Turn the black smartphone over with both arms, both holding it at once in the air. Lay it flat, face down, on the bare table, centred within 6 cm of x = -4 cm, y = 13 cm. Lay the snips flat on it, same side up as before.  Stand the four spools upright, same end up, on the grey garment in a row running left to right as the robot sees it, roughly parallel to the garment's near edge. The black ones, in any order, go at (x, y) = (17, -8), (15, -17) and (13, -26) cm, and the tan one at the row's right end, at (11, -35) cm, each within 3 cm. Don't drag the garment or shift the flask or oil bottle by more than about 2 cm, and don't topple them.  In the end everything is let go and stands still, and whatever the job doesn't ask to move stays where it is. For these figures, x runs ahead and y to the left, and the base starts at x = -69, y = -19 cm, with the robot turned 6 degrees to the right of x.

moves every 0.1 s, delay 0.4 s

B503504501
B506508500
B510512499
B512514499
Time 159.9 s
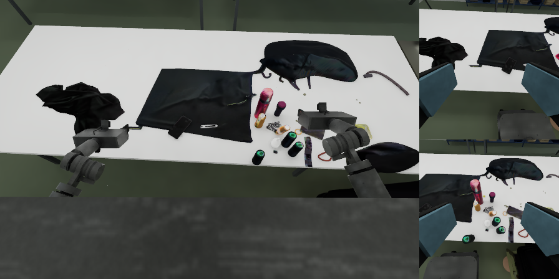C564 R606671365502568574600499498082e608633250 L408681357503566575600498498083e400635239 E500563

B512514498
B512514498
B512514498
B512515499
B512515499
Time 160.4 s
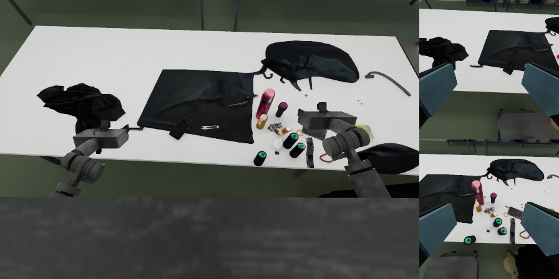C563 R603668367501567574600499499082e607630251 L406678355502566575600498499083e399633237 E500563

B512515498
B512515498
B512514498
B512514498
B512514499
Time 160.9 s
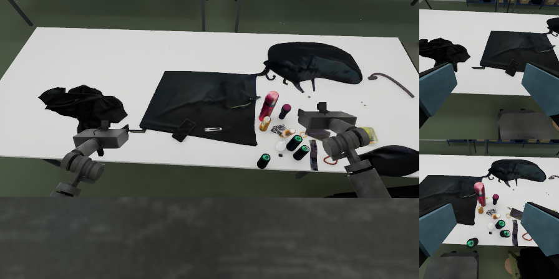C563 R601665366502567574600499498082e604627250 L404675356503566575600498498083e396629238 E500563

B512515499
B512515498
B512515498
B512515498
B512514498
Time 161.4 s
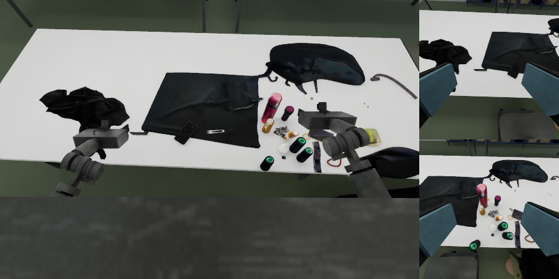C564 R601667366501567574600499499082e605629250 L404677354502566575600498499083e398632236 E500563

B512514498
B512514498
B512515498
B512515499
B512515499
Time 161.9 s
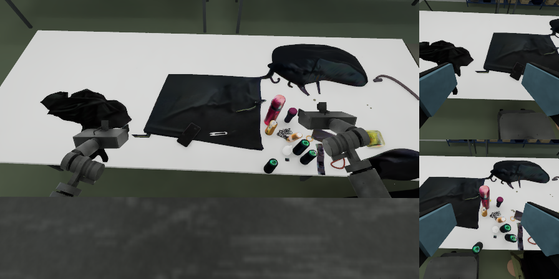C563 R599663369501567574600499499082e603626253 L402674357502566575600498499083e395628239 E500563

B512515498
B512514498
B512514498
B512514498
B512515498
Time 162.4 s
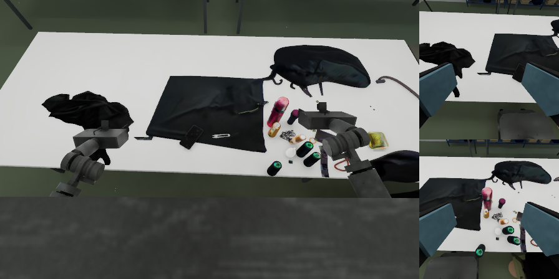C563 R597667366501567574600499499082e600629250 L400678355502566575600498499083e393632237 E500563

B512515498
B513515498
B513515499
B512515499
B512515498
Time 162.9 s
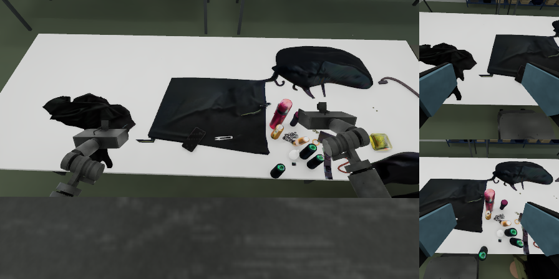C563 R601667368501567574600499499082e605629252 L404678356502566575600498499083e398632238 E500563

B512514498
B512514498
B512514498
B512514499
B512515498
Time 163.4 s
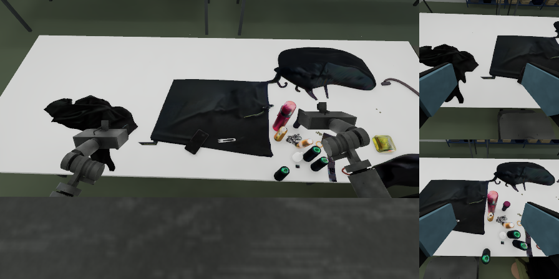C563 R601669365501567574600499498082e604631249 L404679354502566575600498499083e397634236 E500563

B512515498
B512515498
B512515498
B512514498
B512514498
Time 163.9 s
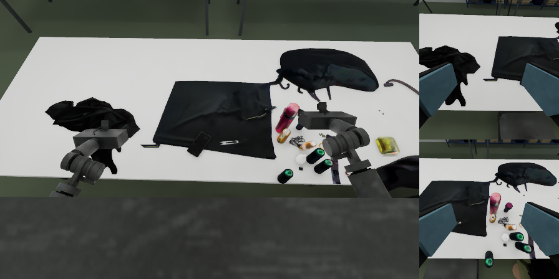C563 R598668367503567574600499497082e599630251 L400679359503566575600498497083e392633241 E500563

B512514499
B512515499
B512515498
B512515498
B512515498
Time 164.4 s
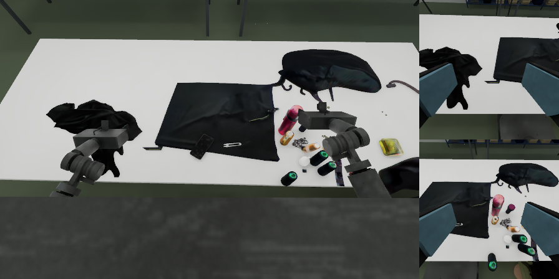C563 R601666365501567574600499499082e605628249 L404677354502566575600498499083e398631236 E500563

B512515498
B512514498
B512514498
B512514499
B512515499
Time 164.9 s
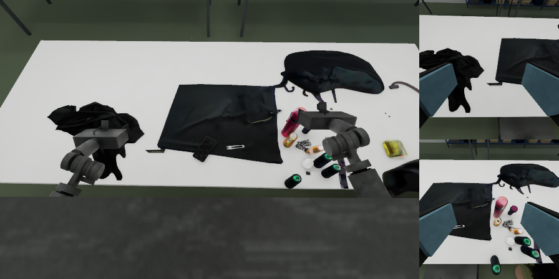C564 R599670363502567574600499498082e602633246 L402681352502566575600498499083e395635234 E500563

B512515498
B512515498
B512515498
B512515498
B512514499
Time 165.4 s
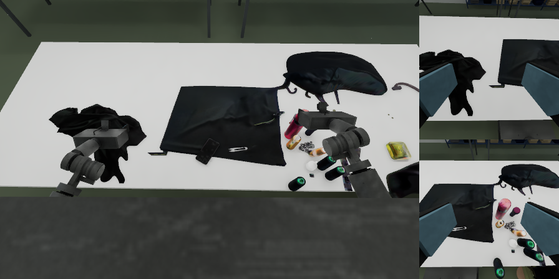C564 R599668364502567574600499498082e602630248 L402679354502566575600498499083e395633236 E500563

B512514499
B512514498
B512515498
B512515498
B512515498
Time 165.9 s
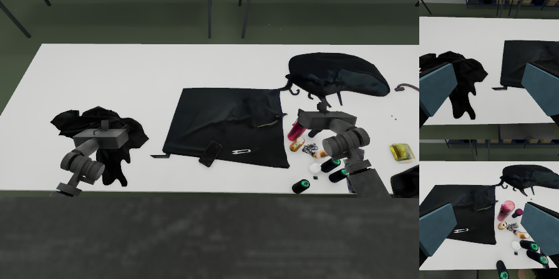C563 R598668367501567574600499499082e602630251 L401678355502566575600498499083e395633237 E500563

B512515498
B512514498
B512514498
B512514499
B512515499
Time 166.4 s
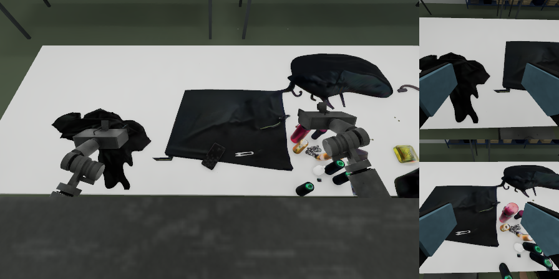C563 R603669365502567574600499498082e606631249 L406679355502566575600498498083e399634237 E500563

B512515498
B512515498
B512515498
B512515498
B512514498
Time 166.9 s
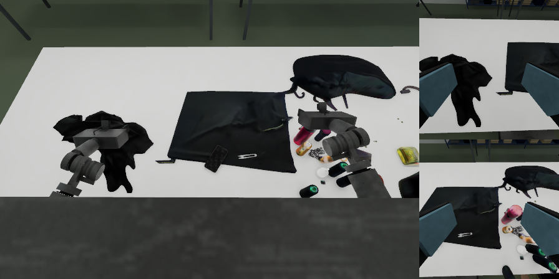C563 R600669366502567574600499498082e604632250 L403680355502566575600498499083e396634237 E500563

B513514499
B512514499
B512515498
B512515498
B512515498
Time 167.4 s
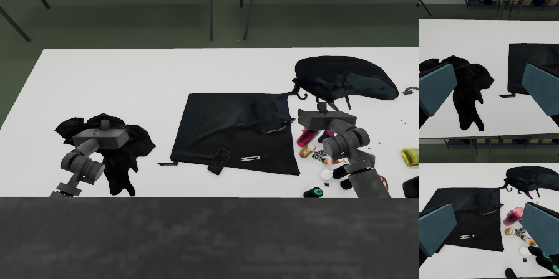C563 R600669365502567574600499498082e602631249 L403679355502566575600498498083e395633237 E500563

B512515498
B512515498
B512514498
B512514498
B512514499
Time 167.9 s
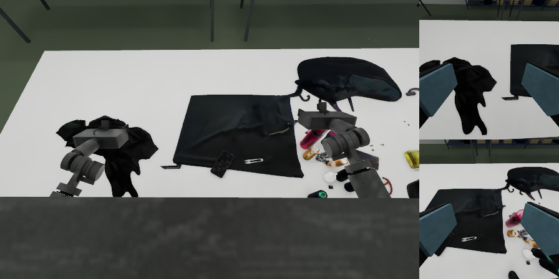C563 R601670365502567574600499498082e604632249 L404680355502566575600498498083e396634237 E500563

B512515499
B512515498
B512515498
B512515498
B512515498
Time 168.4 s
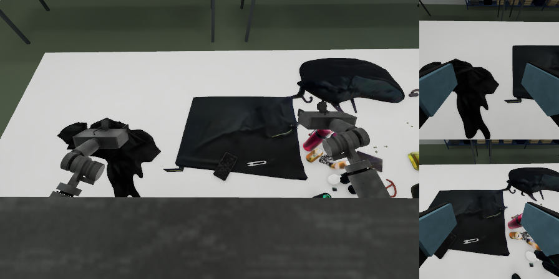C564 R602669366500567574600499500082e607631250 L405680351501566575600498501083e400634233 E500563

B512514498
B512514499
B512514499
B512515498
B512515498
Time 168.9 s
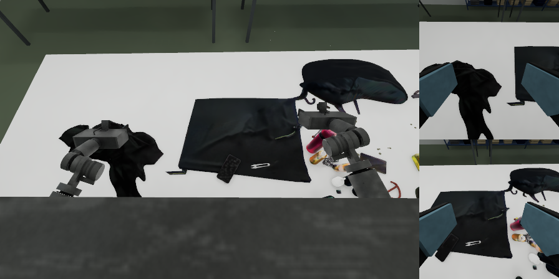C563 R599666367501567574600499499082e603628251 L402677355502566575600498499083e396631237 E500563

B512515498
B512515498
B512515498
B512514498
B512514499
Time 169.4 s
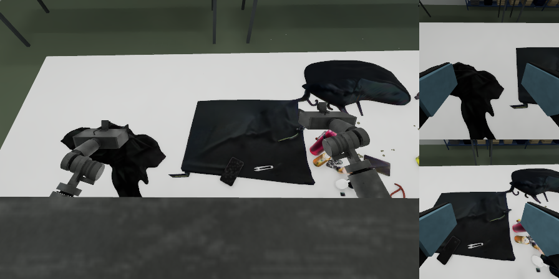C563 R598668367501567574600499499082e602631251 L401679355502566575600498499083e395633236 E500563

B512514499
B512515498
B512515498
B512515498
B509511499
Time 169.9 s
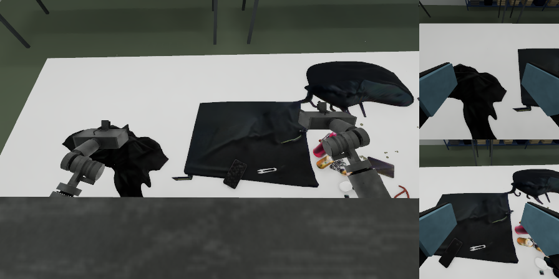C563 R601669365502567574600499498082e603631249 L404679356503566575600498498083e396633238 E500563

B506507499
hold
hold
hold
hold
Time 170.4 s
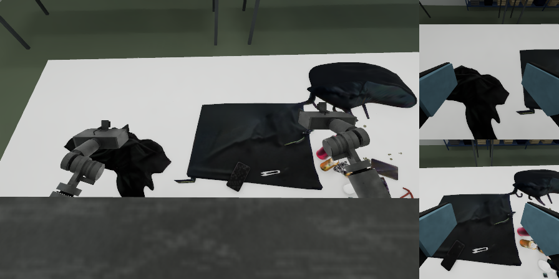C563 R603670364501567574600499498082e607632248 L406680354502566575600498499083e399634235 E500563

R495500497498501500500 L505497497498501497500
R490501493496502501500 L510494494497501495500
R480503489494504502500e498499503 L517490490495503491500
R473504485492505503500e496498506 L523487485492504487500
R467504481490506503500 L528482482490505485500
R462505477488508503500 L534479479488506482500
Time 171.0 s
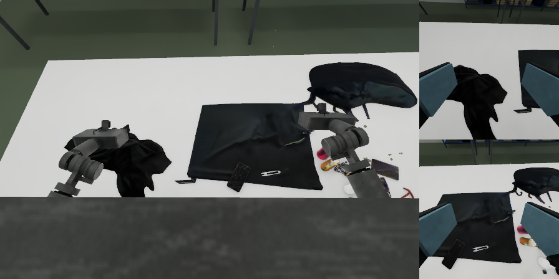C563 R603670363502569572600500497082e605632248 L408679353505567574600495498083e398634236 E500563

R458505477487507504500 L535478479488506481500
R457505477487507504500e476495513 L535478479489505481500
R458505477488508504500e480493514 L534478479489505482500
R460505477488507503500 L534479478488506481500
R459505477487507504500 L534479479488506481500
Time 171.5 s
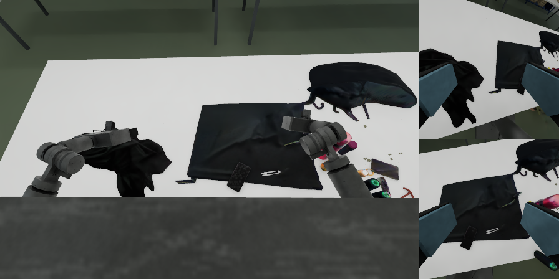C563 R586673352506582556599503484082e596631252 L424671342532575558594465493083e389632239 E500563

R458504477487508504500 L533479479488505482500
R459504477488508504500e483489515 L533478479488505482500
R459505477488508504500e488489516 L534478479488505481500
R467504480489506502500 L530481481489505483500
R469503482490505503500 L526484483491504485500
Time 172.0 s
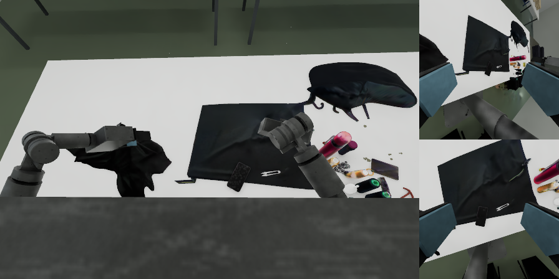C563 R564677339507594533594504468082e581627259 L444659329565568535573432496083e385630245 E500563

R474503486492505502500 L521487487493503489500
R481502489494504501500 L517490489494503491500
R488501493496502501500 L511493493496502494500
R493500496 L506496496497501496500
R497500498e505499506 L503498498
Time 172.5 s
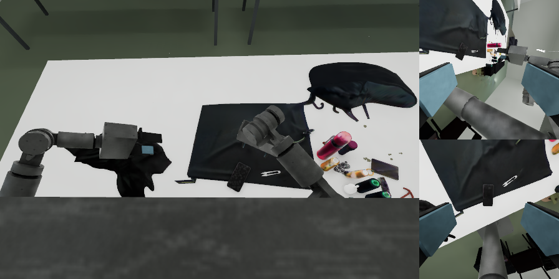C563 R545680327504599511589502454082e572622265 L460649318586549516549413507083e386630247 E500563

Re506499505
R502500501
hold
hold
hold
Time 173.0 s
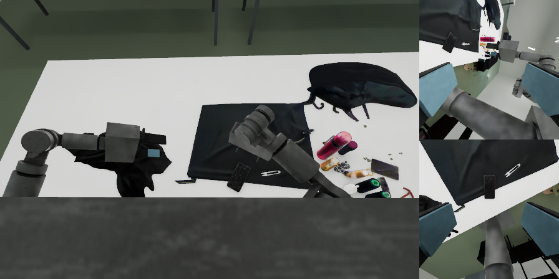C563 R539681323502600505588500452082e572620269 L464646315590542511541409512083e387631247 E500563

R500507500e500506502 L500507500e501507499
R500513500e500513502 L500514500e501514499
R500517500e499517501 L500517500e500518499
R500518501e499517501 L500518500e500518499
R500518500e500517501 L500518500e500518499
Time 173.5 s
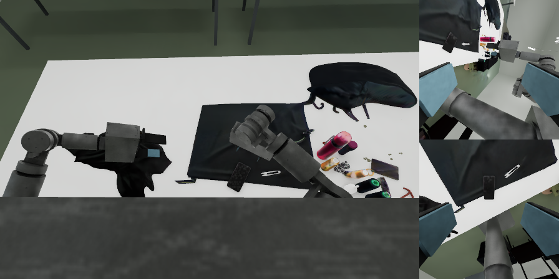C563 R539681324503600506588500452082e573620269 L464647315590542511541409511083e387631247 E500563

R500518500e500517501 L501517500e500518499
R500518500e499517501 L501517500e499518499
R500517500e499517501 L500518500e499518499
R500517500e500517501 L500518500e500518499
R500518500e500517501 L500517500e500518499
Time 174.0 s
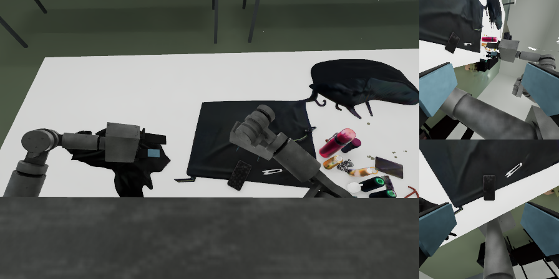C562 R536680329503600506587500451082e569619274 L461645320590542510541409511083e384630253 E500563

R500518500e499518501 L500517500e500518499
R500518500e499518501 L500518500e500518499
R500518500e500517501 L500518500e500518499
R500517500e500517501 L500517500e500518499
R500517500e499517501 L500517500e499518499
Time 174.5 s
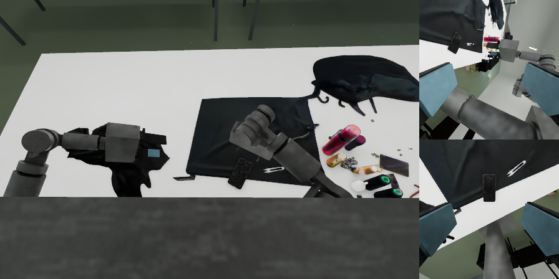C563 R533677329503600506587500451082e566616274 L458643320590542510541409511083e381627253 E500563

R500518500e500518501 L500518500e499518499
R500518500e500517501 L500518500e500518499
R500518500e499517500 L500518500e500518499
R500518499e499517501 L500517500e500518499
R500518499e500518501 L500517500e500518499
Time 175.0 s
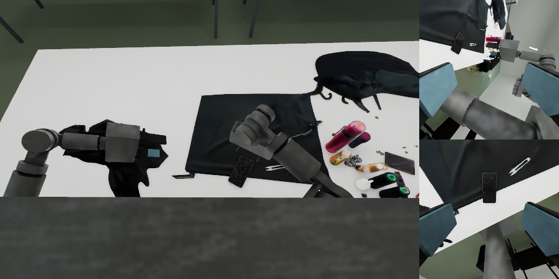C564 R538680329503600506588500452082e572620274 L464646320590542511541409512083e387631252 E500563

R500518500e500517501 L500517500e500518499
R500517500e499517501 L500518500e500518499
R500517500e499517501 L500518500e500518499
R500518500e499517501 L500518500e499518499
R500518500e500517501 L500517500e499518499
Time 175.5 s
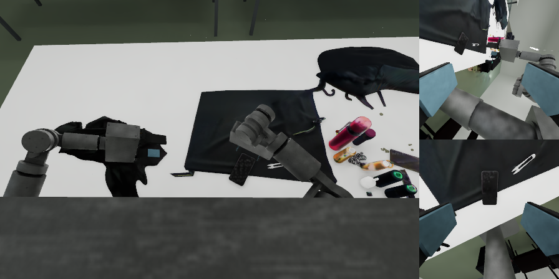C563 R532680328503600506588501452082e565620273 L457647319590542511541409512083e380631251 E500563

R500518500e500517501 L500517500e500518499
R500517500e499517501 L500518500e500518499
R500517500e499517501 L500518500e500518499
R500518500e500518501 L500518500e500518499
R500518500e500518501 L500518500e500518499
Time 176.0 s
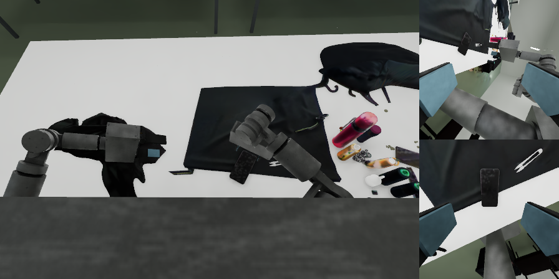C563 R534678326503600506587501451082e567617271 L459644318590542510541409511083e382628250 E500563

R500518500e499517501 L500518500e500518499
R500518500e499517501 L500517500e499518499
R500518500e500517501 L500517500e499518499
R500518500e500517501 L500518500e500518499
R500517500e499517501 L500518500e500518499
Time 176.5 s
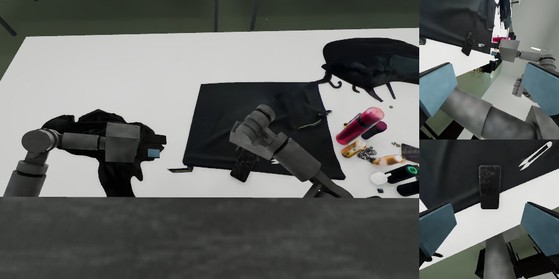C563 R531680325503600506588500452082e565619270 L456646316590542511541409512083e379631248 E500563

R500517500e499517501 L500517500e500518499
R500518500e500518501 L500517500e500518499
R500518500e500518501 L500518500e499518499
R500518500e499518501 L500518500e499518499
R500518500e500517501 L500518500e500518499
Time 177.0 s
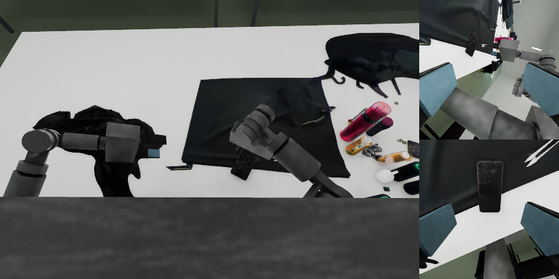C564 R535682323503600506587500451082e569621268 L461648314590542510541409511083e383632247 E500563

R500517500e500517501 L500518500e500518499
R500517500e499517501 L500517500e500518499
R500518500e499517501 L500517500e500518499
R500518499e500517501 L500517500e500518499
R500518499e500517501 L500518500e500518499
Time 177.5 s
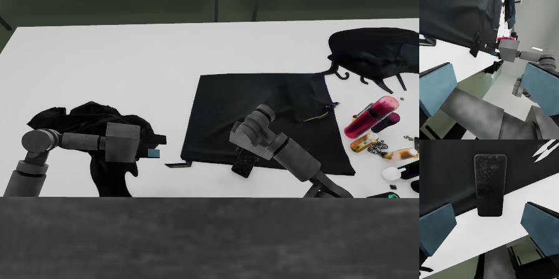C563 R535681325503600506588500453082e569620270 L460647315590542512541409512083e384631246 E500563

R500518500e499517501 L500518500e499518499
R500518500e499517501 L500517500e499518499
R500518500e499517501 L500517500e500518499
R500511500e499511501 L500512500e500512499
R500505500e500505501 L500506500e500506499
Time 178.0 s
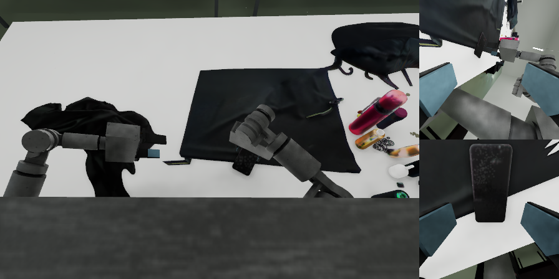C563 R539681329503600506588500452082e573620274 L464647320590542511541409512083e388631251 E500563

R500503500e500504501 L500503499e500504499
R500503500e499504501 L500503500e499505499
R500503500e499505501 L500503500e499506500
R500504500e500504501 L500503500e500505499
R500503500e500503501 L500503500e500504499
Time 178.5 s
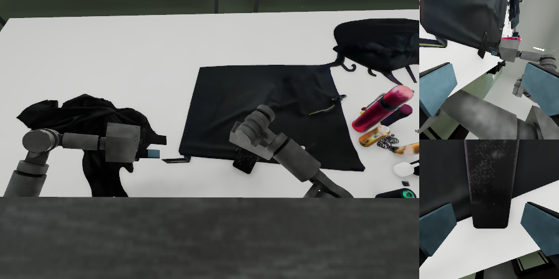C563 R537680325503600506588501452082e571619270 L462646315590542511541409512083e385630247 E500563

R500503500e499504501 L500503500e499505500
R500503500e499505501 L500503500e499506500
R500504500e500504501 L500503500e499505499
R500503500e500503501 L500502500e499504499
R500503500e499504501 L500503500e499505499
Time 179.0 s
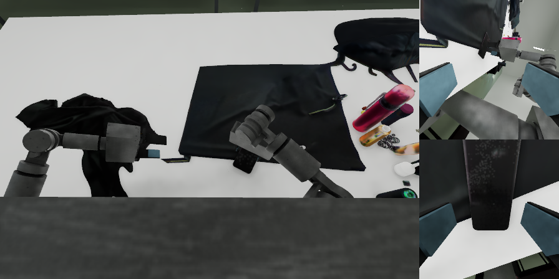C563 R534681323503600506587500451082e567619268 L459647314590542510541409511083e382630247 E500563

R500503500e499505501 L500503500e499506500
R500503500e500504501 L500504500e500505499
R500503500e500503501 L500503500e500504499
R500503500e500504501 L500503500e499505499
R500503499e499505501 L500503500e499506500
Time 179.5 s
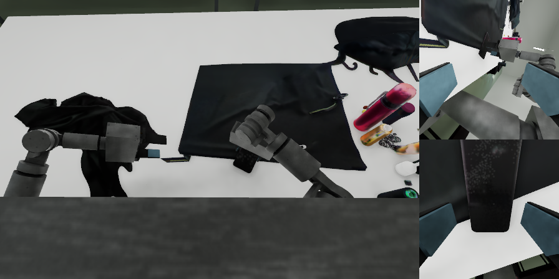C564 R538681321503600506587500451082e571620266 L463647313590542510541409511083e385631246 E500563

R500503500e499504501 L500503500e499505499
R500503500e499503501 L500502500e499504499
Re500503501 Le499504499
Re500503502 Le499504499
Re499503501 Le499504499
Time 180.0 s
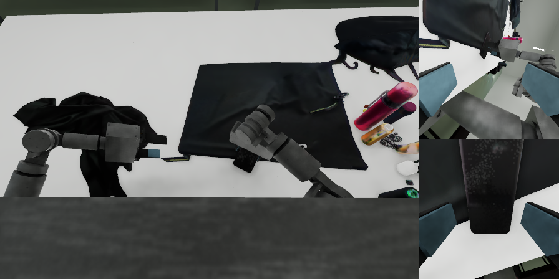C564 R538681322503600506587500451082e571620266 L463647313590542510541409511083e385631246 E500563

Re499503501 Le499504499
Re500503501 Le499504499
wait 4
R501505499499501500500
R503509497
R502511498
R501513499e513501507
R501509500e515500510
R504505502
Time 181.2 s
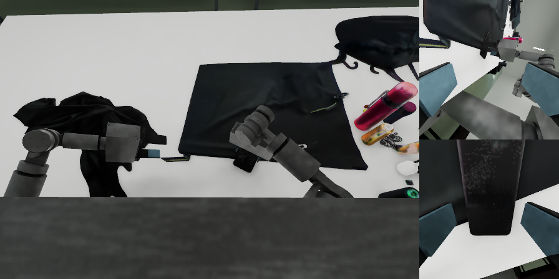C564 R538683321503600505587500450082e571620266 L463647313590542510541409511083e385631246 E500563

R500502500
R500501500
hold
hold
R500502500500501501500
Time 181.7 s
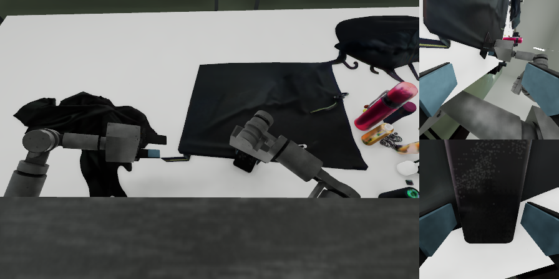C564 R538687321503600505587500450082e575620268 L463647313590542510541409511083e385631246 E500563

R500503501
R501503501
R501503501e510498509
R501503501e512497510
R503503502
R500503500
R500503500
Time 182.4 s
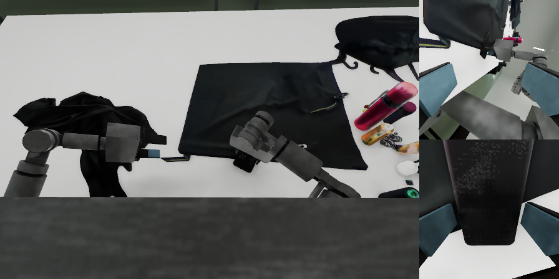C564 R538688321502600505586501449082e575620268 L463647313590542510541409511083e385631246 E500563

R500503500e508497508
R500503500e509497509
R503503502
R500503501
R500503500
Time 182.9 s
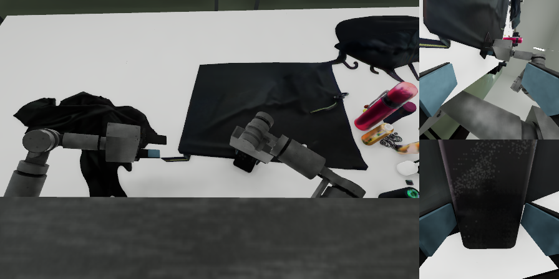C564 R538689321502600504586501449082e578620270 L463647313590542510541409511083e385631246 E500563

R500503500e506498506
Re505497507
R500500500
R500500500
hold
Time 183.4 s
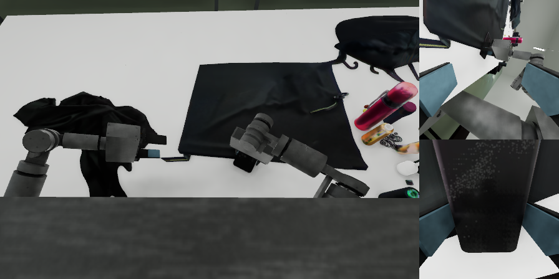C564 R538690321502600505586501449082e581619272 L463647313590542510541409511083e385631246 E500563

hold
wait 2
R500501500500500500460
R500501500500500500460
R500500500500500500460
R500500500500500500460
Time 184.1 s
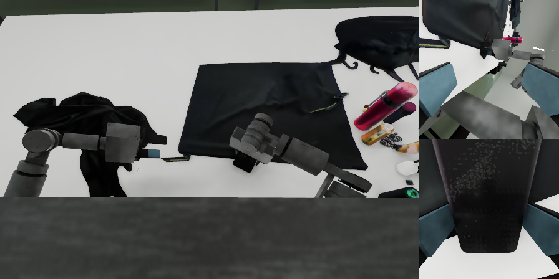C564 R538690321502600505586501449082e582618274 L463647313590542510541409511083e385631246 E500563

R500501500500500500460
R500493500500500502490 L502501500
R500484500500500504490 L504500499499500499500
R496472498501499508490 L508499499497501496500
R492462497501499512490 L512499500497501495500
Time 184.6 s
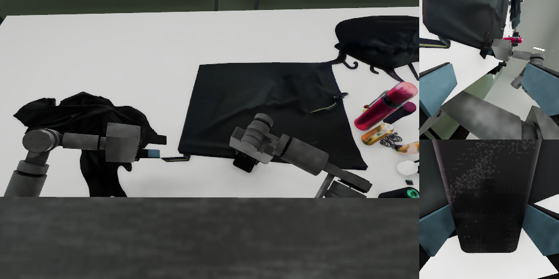C564 R538690321502600505586501449079e583618273 L463647313590542510541409511083e385631246 E500563

R488468495501499518490e527507495 L514499501497501494500
R485474493502499523490e531511487 L517498500495502493500
R484477491502499524490 L517498500495502493500
R481479489501499525490 L517498500496502493500
R480479488501499524490 L517498500495502493500
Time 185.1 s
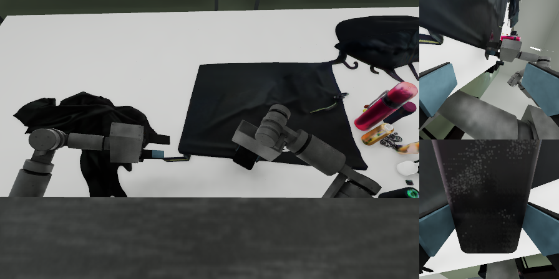C564 R535677320485599506586516451079e589620272 L467647313593537507536408514083e388631247 E500563

R480479488502498524490 L517497500495502493500
R479479487501498525490 L517497500496502492500
R480480487501499524490 L518498500496502492500
R480479488501499524490 L517498500495502493500
R479479488501499524490 L517497500495502493500
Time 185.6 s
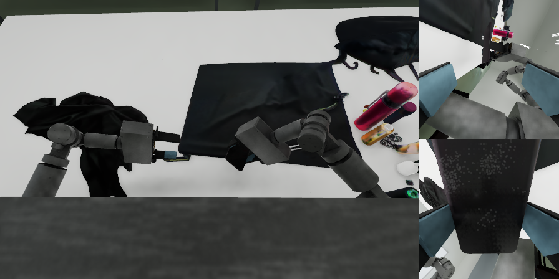C564 R524663314441581508570555455079e601626261 L476646313597524500524405522083e393632251 E500563

R479479488501499524490 L517497501495502493500
R479479487501499525490 L517498501495502493500
R482481489501499522490 L516498500496502494500
R484483491500499519490 L514498500497502494500
R487486493500499515490 L510498501497501495500
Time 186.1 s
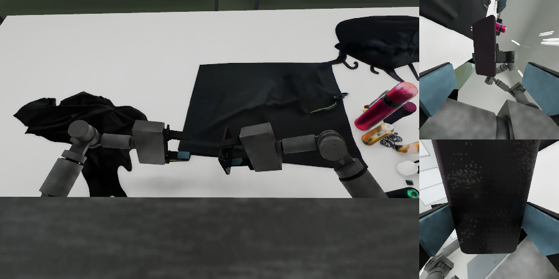C564 R512651308411544508538583459079e604631247 L486644312599510495511405530083e400631255 E500563

R489489495500499512490 L508499501497501497500
R492492497500500508490 L506499500
R495496498500500505490 L504499500499500498500
R498498498
Le494500503
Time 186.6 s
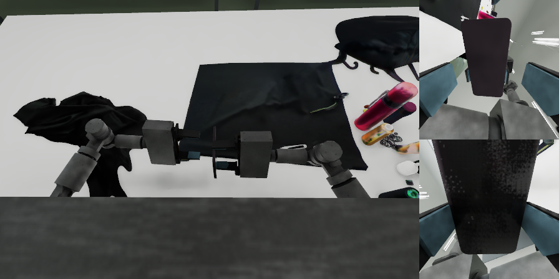C564 R503641303401509506506592462079e599633240 L493643313600499492502407537083e406630259 E500563

Le494500502
hold
hold
hold
hold
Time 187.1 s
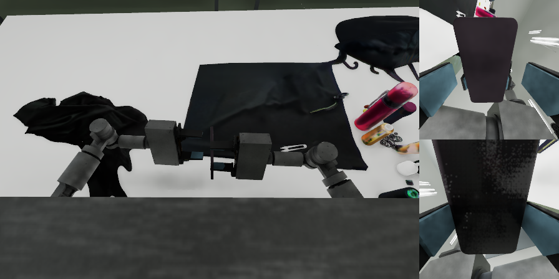C564 R501639302400502506500592462079e596633239 L495642312600496491500408538083e406630260 E500563

hold
hold
hold
hold
L504503499501501500500
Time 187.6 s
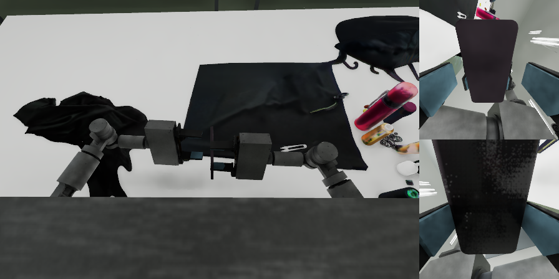C564 R501639302400502506500592462079e596633239 L495642312600496491500408538083e406630260 E500563

L509504499
L511502500
L511501500
L508500499
L505500499e495500502
L502501500e493500502
hold
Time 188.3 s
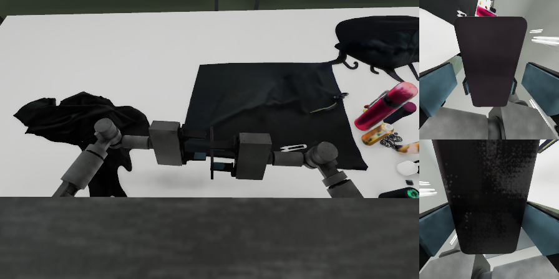C564 R501639302400502506500592462079e596633239 L498644312599496490500407537083e408630261 E500563

hold
hold
L501500500501500501500
L502500500
L503499500500499500500
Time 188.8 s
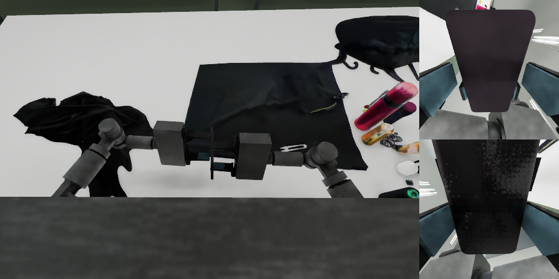C564 R501639302400502506500592462079e596633239 L500643312599496490500407537083e407629262 E500563

hold
L501500500
L502501500e494500503
L503501500e494500503
L502501499
L502501500
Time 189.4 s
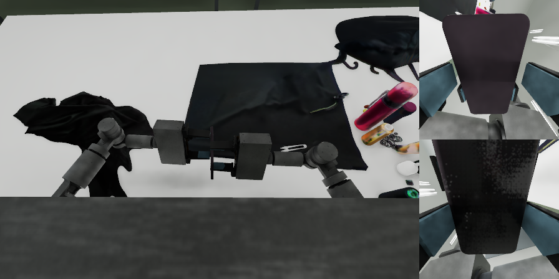C564 R501639302400502506500592462079e596633239 L501643313600497491500407536083e407629262 E500563

L503501500
L503500500
L502500500
L502501500
Le495500503
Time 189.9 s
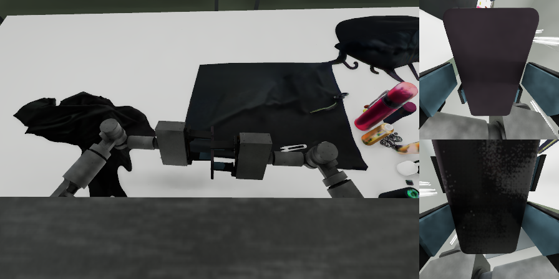C564 R502639302400502506500592462079e596633239 L502643312600497491501407537083e406629262 E500563

Le494500503
hold
hold
hold
L500500500500500500460
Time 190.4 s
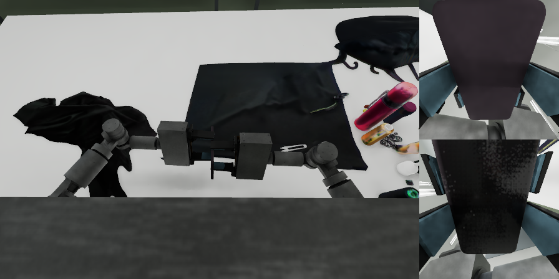C564 R502639302400502506500592462079e596633239 L504643312600497491500407537083e406629263 E500563

L500500500500500500460
L500501500500500500460
L500500500500500500460
L500500500501500500460
hold
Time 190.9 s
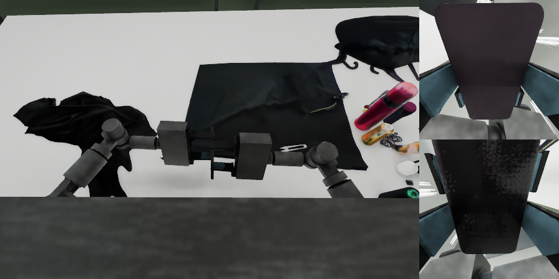C564 R502639302400502506500592462079e596633239 L503643312600497491500407537079e406629263 E500563

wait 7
R500501500500500500514
hold
hold
hold
hold
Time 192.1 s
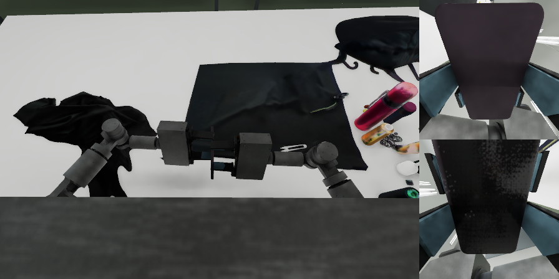C564 R502639302400502506500593462079e596633239 L503643312600497491500407536079e406629263 E500563

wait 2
R507501500 L492501500
R515501500 L483502500
R524505505498503495500 L486506498496496506490
R530509509495505491500 L492510497493493512490
R536513512492507487500 L496514492491491515490
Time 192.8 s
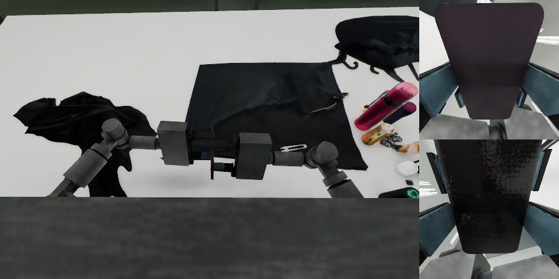C564 R502639302400502506499593462083e597633239 L503643312600497491501407536079e405629262 E500563

R540516515490509483500 L499518491489489517490
R541516515491510482500 L500518490488489518490
R541516515491509482500 L499517491488489518490
R541515515490509482500 L499516491489489518490
R541514516490510482500 L500516491489488518490
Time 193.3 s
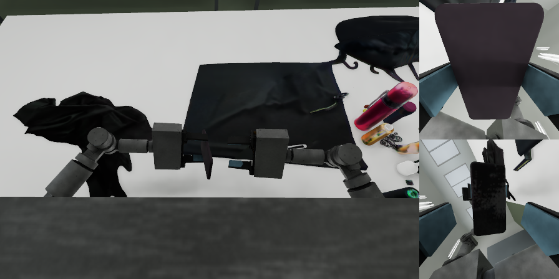C564 R517643306403518514510587452083e607633237 L498648312599517503514413548079e397632254 E500563

R541515516491509483500 L502515493489488517490
R541515516491509483500 L502515493489488517490
R541515516490509482500 L502515493489488517490
R541514516490509482500 L502515492488488517490e529497508
R541513517491510483500 L500515493488488518490e524495516
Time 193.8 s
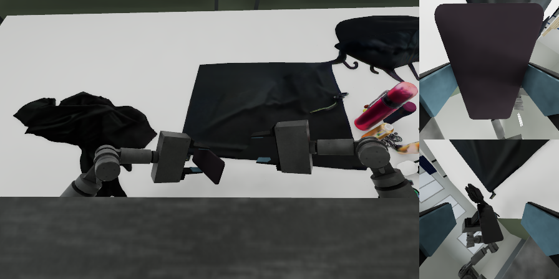C564 R540652314419554523526568432083e619629240 L496660307582555516529436571079e403635244 E500563

R541514517491510483500 L500515494489489519490
R541515517490509482500 L502515494489489518490
R542515517490509482500 L501516493489489518490
R538518515490509483500 L501516494489488518490e524487525
R534521514490509483500 L501516495488488518490e514485539
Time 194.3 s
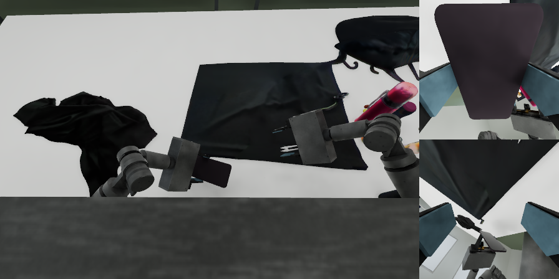C564 R563660322447582522531543415083e624625252 L495670302552584516528466590079e421633245 E500563

R524522510491508484500e483495521 L499515498490491516490
R514522506492507486500e480498517 L499512500493492514490
R505519503494506490500 L498519500497496508490
R503516502496505492500 L499525500
R501512500497503494500 L499521497
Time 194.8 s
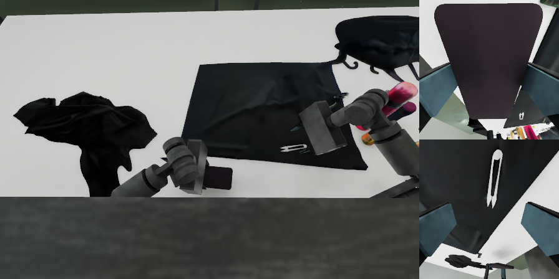C564 R585671330481598510524514404083e623619267 L495679298517598503512495599079e435626257 E500563

R500508500498501497500 L499513499
R500504500 L499506500e503502495
L499502500e503501495
hold
hold
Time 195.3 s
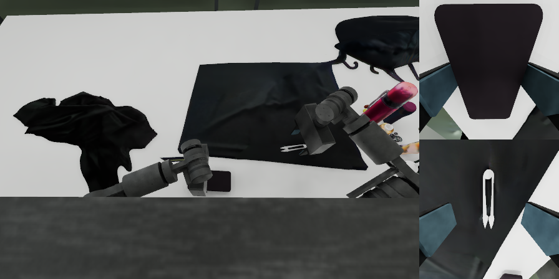C564 R588680330498600501516501401083e615618273 L495688297508600499507501600079e436623265 E500563

hold
L500502500
L500503500
L500503500
L500503500
L500503500
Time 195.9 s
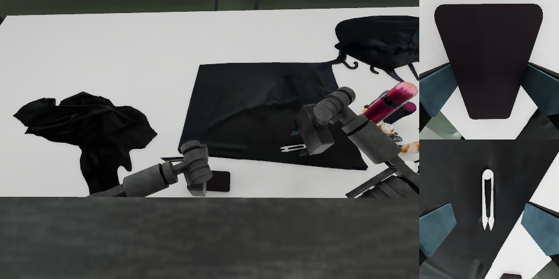C564 R588681330498600500516500401083e614617273 L494689298507600499507500600079e437623264 E500563

L500503500
L500503500
L500504500
L500504500
L500500500
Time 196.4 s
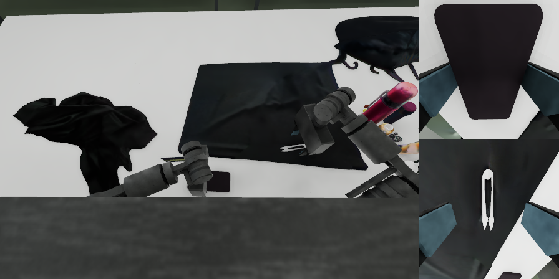C564 R588681330498600500516500401083e614617273 L494691298507600499507500600079e437623264 E500563

L500500500
hold
hold
R500502500500500500461 L500501500500500500514
R500503500500500500461 L500501500500500500505
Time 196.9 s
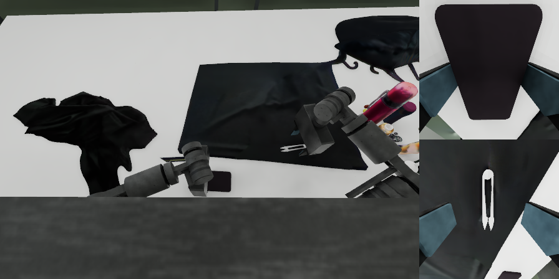C564 R588681330498600500516500401083e614617273 L495691298508600500507500600079e437623264 E500563

R500502500500500500477 L500493500
R500502500500500500494 L500484500
R500505500 L493474502500501500500
R500507501 L486467504500503500500
R501509501 L467473508500508499500e484508497
R501510500499500499500 L449481512501511499500e470511499
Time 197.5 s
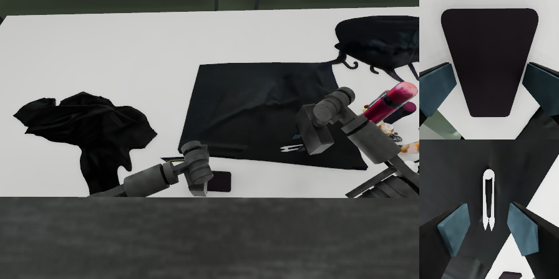C564 R588681331498600500516501401047e614617273 L495689298508600499507500600084e436623264 E500563

R500511500 L444485512500510500500
R500511500 L442485513500511500500
R500510500 L449486513501510500500
R500509500 L455488511501509500500
R500507500 L464490509500507500500
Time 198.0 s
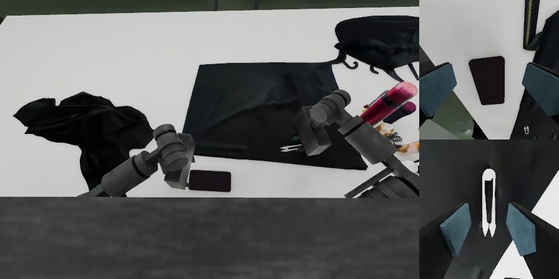C564 R588685331499600500515500401045e613618273 L478675301508600498521500598084e427626265 E500563

R500506499 L471493507500505501500
R500504499 L480495505500504500500
R500503500 L487497503
R500502500 L492498502501501500500
R500502500 L495499502
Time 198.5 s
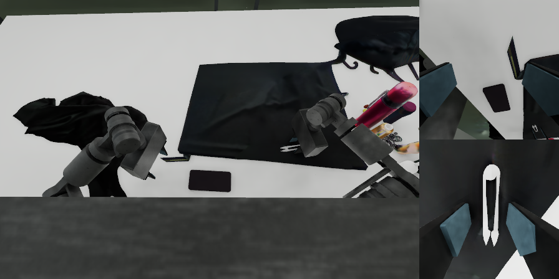C564 R588689331499600500515500401045e612618273 L454668306508600496538501593084e410626270 E500563

L498500501
hold
hold
hold
R500501500500500500460
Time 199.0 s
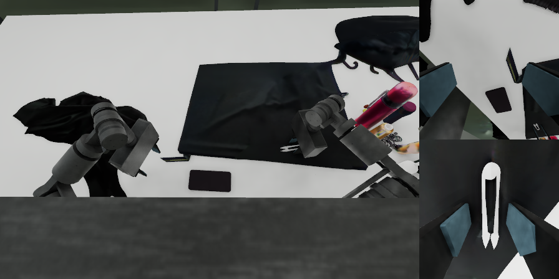C564 R588690331499600500515500401045e612618273 L448667308508600497541500591084e405626271 E500563

R500500500500500500460
R500500500500500500472
R500501500500500500482
R500501500500500500482
R500500500500500500482
R500492500
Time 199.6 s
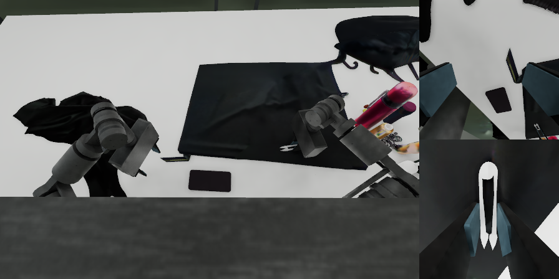C564 R588690331499600500515500401019e612618273 L448667308508600497541500591084e405626271 E500563

R500486500
R492476497
R485469494500501500490
R467480488501503501490
R451491481501504501490
R446497477499504500490
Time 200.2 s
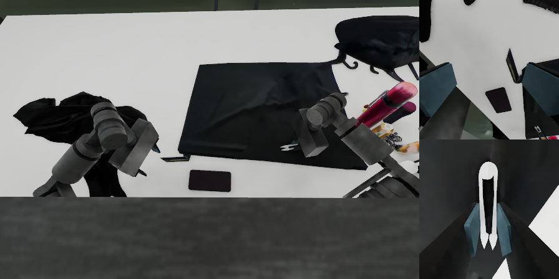C564 R587686330499600499516500401019e611618273 L448667308508600497541500591084e405626271 E500563

R445500478500504501490
R445501477500503501490e461508488
R446500477500503500490e460505489
R445500477500504501490
R446500477500503501490
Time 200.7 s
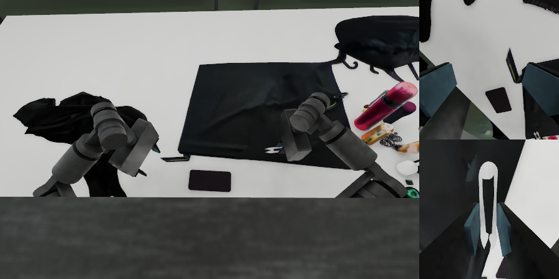C564 R566678322499600500508500400019e601621272 L448667308508600497541500591084e405626271 E500563

R445500477500503500490
R445500477500504500490
R446500476500504501490e469490499
R446500476500503501490e475486507
R455505482500503499490
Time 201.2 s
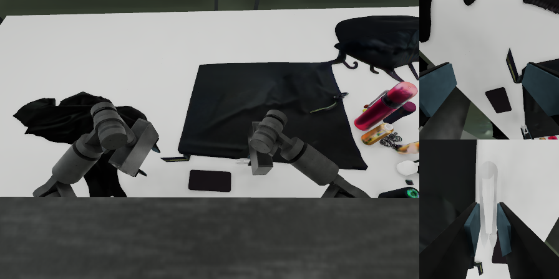C564 R536678311498600501501501400019e580622267 L448667308508600497541500591084e405626271 E500563

R462510485500503499490
R478516492
R491521498
R496518498
R500513501
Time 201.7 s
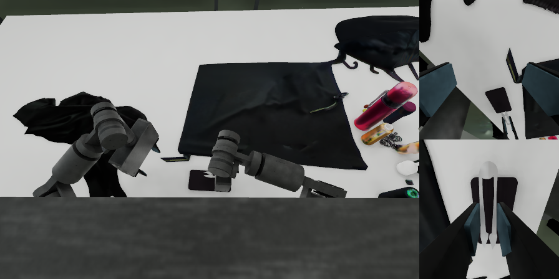C564 R508680298498600500493500400019e565616268 L448667308508600497541500591084e405626271 E500563

R500509500
R501505500
R500502500e503498506
Re503497506
R501500502
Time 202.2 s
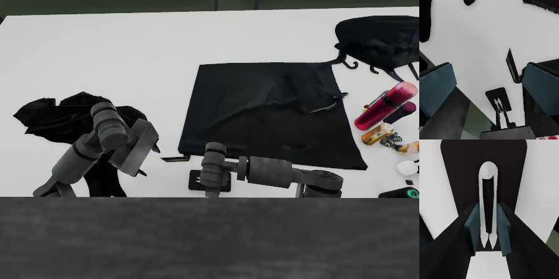C564 R503688297498600500493500400019e563611273 L448667308508600497541500591084e405626271 E500563

hold
hold
hold
hold
R500501501500500500540
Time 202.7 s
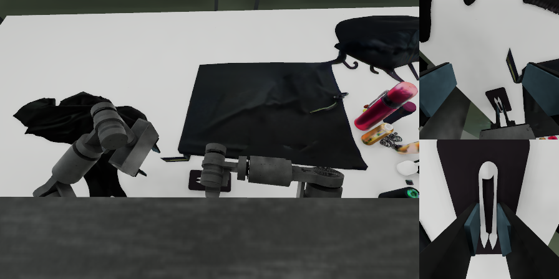C564 R503689296498600500493500400019e563610274 L448667308508600497541500591084e405626271 E500563

R500501500500500500540
R500500500500500500536
R500501500500500500517
hold
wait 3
R500492500
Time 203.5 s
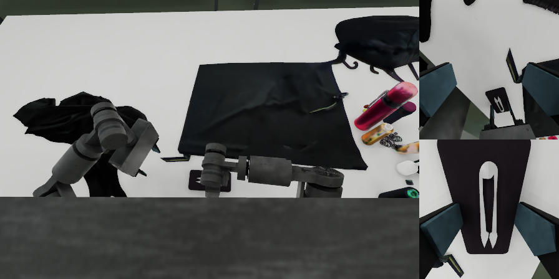C564 R503689297498600500493500400066e563610274 L448667308508600497541500591084e405626271 E500563

R500484500
R503472501
R506462502
R524464508500497500500e526494523
R543469512501494499500e540496525
R555479516501493498500
R557487515500493498500
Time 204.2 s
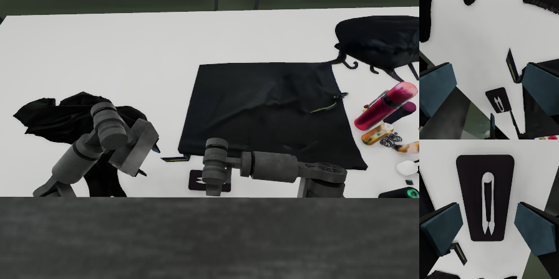C564 R504679296499600500493500400066e567609277 L448667308508600497541500591084e405626271 E500563

R559490516501494498500
R559490515501494498500
R560489514500493498500
R560489513500493498500
R561491510501494497500e545501491
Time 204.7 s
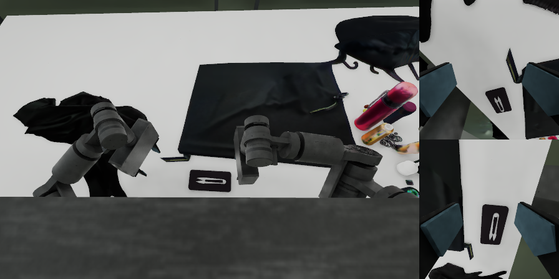C564 R530666302501600501505501400066e588608286 L448667308508600497541500591084e405626271 E500563

R561492507501494497500e545502486
R560493501500493498500
R562493499500493498500
R563494496500492498500
R563496493501491498500e547496468
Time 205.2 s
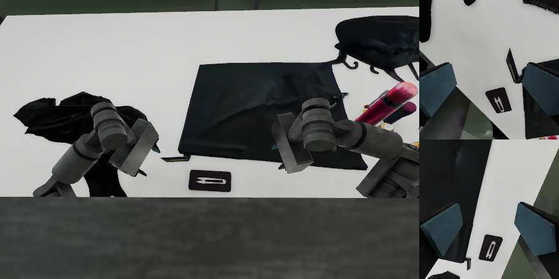C564 R562660308505600502519501402066e614606285 L448667308508600497541500591084e405626271 E500563

R562497488501491498500e544497461
R560499483500492498500
R559500480501492498500
R559500477501491498500
R559500475500491498500
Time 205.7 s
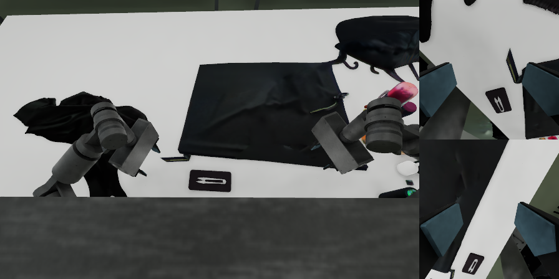C564 R596656306508600504536501407066e641602271 L448667308508600497541500591084e405626271 E500563

R559501474500492498500e532473441
R559501473500492497500e527467441
R558502471500492498500
R553502474500493498500
R548502476499495497500
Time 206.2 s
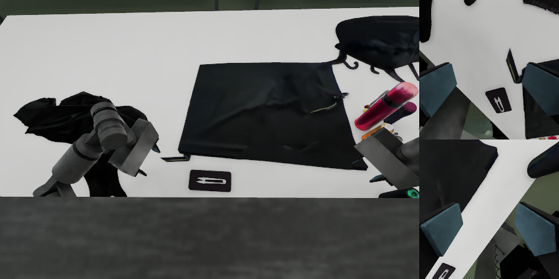C564 R627656294509599508553502415066e663590245 L448667308508600497541500591084e405626271 E500563

R537503480500496497500
R529504483501497496500
R520504487501499496500e501472496
R513503491501500497500
R505502495
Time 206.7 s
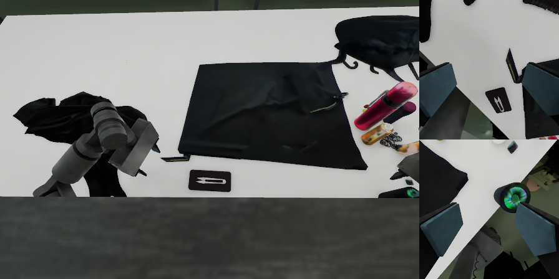C564 R653657282511599511564502423066e674565222 L448667308508600497541500591084e405626271 E500563

R502501497
hold
hold
R501504501501500499507
R502508501503500497507
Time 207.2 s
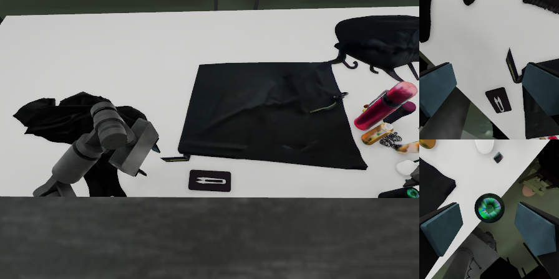C564 R660658277515598514566500425066e674552221 L448667308508600497541500591084e405626271 E500563

R502510500503500497500
R503510500502500498500
R501506500
R500506499
R500508500
R500509500
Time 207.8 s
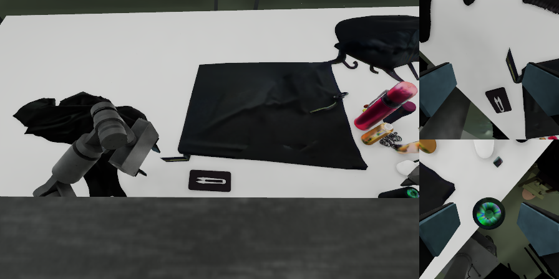C564 R662660278519597517566501425073e674554220 L448667308508600497541500591084e405626271 E500563

R499510500
R499510500
R500510500
R500510500e498515496
R499508500e498514496
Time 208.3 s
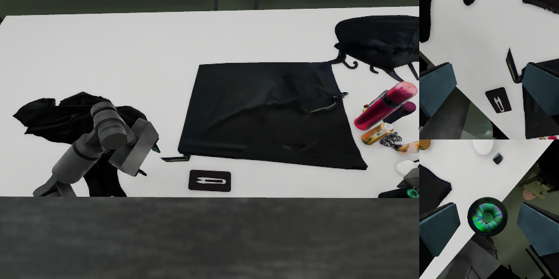C564 R662664278519597518566501424073e674558220 L448667308508600497541500591084e405626271 E500563

R498505499
hold
hold
hold
R500500500500500500460
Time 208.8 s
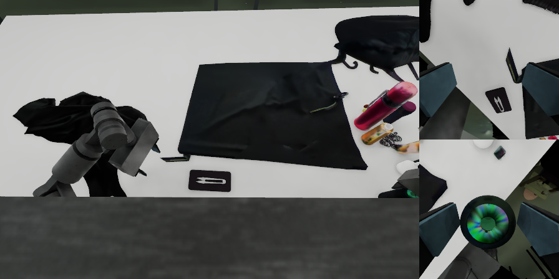C564 R662669278519597518566501425073e674564218 L448667308508600497541500591084e405626271 E500563

R500500500500500500460
R501501500500500500460
R501501500500500500460
R500500500500500500460
R500500500500500500460
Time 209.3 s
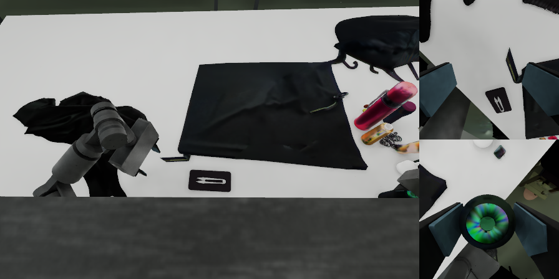C564 R662669278519597518566501425053e673564218 L448667308508600497541500591084e405626271 E500563

R500493500499500500490
R500485500498500501490
R500471501498499503490
R501460501497499503490
R497452506496499503490
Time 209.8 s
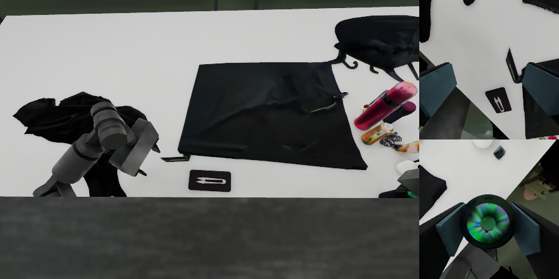C564 R662669277519597517565500424049e674563219 L448667308508600497541500591084e405626271 E500563

R490446512495499505490
R476464529500492502490
R461485545506485499490
R451496550506483500490
R453500548505483499490
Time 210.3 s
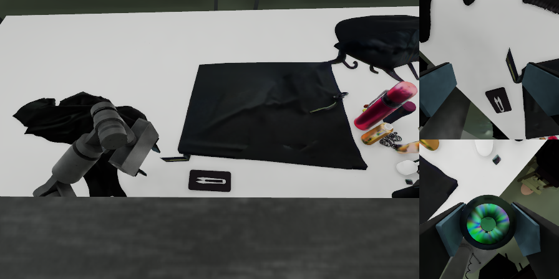C564 R660649278513599509566498425049e674552222 L448667308508600497541500591084e405626271 E500563

R452502545505482499490
R452503542505482498490e473539548
R450504539504485499490e468536549
R447505536502487500490
R447505534501490500490
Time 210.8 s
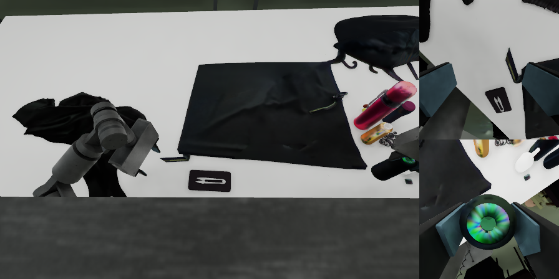C564 R640643299512598518584499446049e668583237 L448667308508600497541500591084e405626271 E500563

R447506532500492501490
R446506531500492501490
R446506530501492500490e455513536
R445507528500492500490e453511532
R444508527500493501490
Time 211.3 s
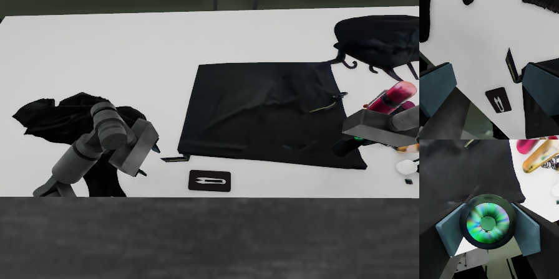C564 R614646320509597524595499469049e651598263 L448667308508600497541500591084e405626271 E500563

R445507527500492501490
R445507526500492500490
R445507526500492500490
R445507525500491500490
R445508525500492500490e449496515
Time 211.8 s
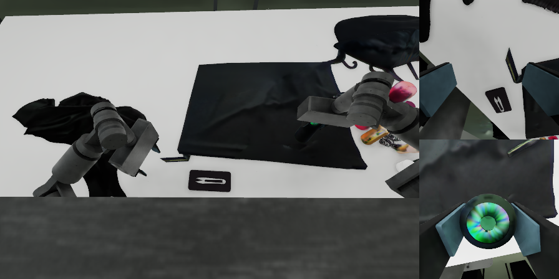C564 R585650336505597525598500482049e628602282 L448667308508600497541500591084e405626271 E500563

R446508525500492500490e446494511
R452514520500492500490
R461519517500493500490
R476522511500497500490
R488523505
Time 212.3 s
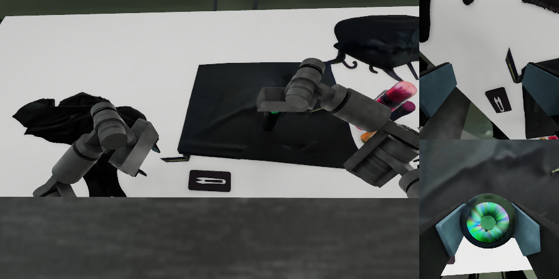C564 R556654351501597525600499498049e604599293 L448667308508600497541500591084e405626271 E500563

R495519502
R498514500
R499509500
R500505500
R500503500
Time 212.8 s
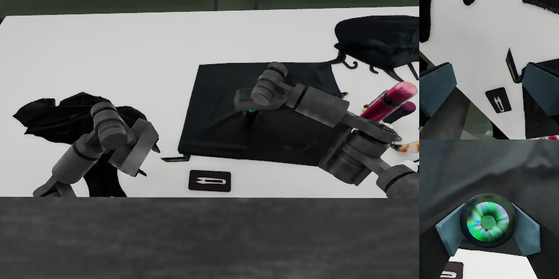C564 R541665358499597526600500505049e587597295 L448667308508600497541500591084e405626271 E500563

hold
hold
hold
R500500500500500500518
R500500500500499500518
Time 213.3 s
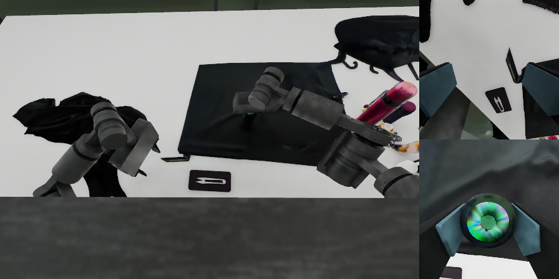C564 R541668358499597526600500505049e586598294 L448667308508600497541500591084e405626271 E500563

R500501500500500500512
hold
hold
hold
R500492500
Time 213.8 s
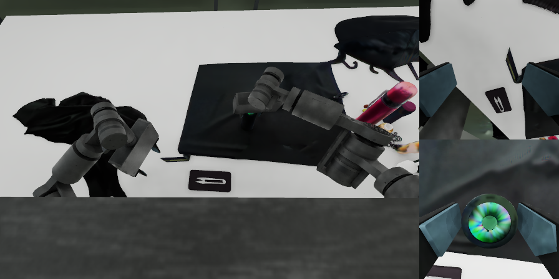C564 R541668358499597526600499506067e586598294 L448667308508600497541500591084e405626271 E500563

R500483500
R505472499500501501500
R510464498500502501500
R533477492502511500500
R554493485502519500500
R561501482501521499500e537526481
R560502482502521499500e532525477
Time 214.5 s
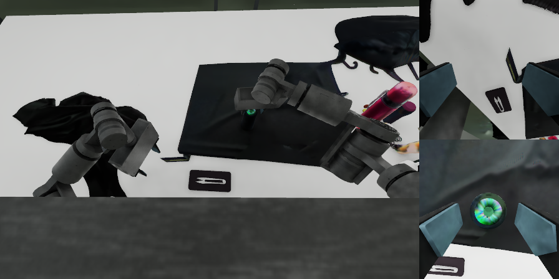C564 R542659357499597526600500505067e590597295 L448667308508600497541500591084e405626271 E500563

R559504480501520500500
R561503481501520499500
R560502482502522499500
R560502481502524499500
R561503481501524499500
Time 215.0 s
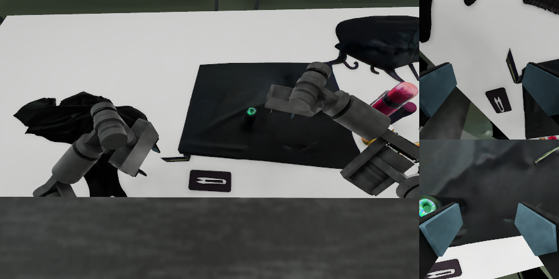C564 R570655348509596528595500470067e608605288 L448667308508600497541500591084e405626271 E500563

R560503482501523499500
R560502482502523499500e522509476
R561502482502522499500e520508475
R560503481501523499500
R561502482500524498500
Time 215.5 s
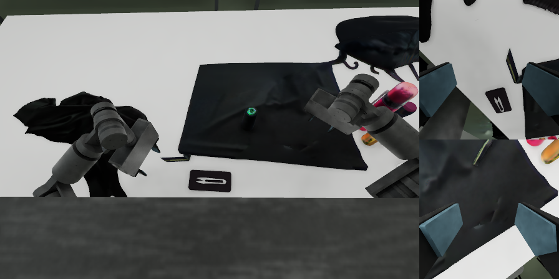C564 R603655338522595523573500432067e624611276 L448667308508600497541500591084e405626271 E500563

R561501483500523498500
R561501482500523498500
R561501482500523498500
R561501483500522498500
R561501483500521498500
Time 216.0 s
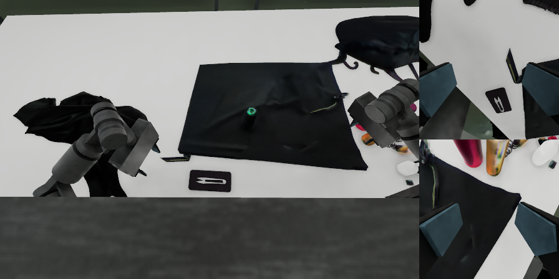C564 R637656328533593513536500407067e636612265 L448667308508600497541500591084e405626271 E500563

R561501483500521498500e511493497
R561501483500521498500e509492501
R559502484500521498500
R553501485500518498500
R547500487500515499500
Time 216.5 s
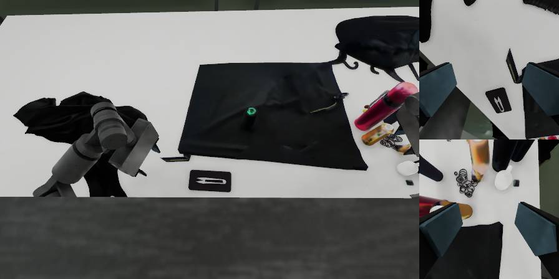C564 R670657318539592497494499400067e646608260 L448667308508600497541500591084e405626271 E500563

R538500490500513499500
R529499492500512499500
R519500495500508499500
R512500497500505499500
R505500498
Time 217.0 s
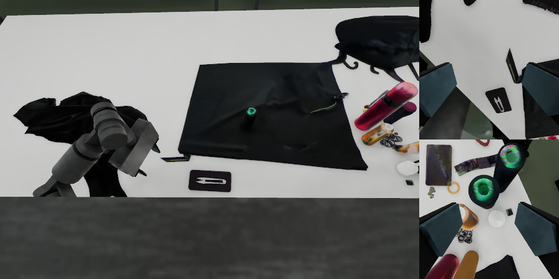C564 R699658309538591484461500408067e651601262 L448667308508600497541500591084e405626271 E500563

hold
hold
hold
R501505501500500501507
R502509501500500501507
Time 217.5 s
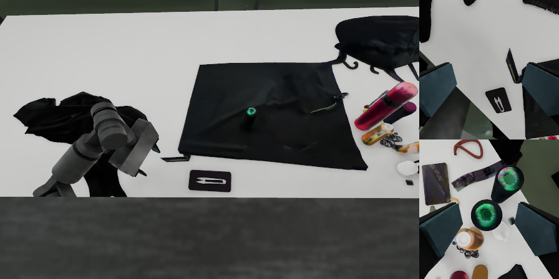C564 R707657307537590479451501413067e652597266 L448667308508600497541500591084e405626271 E500563

R502509501
R501509501
R500506501
R500506500
R500508500
R500510500
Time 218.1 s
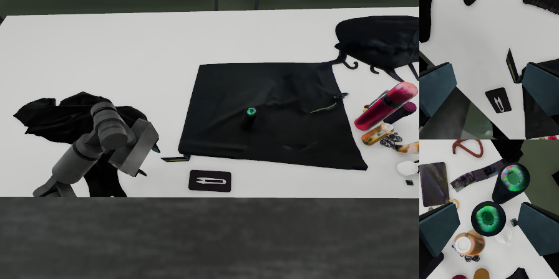C564 R708660307537591479450501413073e651597267 L448667308508600497541500591084e405626271 E500563

R500510500
R499509500
R499509500
R500510500
R500506500
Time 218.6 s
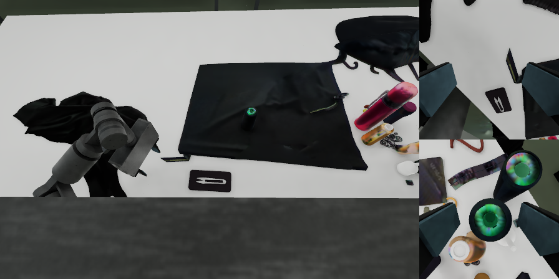C564 R709664308537591480450501413073e650598268 L448667308508600497541500591084e405626271 E500563

hold
hold
hold
hold
R500501500500500500460
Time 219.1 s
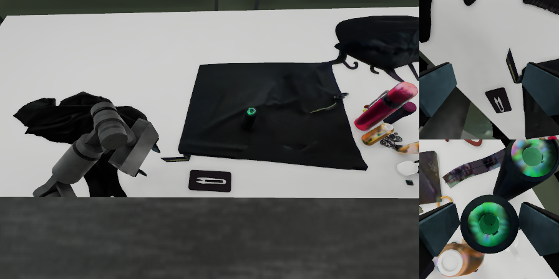C564 R708668308537591479450500413073e649598269 L448667308508600497541500591084e405626271 E500563

R500501500500500500460
R500500500500500500460
R500500500500500500460
R500501500500500500460
R500501500500500500460
R500492500
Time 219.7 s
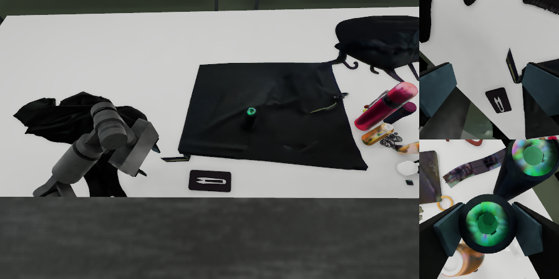C564 R708668308537591479450500413052e649598269 L448667308508600497541500591084e405626271 E500563

R500484500
R501472500
R500461500
R500450501
R500442501
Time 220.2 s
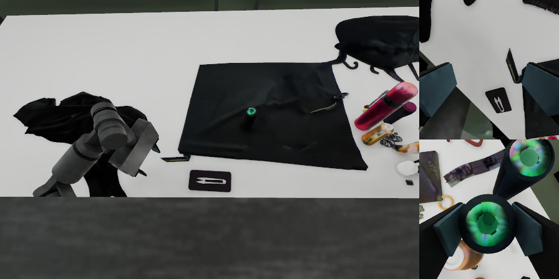C564 R708666308537591479451500413052e649598269 L448667308508600497541500591084e405626271 E500563

R484450507501496500490
R467460513501492500490
R454480517501488500490
R445497520500486500490
R442503519500486500490
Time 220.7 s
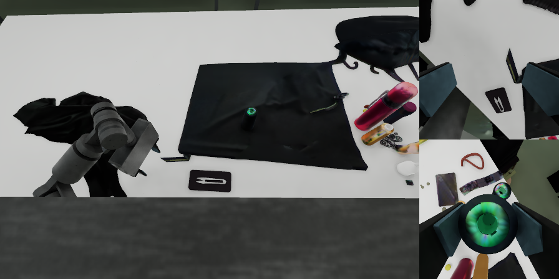C564 R706641308537591479451500413052e654593268 L448667308508600497541500591084e405626271 E500563

R442503519500486500490
R442504519500486500490e471518514
R442504520500486500490e468517515
R441506520500486501490
R442506520500486501490
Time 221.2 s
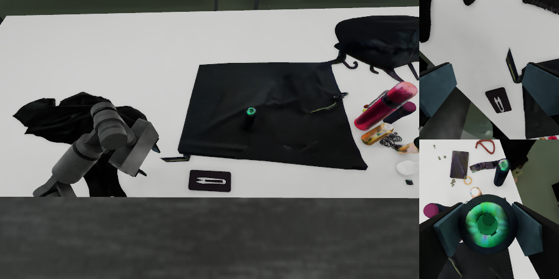C564 R679633318541591489473501404052e647598271 L448667308508600497541500591084e405626271 E500563

R442507519500486500490
R442508519500486500490
R442509518500486500490
R442510518500486500490
R442512518500487500490
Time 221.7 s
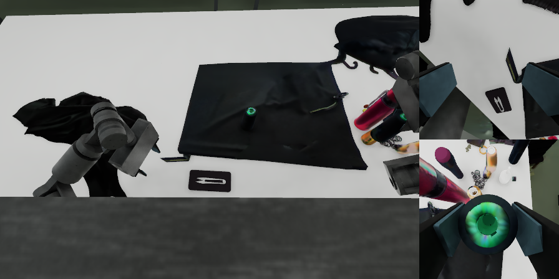C564 R648636329542591500499500400052e631605279 L448667308508600497541500591084e405626271 E500563

R443513518500487500490
R443514518500487500490
R443514518500487500490e462502505
R443515518500487500490e462501504
R443516517500487501490
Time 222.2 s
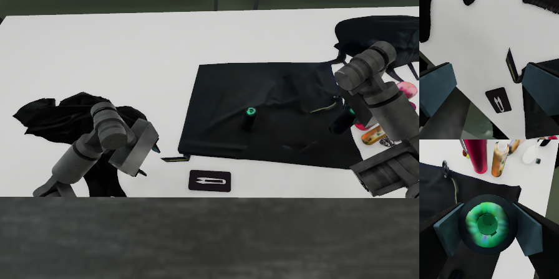C564 R616641339541591511525500403052e613608285 L448667308508600497541500591084e405626271 E500563

R444516517500487500490
R444516517500487500490
R453520514500488500490
R463525511500489500490
R477526506499494500490
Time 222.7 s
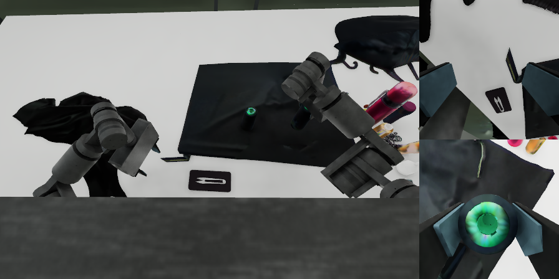C564 R585650350537591521548501412052e595607288 L448667308508600497541500591084e405626271 E500563

R488525503
R494519501
R498514499
R500509500e505498503
R500506500e506497504
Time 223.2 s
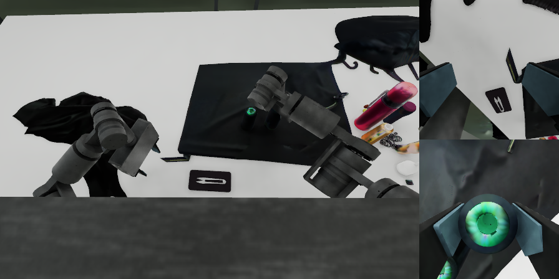C564 R565662357532591527563501422052e582604289 L448667308508600497541500591084e405626271 E500563

R502502501
hold
hold
hold
R501500500500500500515
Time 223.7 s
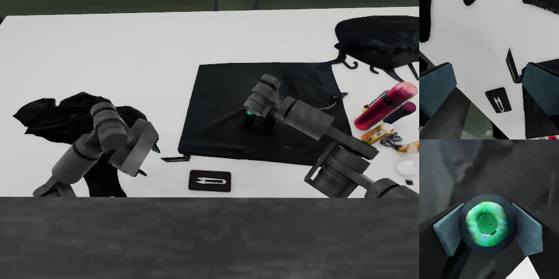C564 R564667357532591527563500422052e581604289 L448667308508600497541500591084e405626271 E500563

R501500500500500500515
R500501500500500500510
hold
hold
hold
R500492500
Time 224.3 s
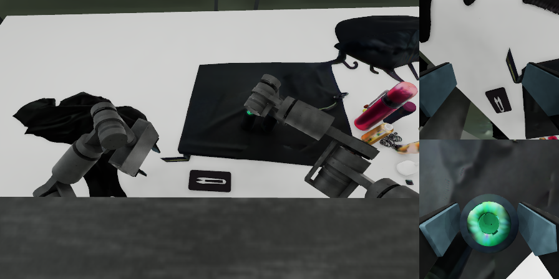C564 R564667357532591527563501422067e581604289 L448667308508600497541500591084e405626271 E500563

R500484500
R504474499
R508465497
R529477489
R549492481500501501500
R556501478499502502500
R556502478499501502500
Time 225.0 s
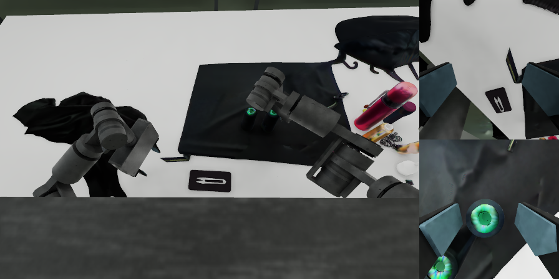C564 R565659356533591526563500422067e585604289 L448667308508600497541500591084e405626271 E500563

R556502477498501501500
R556502477498502501500
R556502477
R556502477499501501500
R556502477499502502500
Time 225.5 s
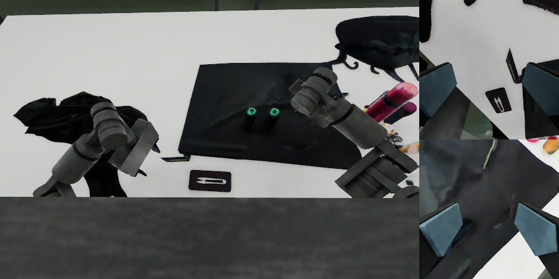C564 R591654345530592525562501422067e607611283 L448667308508600497541500591084e405626271 E500563

R557501477
R556501477498501501500
R557501476
R557501476499502501500
R556502476e528493465
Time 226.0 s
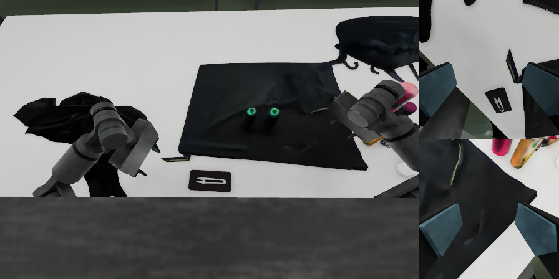C564 R621655332528593523560501420067e631613268 L448667308508600497541500591084e405626271 E500563

R556501476499502501500e524492466
R556501476498502501500
R556501476498502501500
R556501476
R556500476499502501500
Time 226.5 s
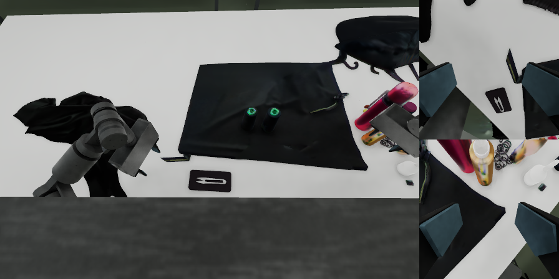C564 R651655319526594520559501419067e649609249 L448667308508600497541500591084e405626271 E500563

R556501476
R556501476499502501500
R556500475
R550501480499501501500
R544502484e505493501
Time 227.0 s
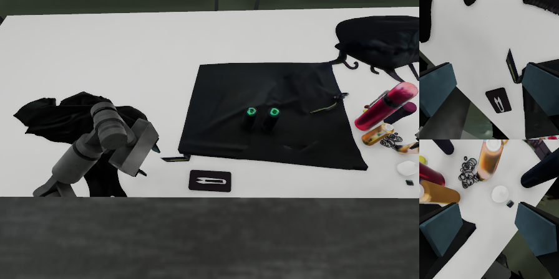C564 R681656307524596518557501418067e660601233 L448667308508600497541500591084e405626271 E500563

R535502489499501500500e502497504
R527503493
R518502496
R512501498
R506501499
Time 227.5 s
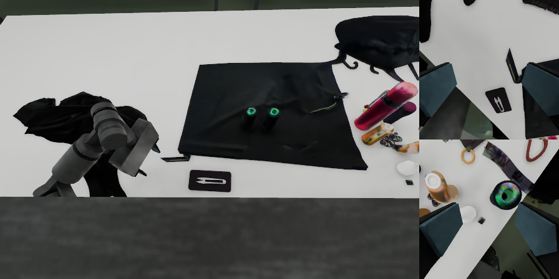C564 R707657295522596515556500417067e665594227 L448667308508600497541500591084e405626271 E500563

hold
hold
hold
R500504501500501501507
R500508501500501501507
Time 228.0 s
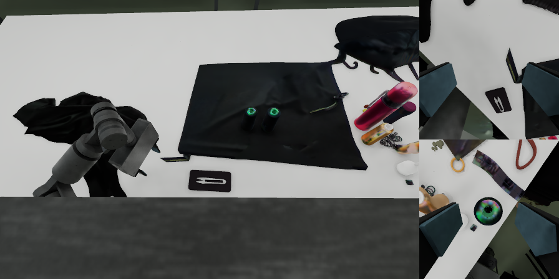C564 R715657294522596514555500417067e666593229 L448667308508600497541500591084e405626271 E500563

R501509501
R500510500
R499506500
R500506500
R500509500
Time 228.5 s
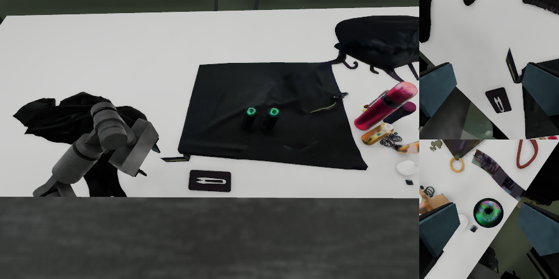C564 R715659294522596515554500416073e666593230 L448667308508600497541500591084e405626271 E500563

R499510500
R500510500
R500509500
R499509500
R499510500
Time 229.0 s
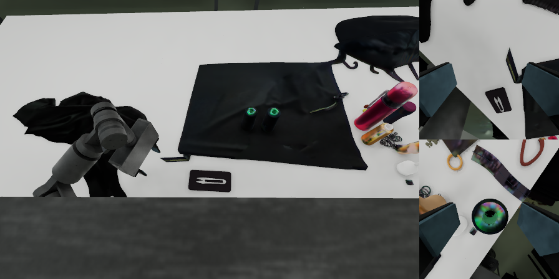C564 R715663294522596515554501416073e665595231 L448667308508600497541500591084e405626271 E500563

R500509500
R500504499
hold
hold
hold
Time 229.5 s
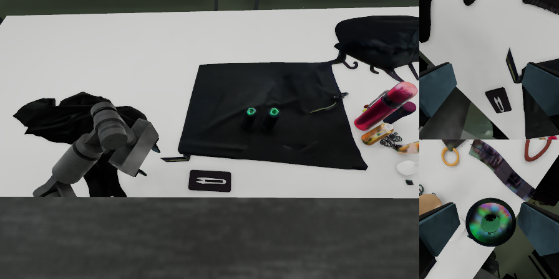C564 R715668294522596515554501416073e664596231 L448667308508600497541500591084e405626271 E500563

R500501500500500500460
R500501500500500500460
R500500500500500500460
R500500501500500500460
R500501500500500500460
R500500500500500500460
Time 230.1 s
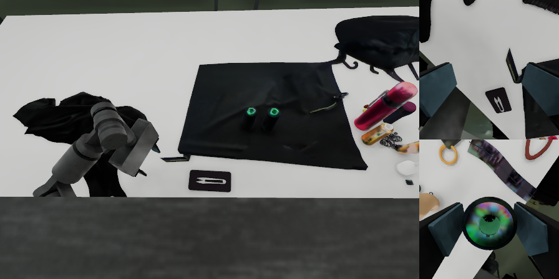C564 R715669294522596515555500416052e664597231 L448667308508600497541500591084e405626271 E500563

R500492500
R500484500
R501470500
R501458500
R492450505500499500490
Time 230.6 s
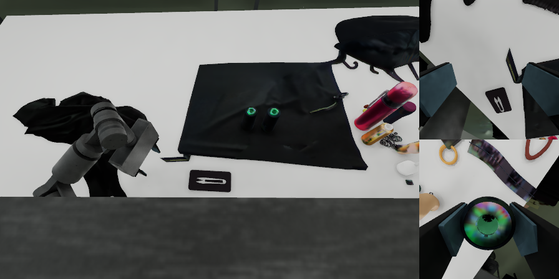C564 R715668294522597514555500416047e664596231 L448667308508600497541500591084e405626271 E500563

R483446510500497499490
R466466519501492499490
R449488525501488500490
R443499526500487500490
R443502527500487500490
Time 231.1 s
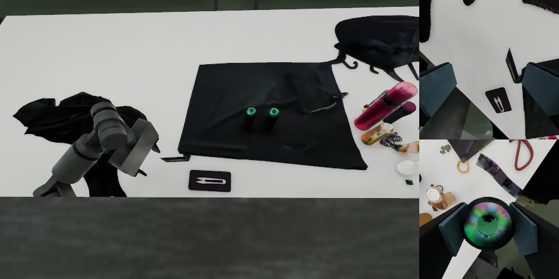C564 R712648295521597514556500417047e667590231 L448667308508600497541500591084e405626271 E500563

R442502527500487500490
R442502528500487500490
R442504528500487500490e482519529
R442504528500487500490e479519531
R441505528501488501490
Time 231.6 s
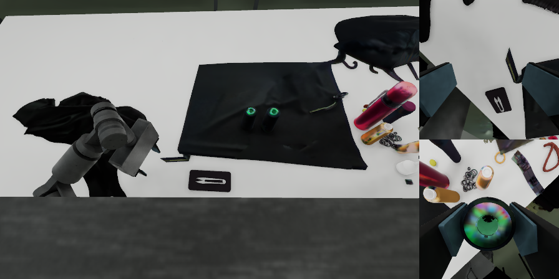C564 R684642309518597519573500431047e665593237 L448667308508600497541500591084e405626271 E500563

R441506528501488501490
R442508527500487500490
R442508527500487500490
R442508527500488500490
R442509527500488500490
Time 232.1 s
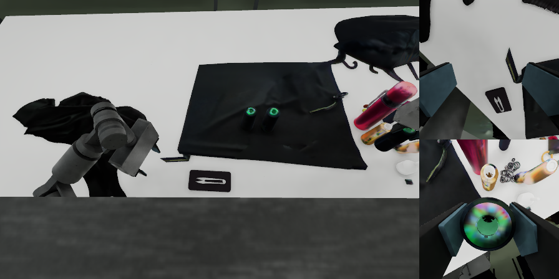C564 R652644324513597522587500451047e655601252 L448667308508600497541500591084e405626271 E500563

R442510526500487500490
R442511526500487500490
R442511526500488501490
R442511526500488501490
R451516522500489500490e464503519
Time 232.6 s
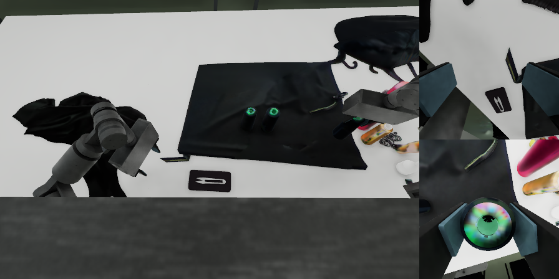C564 R621649339507597525596500472047e640606269 L448667308508600497541500591084e405626271 E500563

R459521518500489500490e468504512
R473524511500494500490
R486525506
R493520502
R498515500
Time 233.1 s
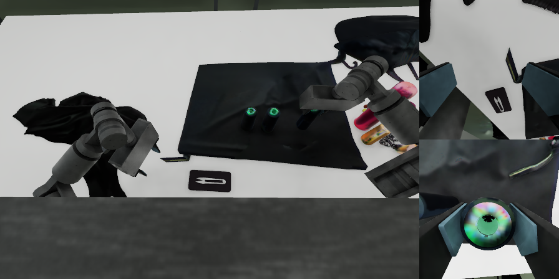C564 R593657353501597526600500495047e623607282 L448667308508600497541500591084e405626271 E500563

R500510500
R500506499
R500502500
hold
hold
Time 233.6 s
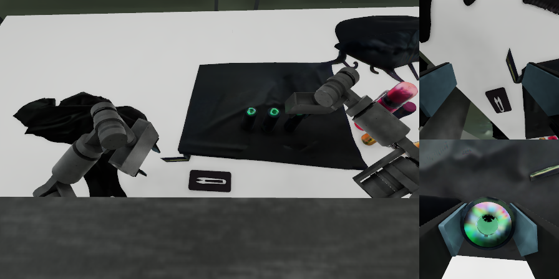C564 R587667355500597526600500498047e617609282 L448667308508600497541500591084e405626271 E500563

hold
R500501500500500500520
R500501500500500500520
R500500500500500500515
hold
hold
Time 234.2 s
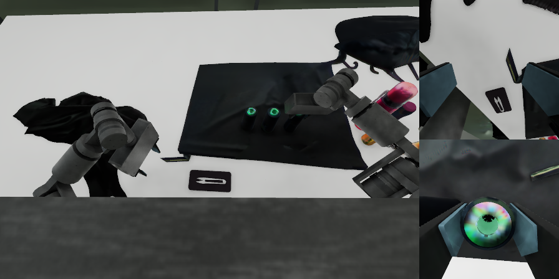C564 R587668356500596526600500498049e616609282 L448667308508600497541500591084e405626271 E500563

hold
R500493500
R500485500
R503474499
R507465497
R526475488503503499500
R545489479505506499500
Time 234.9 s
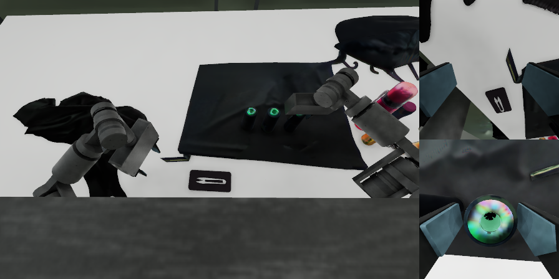C564 R587666355501597526600500498066e617609282 L448667308508600497541500591084e405626271 E500563

R553499475505507500500
R553501476506507500500
R555502478506507499500
R556503481505507499500
R557504484505507499500e526502460
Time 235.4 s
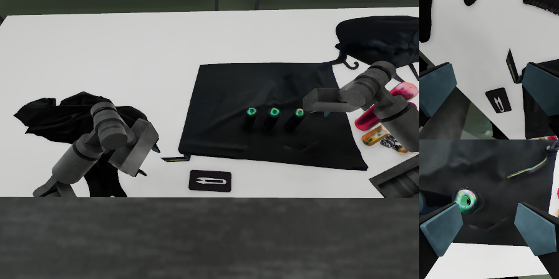C564 R600654348502595531600500493066e628609276 L448667308508600497541500591084e405626271 E500563

R558504486505506498500e523500462
R558504488504506498500
R558504490504506499500
R552504492503505499500
R546504494502504499500
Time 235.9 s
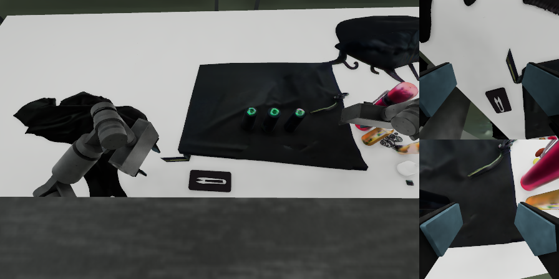C564 R630655339508591541598500480066e645611254 L448667308508600497541500591084e405626271 E500563

R536503496502503499500
R529502497502503499500
R519502498
R512501498501501500500
R506500499
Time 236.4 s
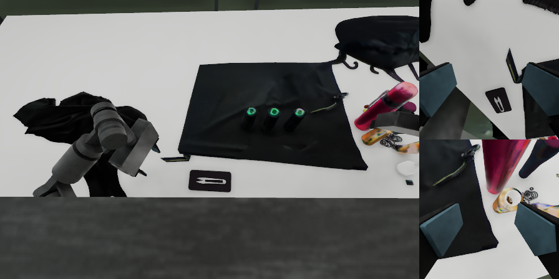C564 R657657335514588546596500472066e654607240 L448667308508600497541500591084e405626271 E500563

hold
hold
hold
R501504502
R502507504
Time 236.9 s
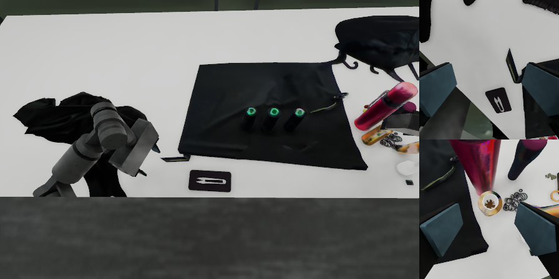C564 R665657334515586548595500469066e656605237 L448667308508600497541500591084e405626271 E500563

R502508505
R501508505
R501507504
R501508503e502497503
R501508504e503496503
R503508504
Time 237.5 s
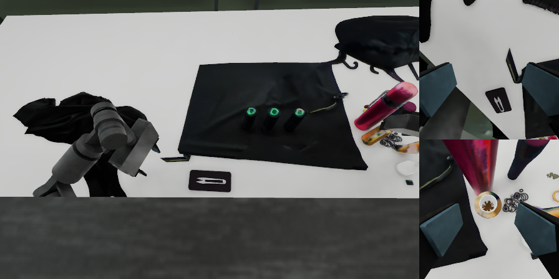C564 R666660335515587548595500469066e656606238 L448667308508600497541500591084e405626271 E500563

R502508504
R501508504
R501508504
R501508505
R501508505e502497505
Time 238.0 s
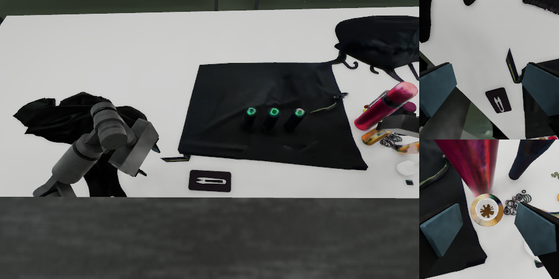C564 R667664337516587548595500469066e656606240 L448667308508600497541500591084e405626271 E500563

R500504502e503496502
hold
hold
hold
hold
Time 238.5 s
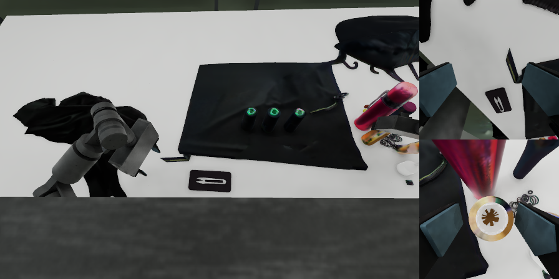C564 R667668340515587548595500470066e655606242 L448667308508600497541500591084e405626271 E500563

R500493500
R500485500
R498474498
R496465495
R492480488
R487498482
R489504484
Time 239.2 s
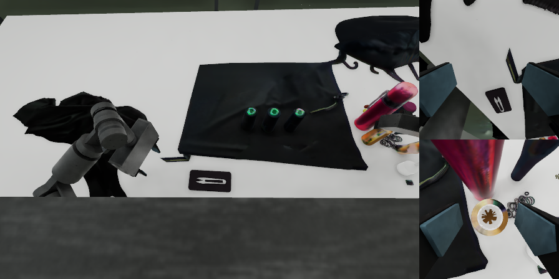C564 R666664339515587547595500470066e656604241 L448667308508600497541500591084e405626271 E500563

R493504490
R497502496
hold
hold
hold
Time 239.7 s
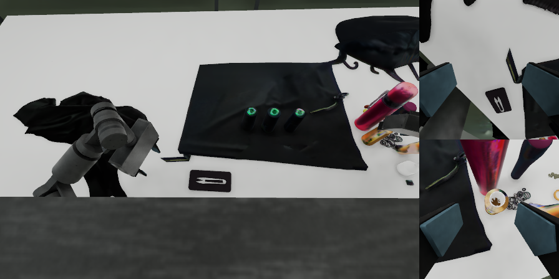C564 R661657333515586548595500470066e659602236 L448667308508600497541500591084e405626271 E500563

R505500501
R510500503
R509500503
R507500502
R503500501
hold
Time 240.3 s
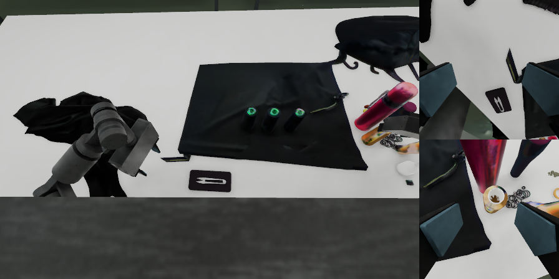C564 R662657332515587547595500470066e659602236 L448667308508600497541500591084e405626271 E500563

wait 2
R501503502
R502507505500500499500
R502508505
R501508505
R501507505500501500500
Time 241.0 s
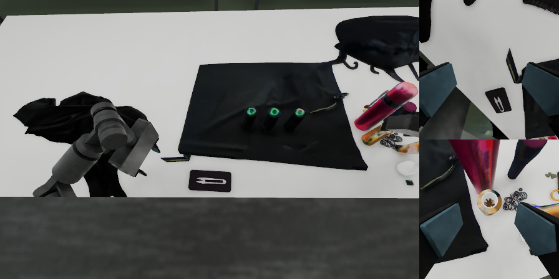C564 R665657333515587548595500469066e659602236 L448667308508600497541500591084e405626271 E500563

R500504503
R500505503
R501507504
R501508504
R501508504
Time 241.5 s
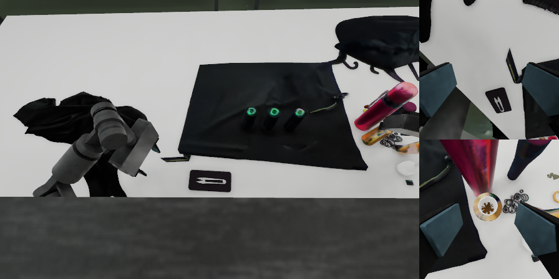C564 R666661336517586547595499469066e658603238 L448667308508600497541500591084e405626271 E500563

R501508504
R501508505
R501509505
R501508504
R501504502e502497501
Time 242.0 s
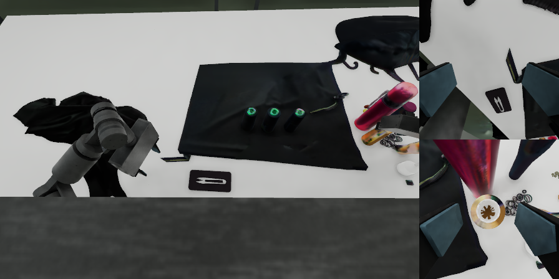C564 R667665338517586547595499468066e656605240 L448667308508600497541500591084e405626271 E500563

Re503496500
hold
hold
hold
hold
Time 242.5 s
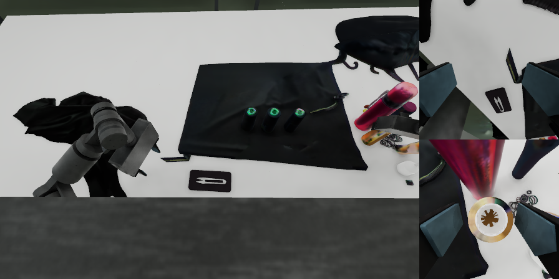C564 R667668340516587547595499469066e655605242 L448667308508600497541500591084e405626271 E500563

hold
R500501500500500500460
R500501500500500500460
R500500500500500500460
R500500500500500500460
R500500500500500500460
R500500500500500500460
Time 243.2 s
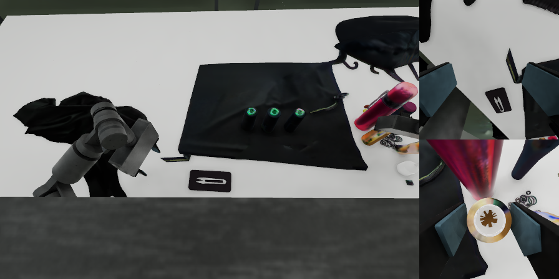C564 R667668340516586548595499469047e656605242 L448667308508600497541500591084e405626271 E500563

R499493499
R498486497
R497474496
R496464494
R491454494
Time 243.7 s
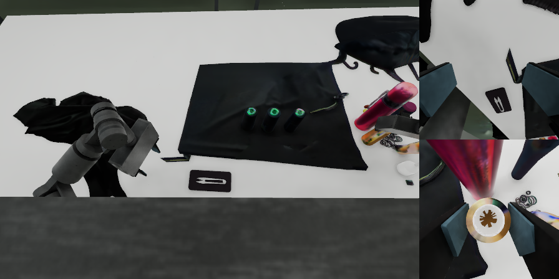C564 R667668340516587547595499469044e656604242 L448667308508600497541500591084e405626271 E500563

R486448494501500501490
R469464501502498501490
R453481507501496500490
R445497511500495500490
R445506516501495500490
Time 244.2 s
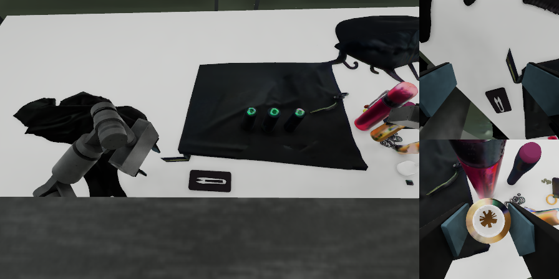C564 R663649336516587547595500469044e659600242 L448667308508600497541500591084e405626271 E500563

R446513518500496500490
R447516519500497500490
R449519521500497501490
R451522522500497501490
R460526518500497500490e468516515
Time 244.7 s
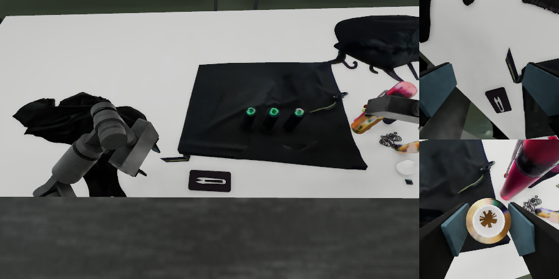C564 R638644342513586549597500475044e653603252 L448667308508600497541500591084e405626271 E500563

R468529513e473515508
R480528507
R490525504
R496519501
R498513499
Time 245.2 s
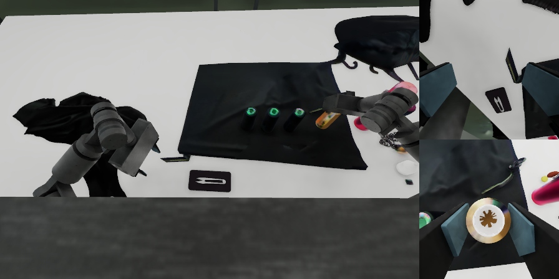C564 R614656353511586550598500479044e638611264 L448667308508600497541500591084e405626271 E500563

R499509499
R500506500
R500502500
hold
hold
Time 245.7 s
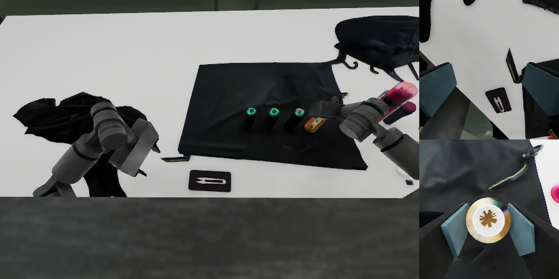C564 R610666355510586550598500479044e633615264 L448667308508600497541500591084e405626271 E500563

hold
R500501500500499500525
R500501500500499500525
R500500500500500500519
hold
hold
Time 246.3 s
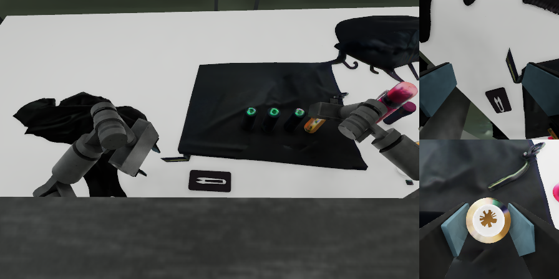C564 R610667355510586550598500479047e632615264 L448667308508600497541500591084e405626271 E500563

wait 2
R500492500
R500485500
R500472501498500500500
R500461500495500501500
R500463502495500501500
R500470502496500501500
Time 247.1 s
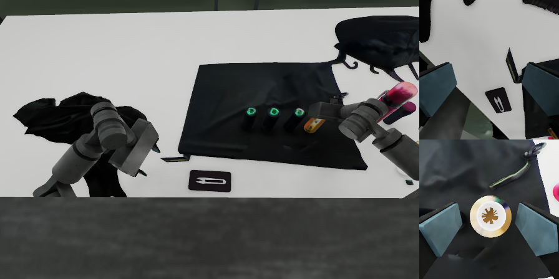C564 R609665354510586549598500480068e633614265 L448667308508600497541500591084e405626271 E500563

R500480502497500501500
R500487502498500501500
R500494501
hold
hold
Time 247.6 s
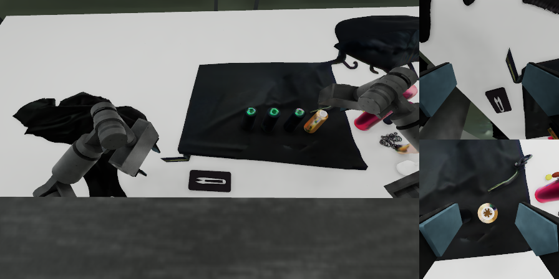C564 R610649354509590542598500480068e633608273 L448667308508600497541500591084e405626271 E500563

hold
hold
hold
hold
hold
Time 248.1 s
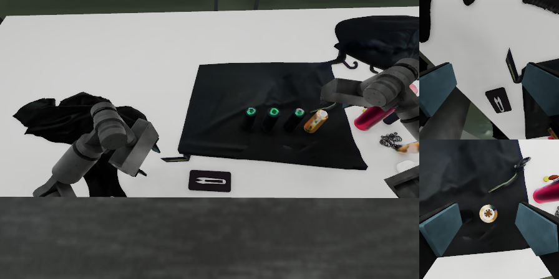C564 R610646354508591541598500479068e633606276 L448667308508600497541500591084e405626271 E500563

hold
hold
hold
hold
hold
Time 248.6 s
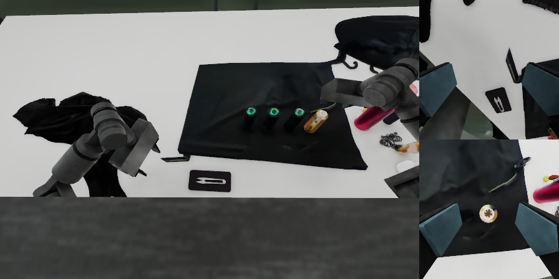C564 R610646354508591541598500480068e633606276 L448667308508600497541500591084e405626271 E500563

hold
hold
hold
hold
hold
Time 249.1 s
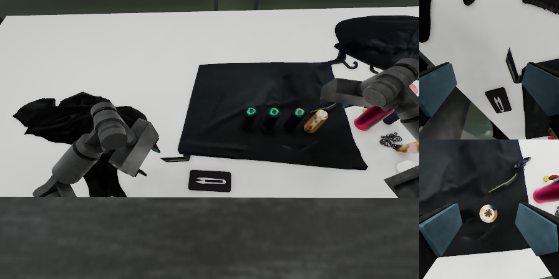C564 R610646354508591541598500480068e633606276 L448667308508600497541500591084e405626271 E500563

done
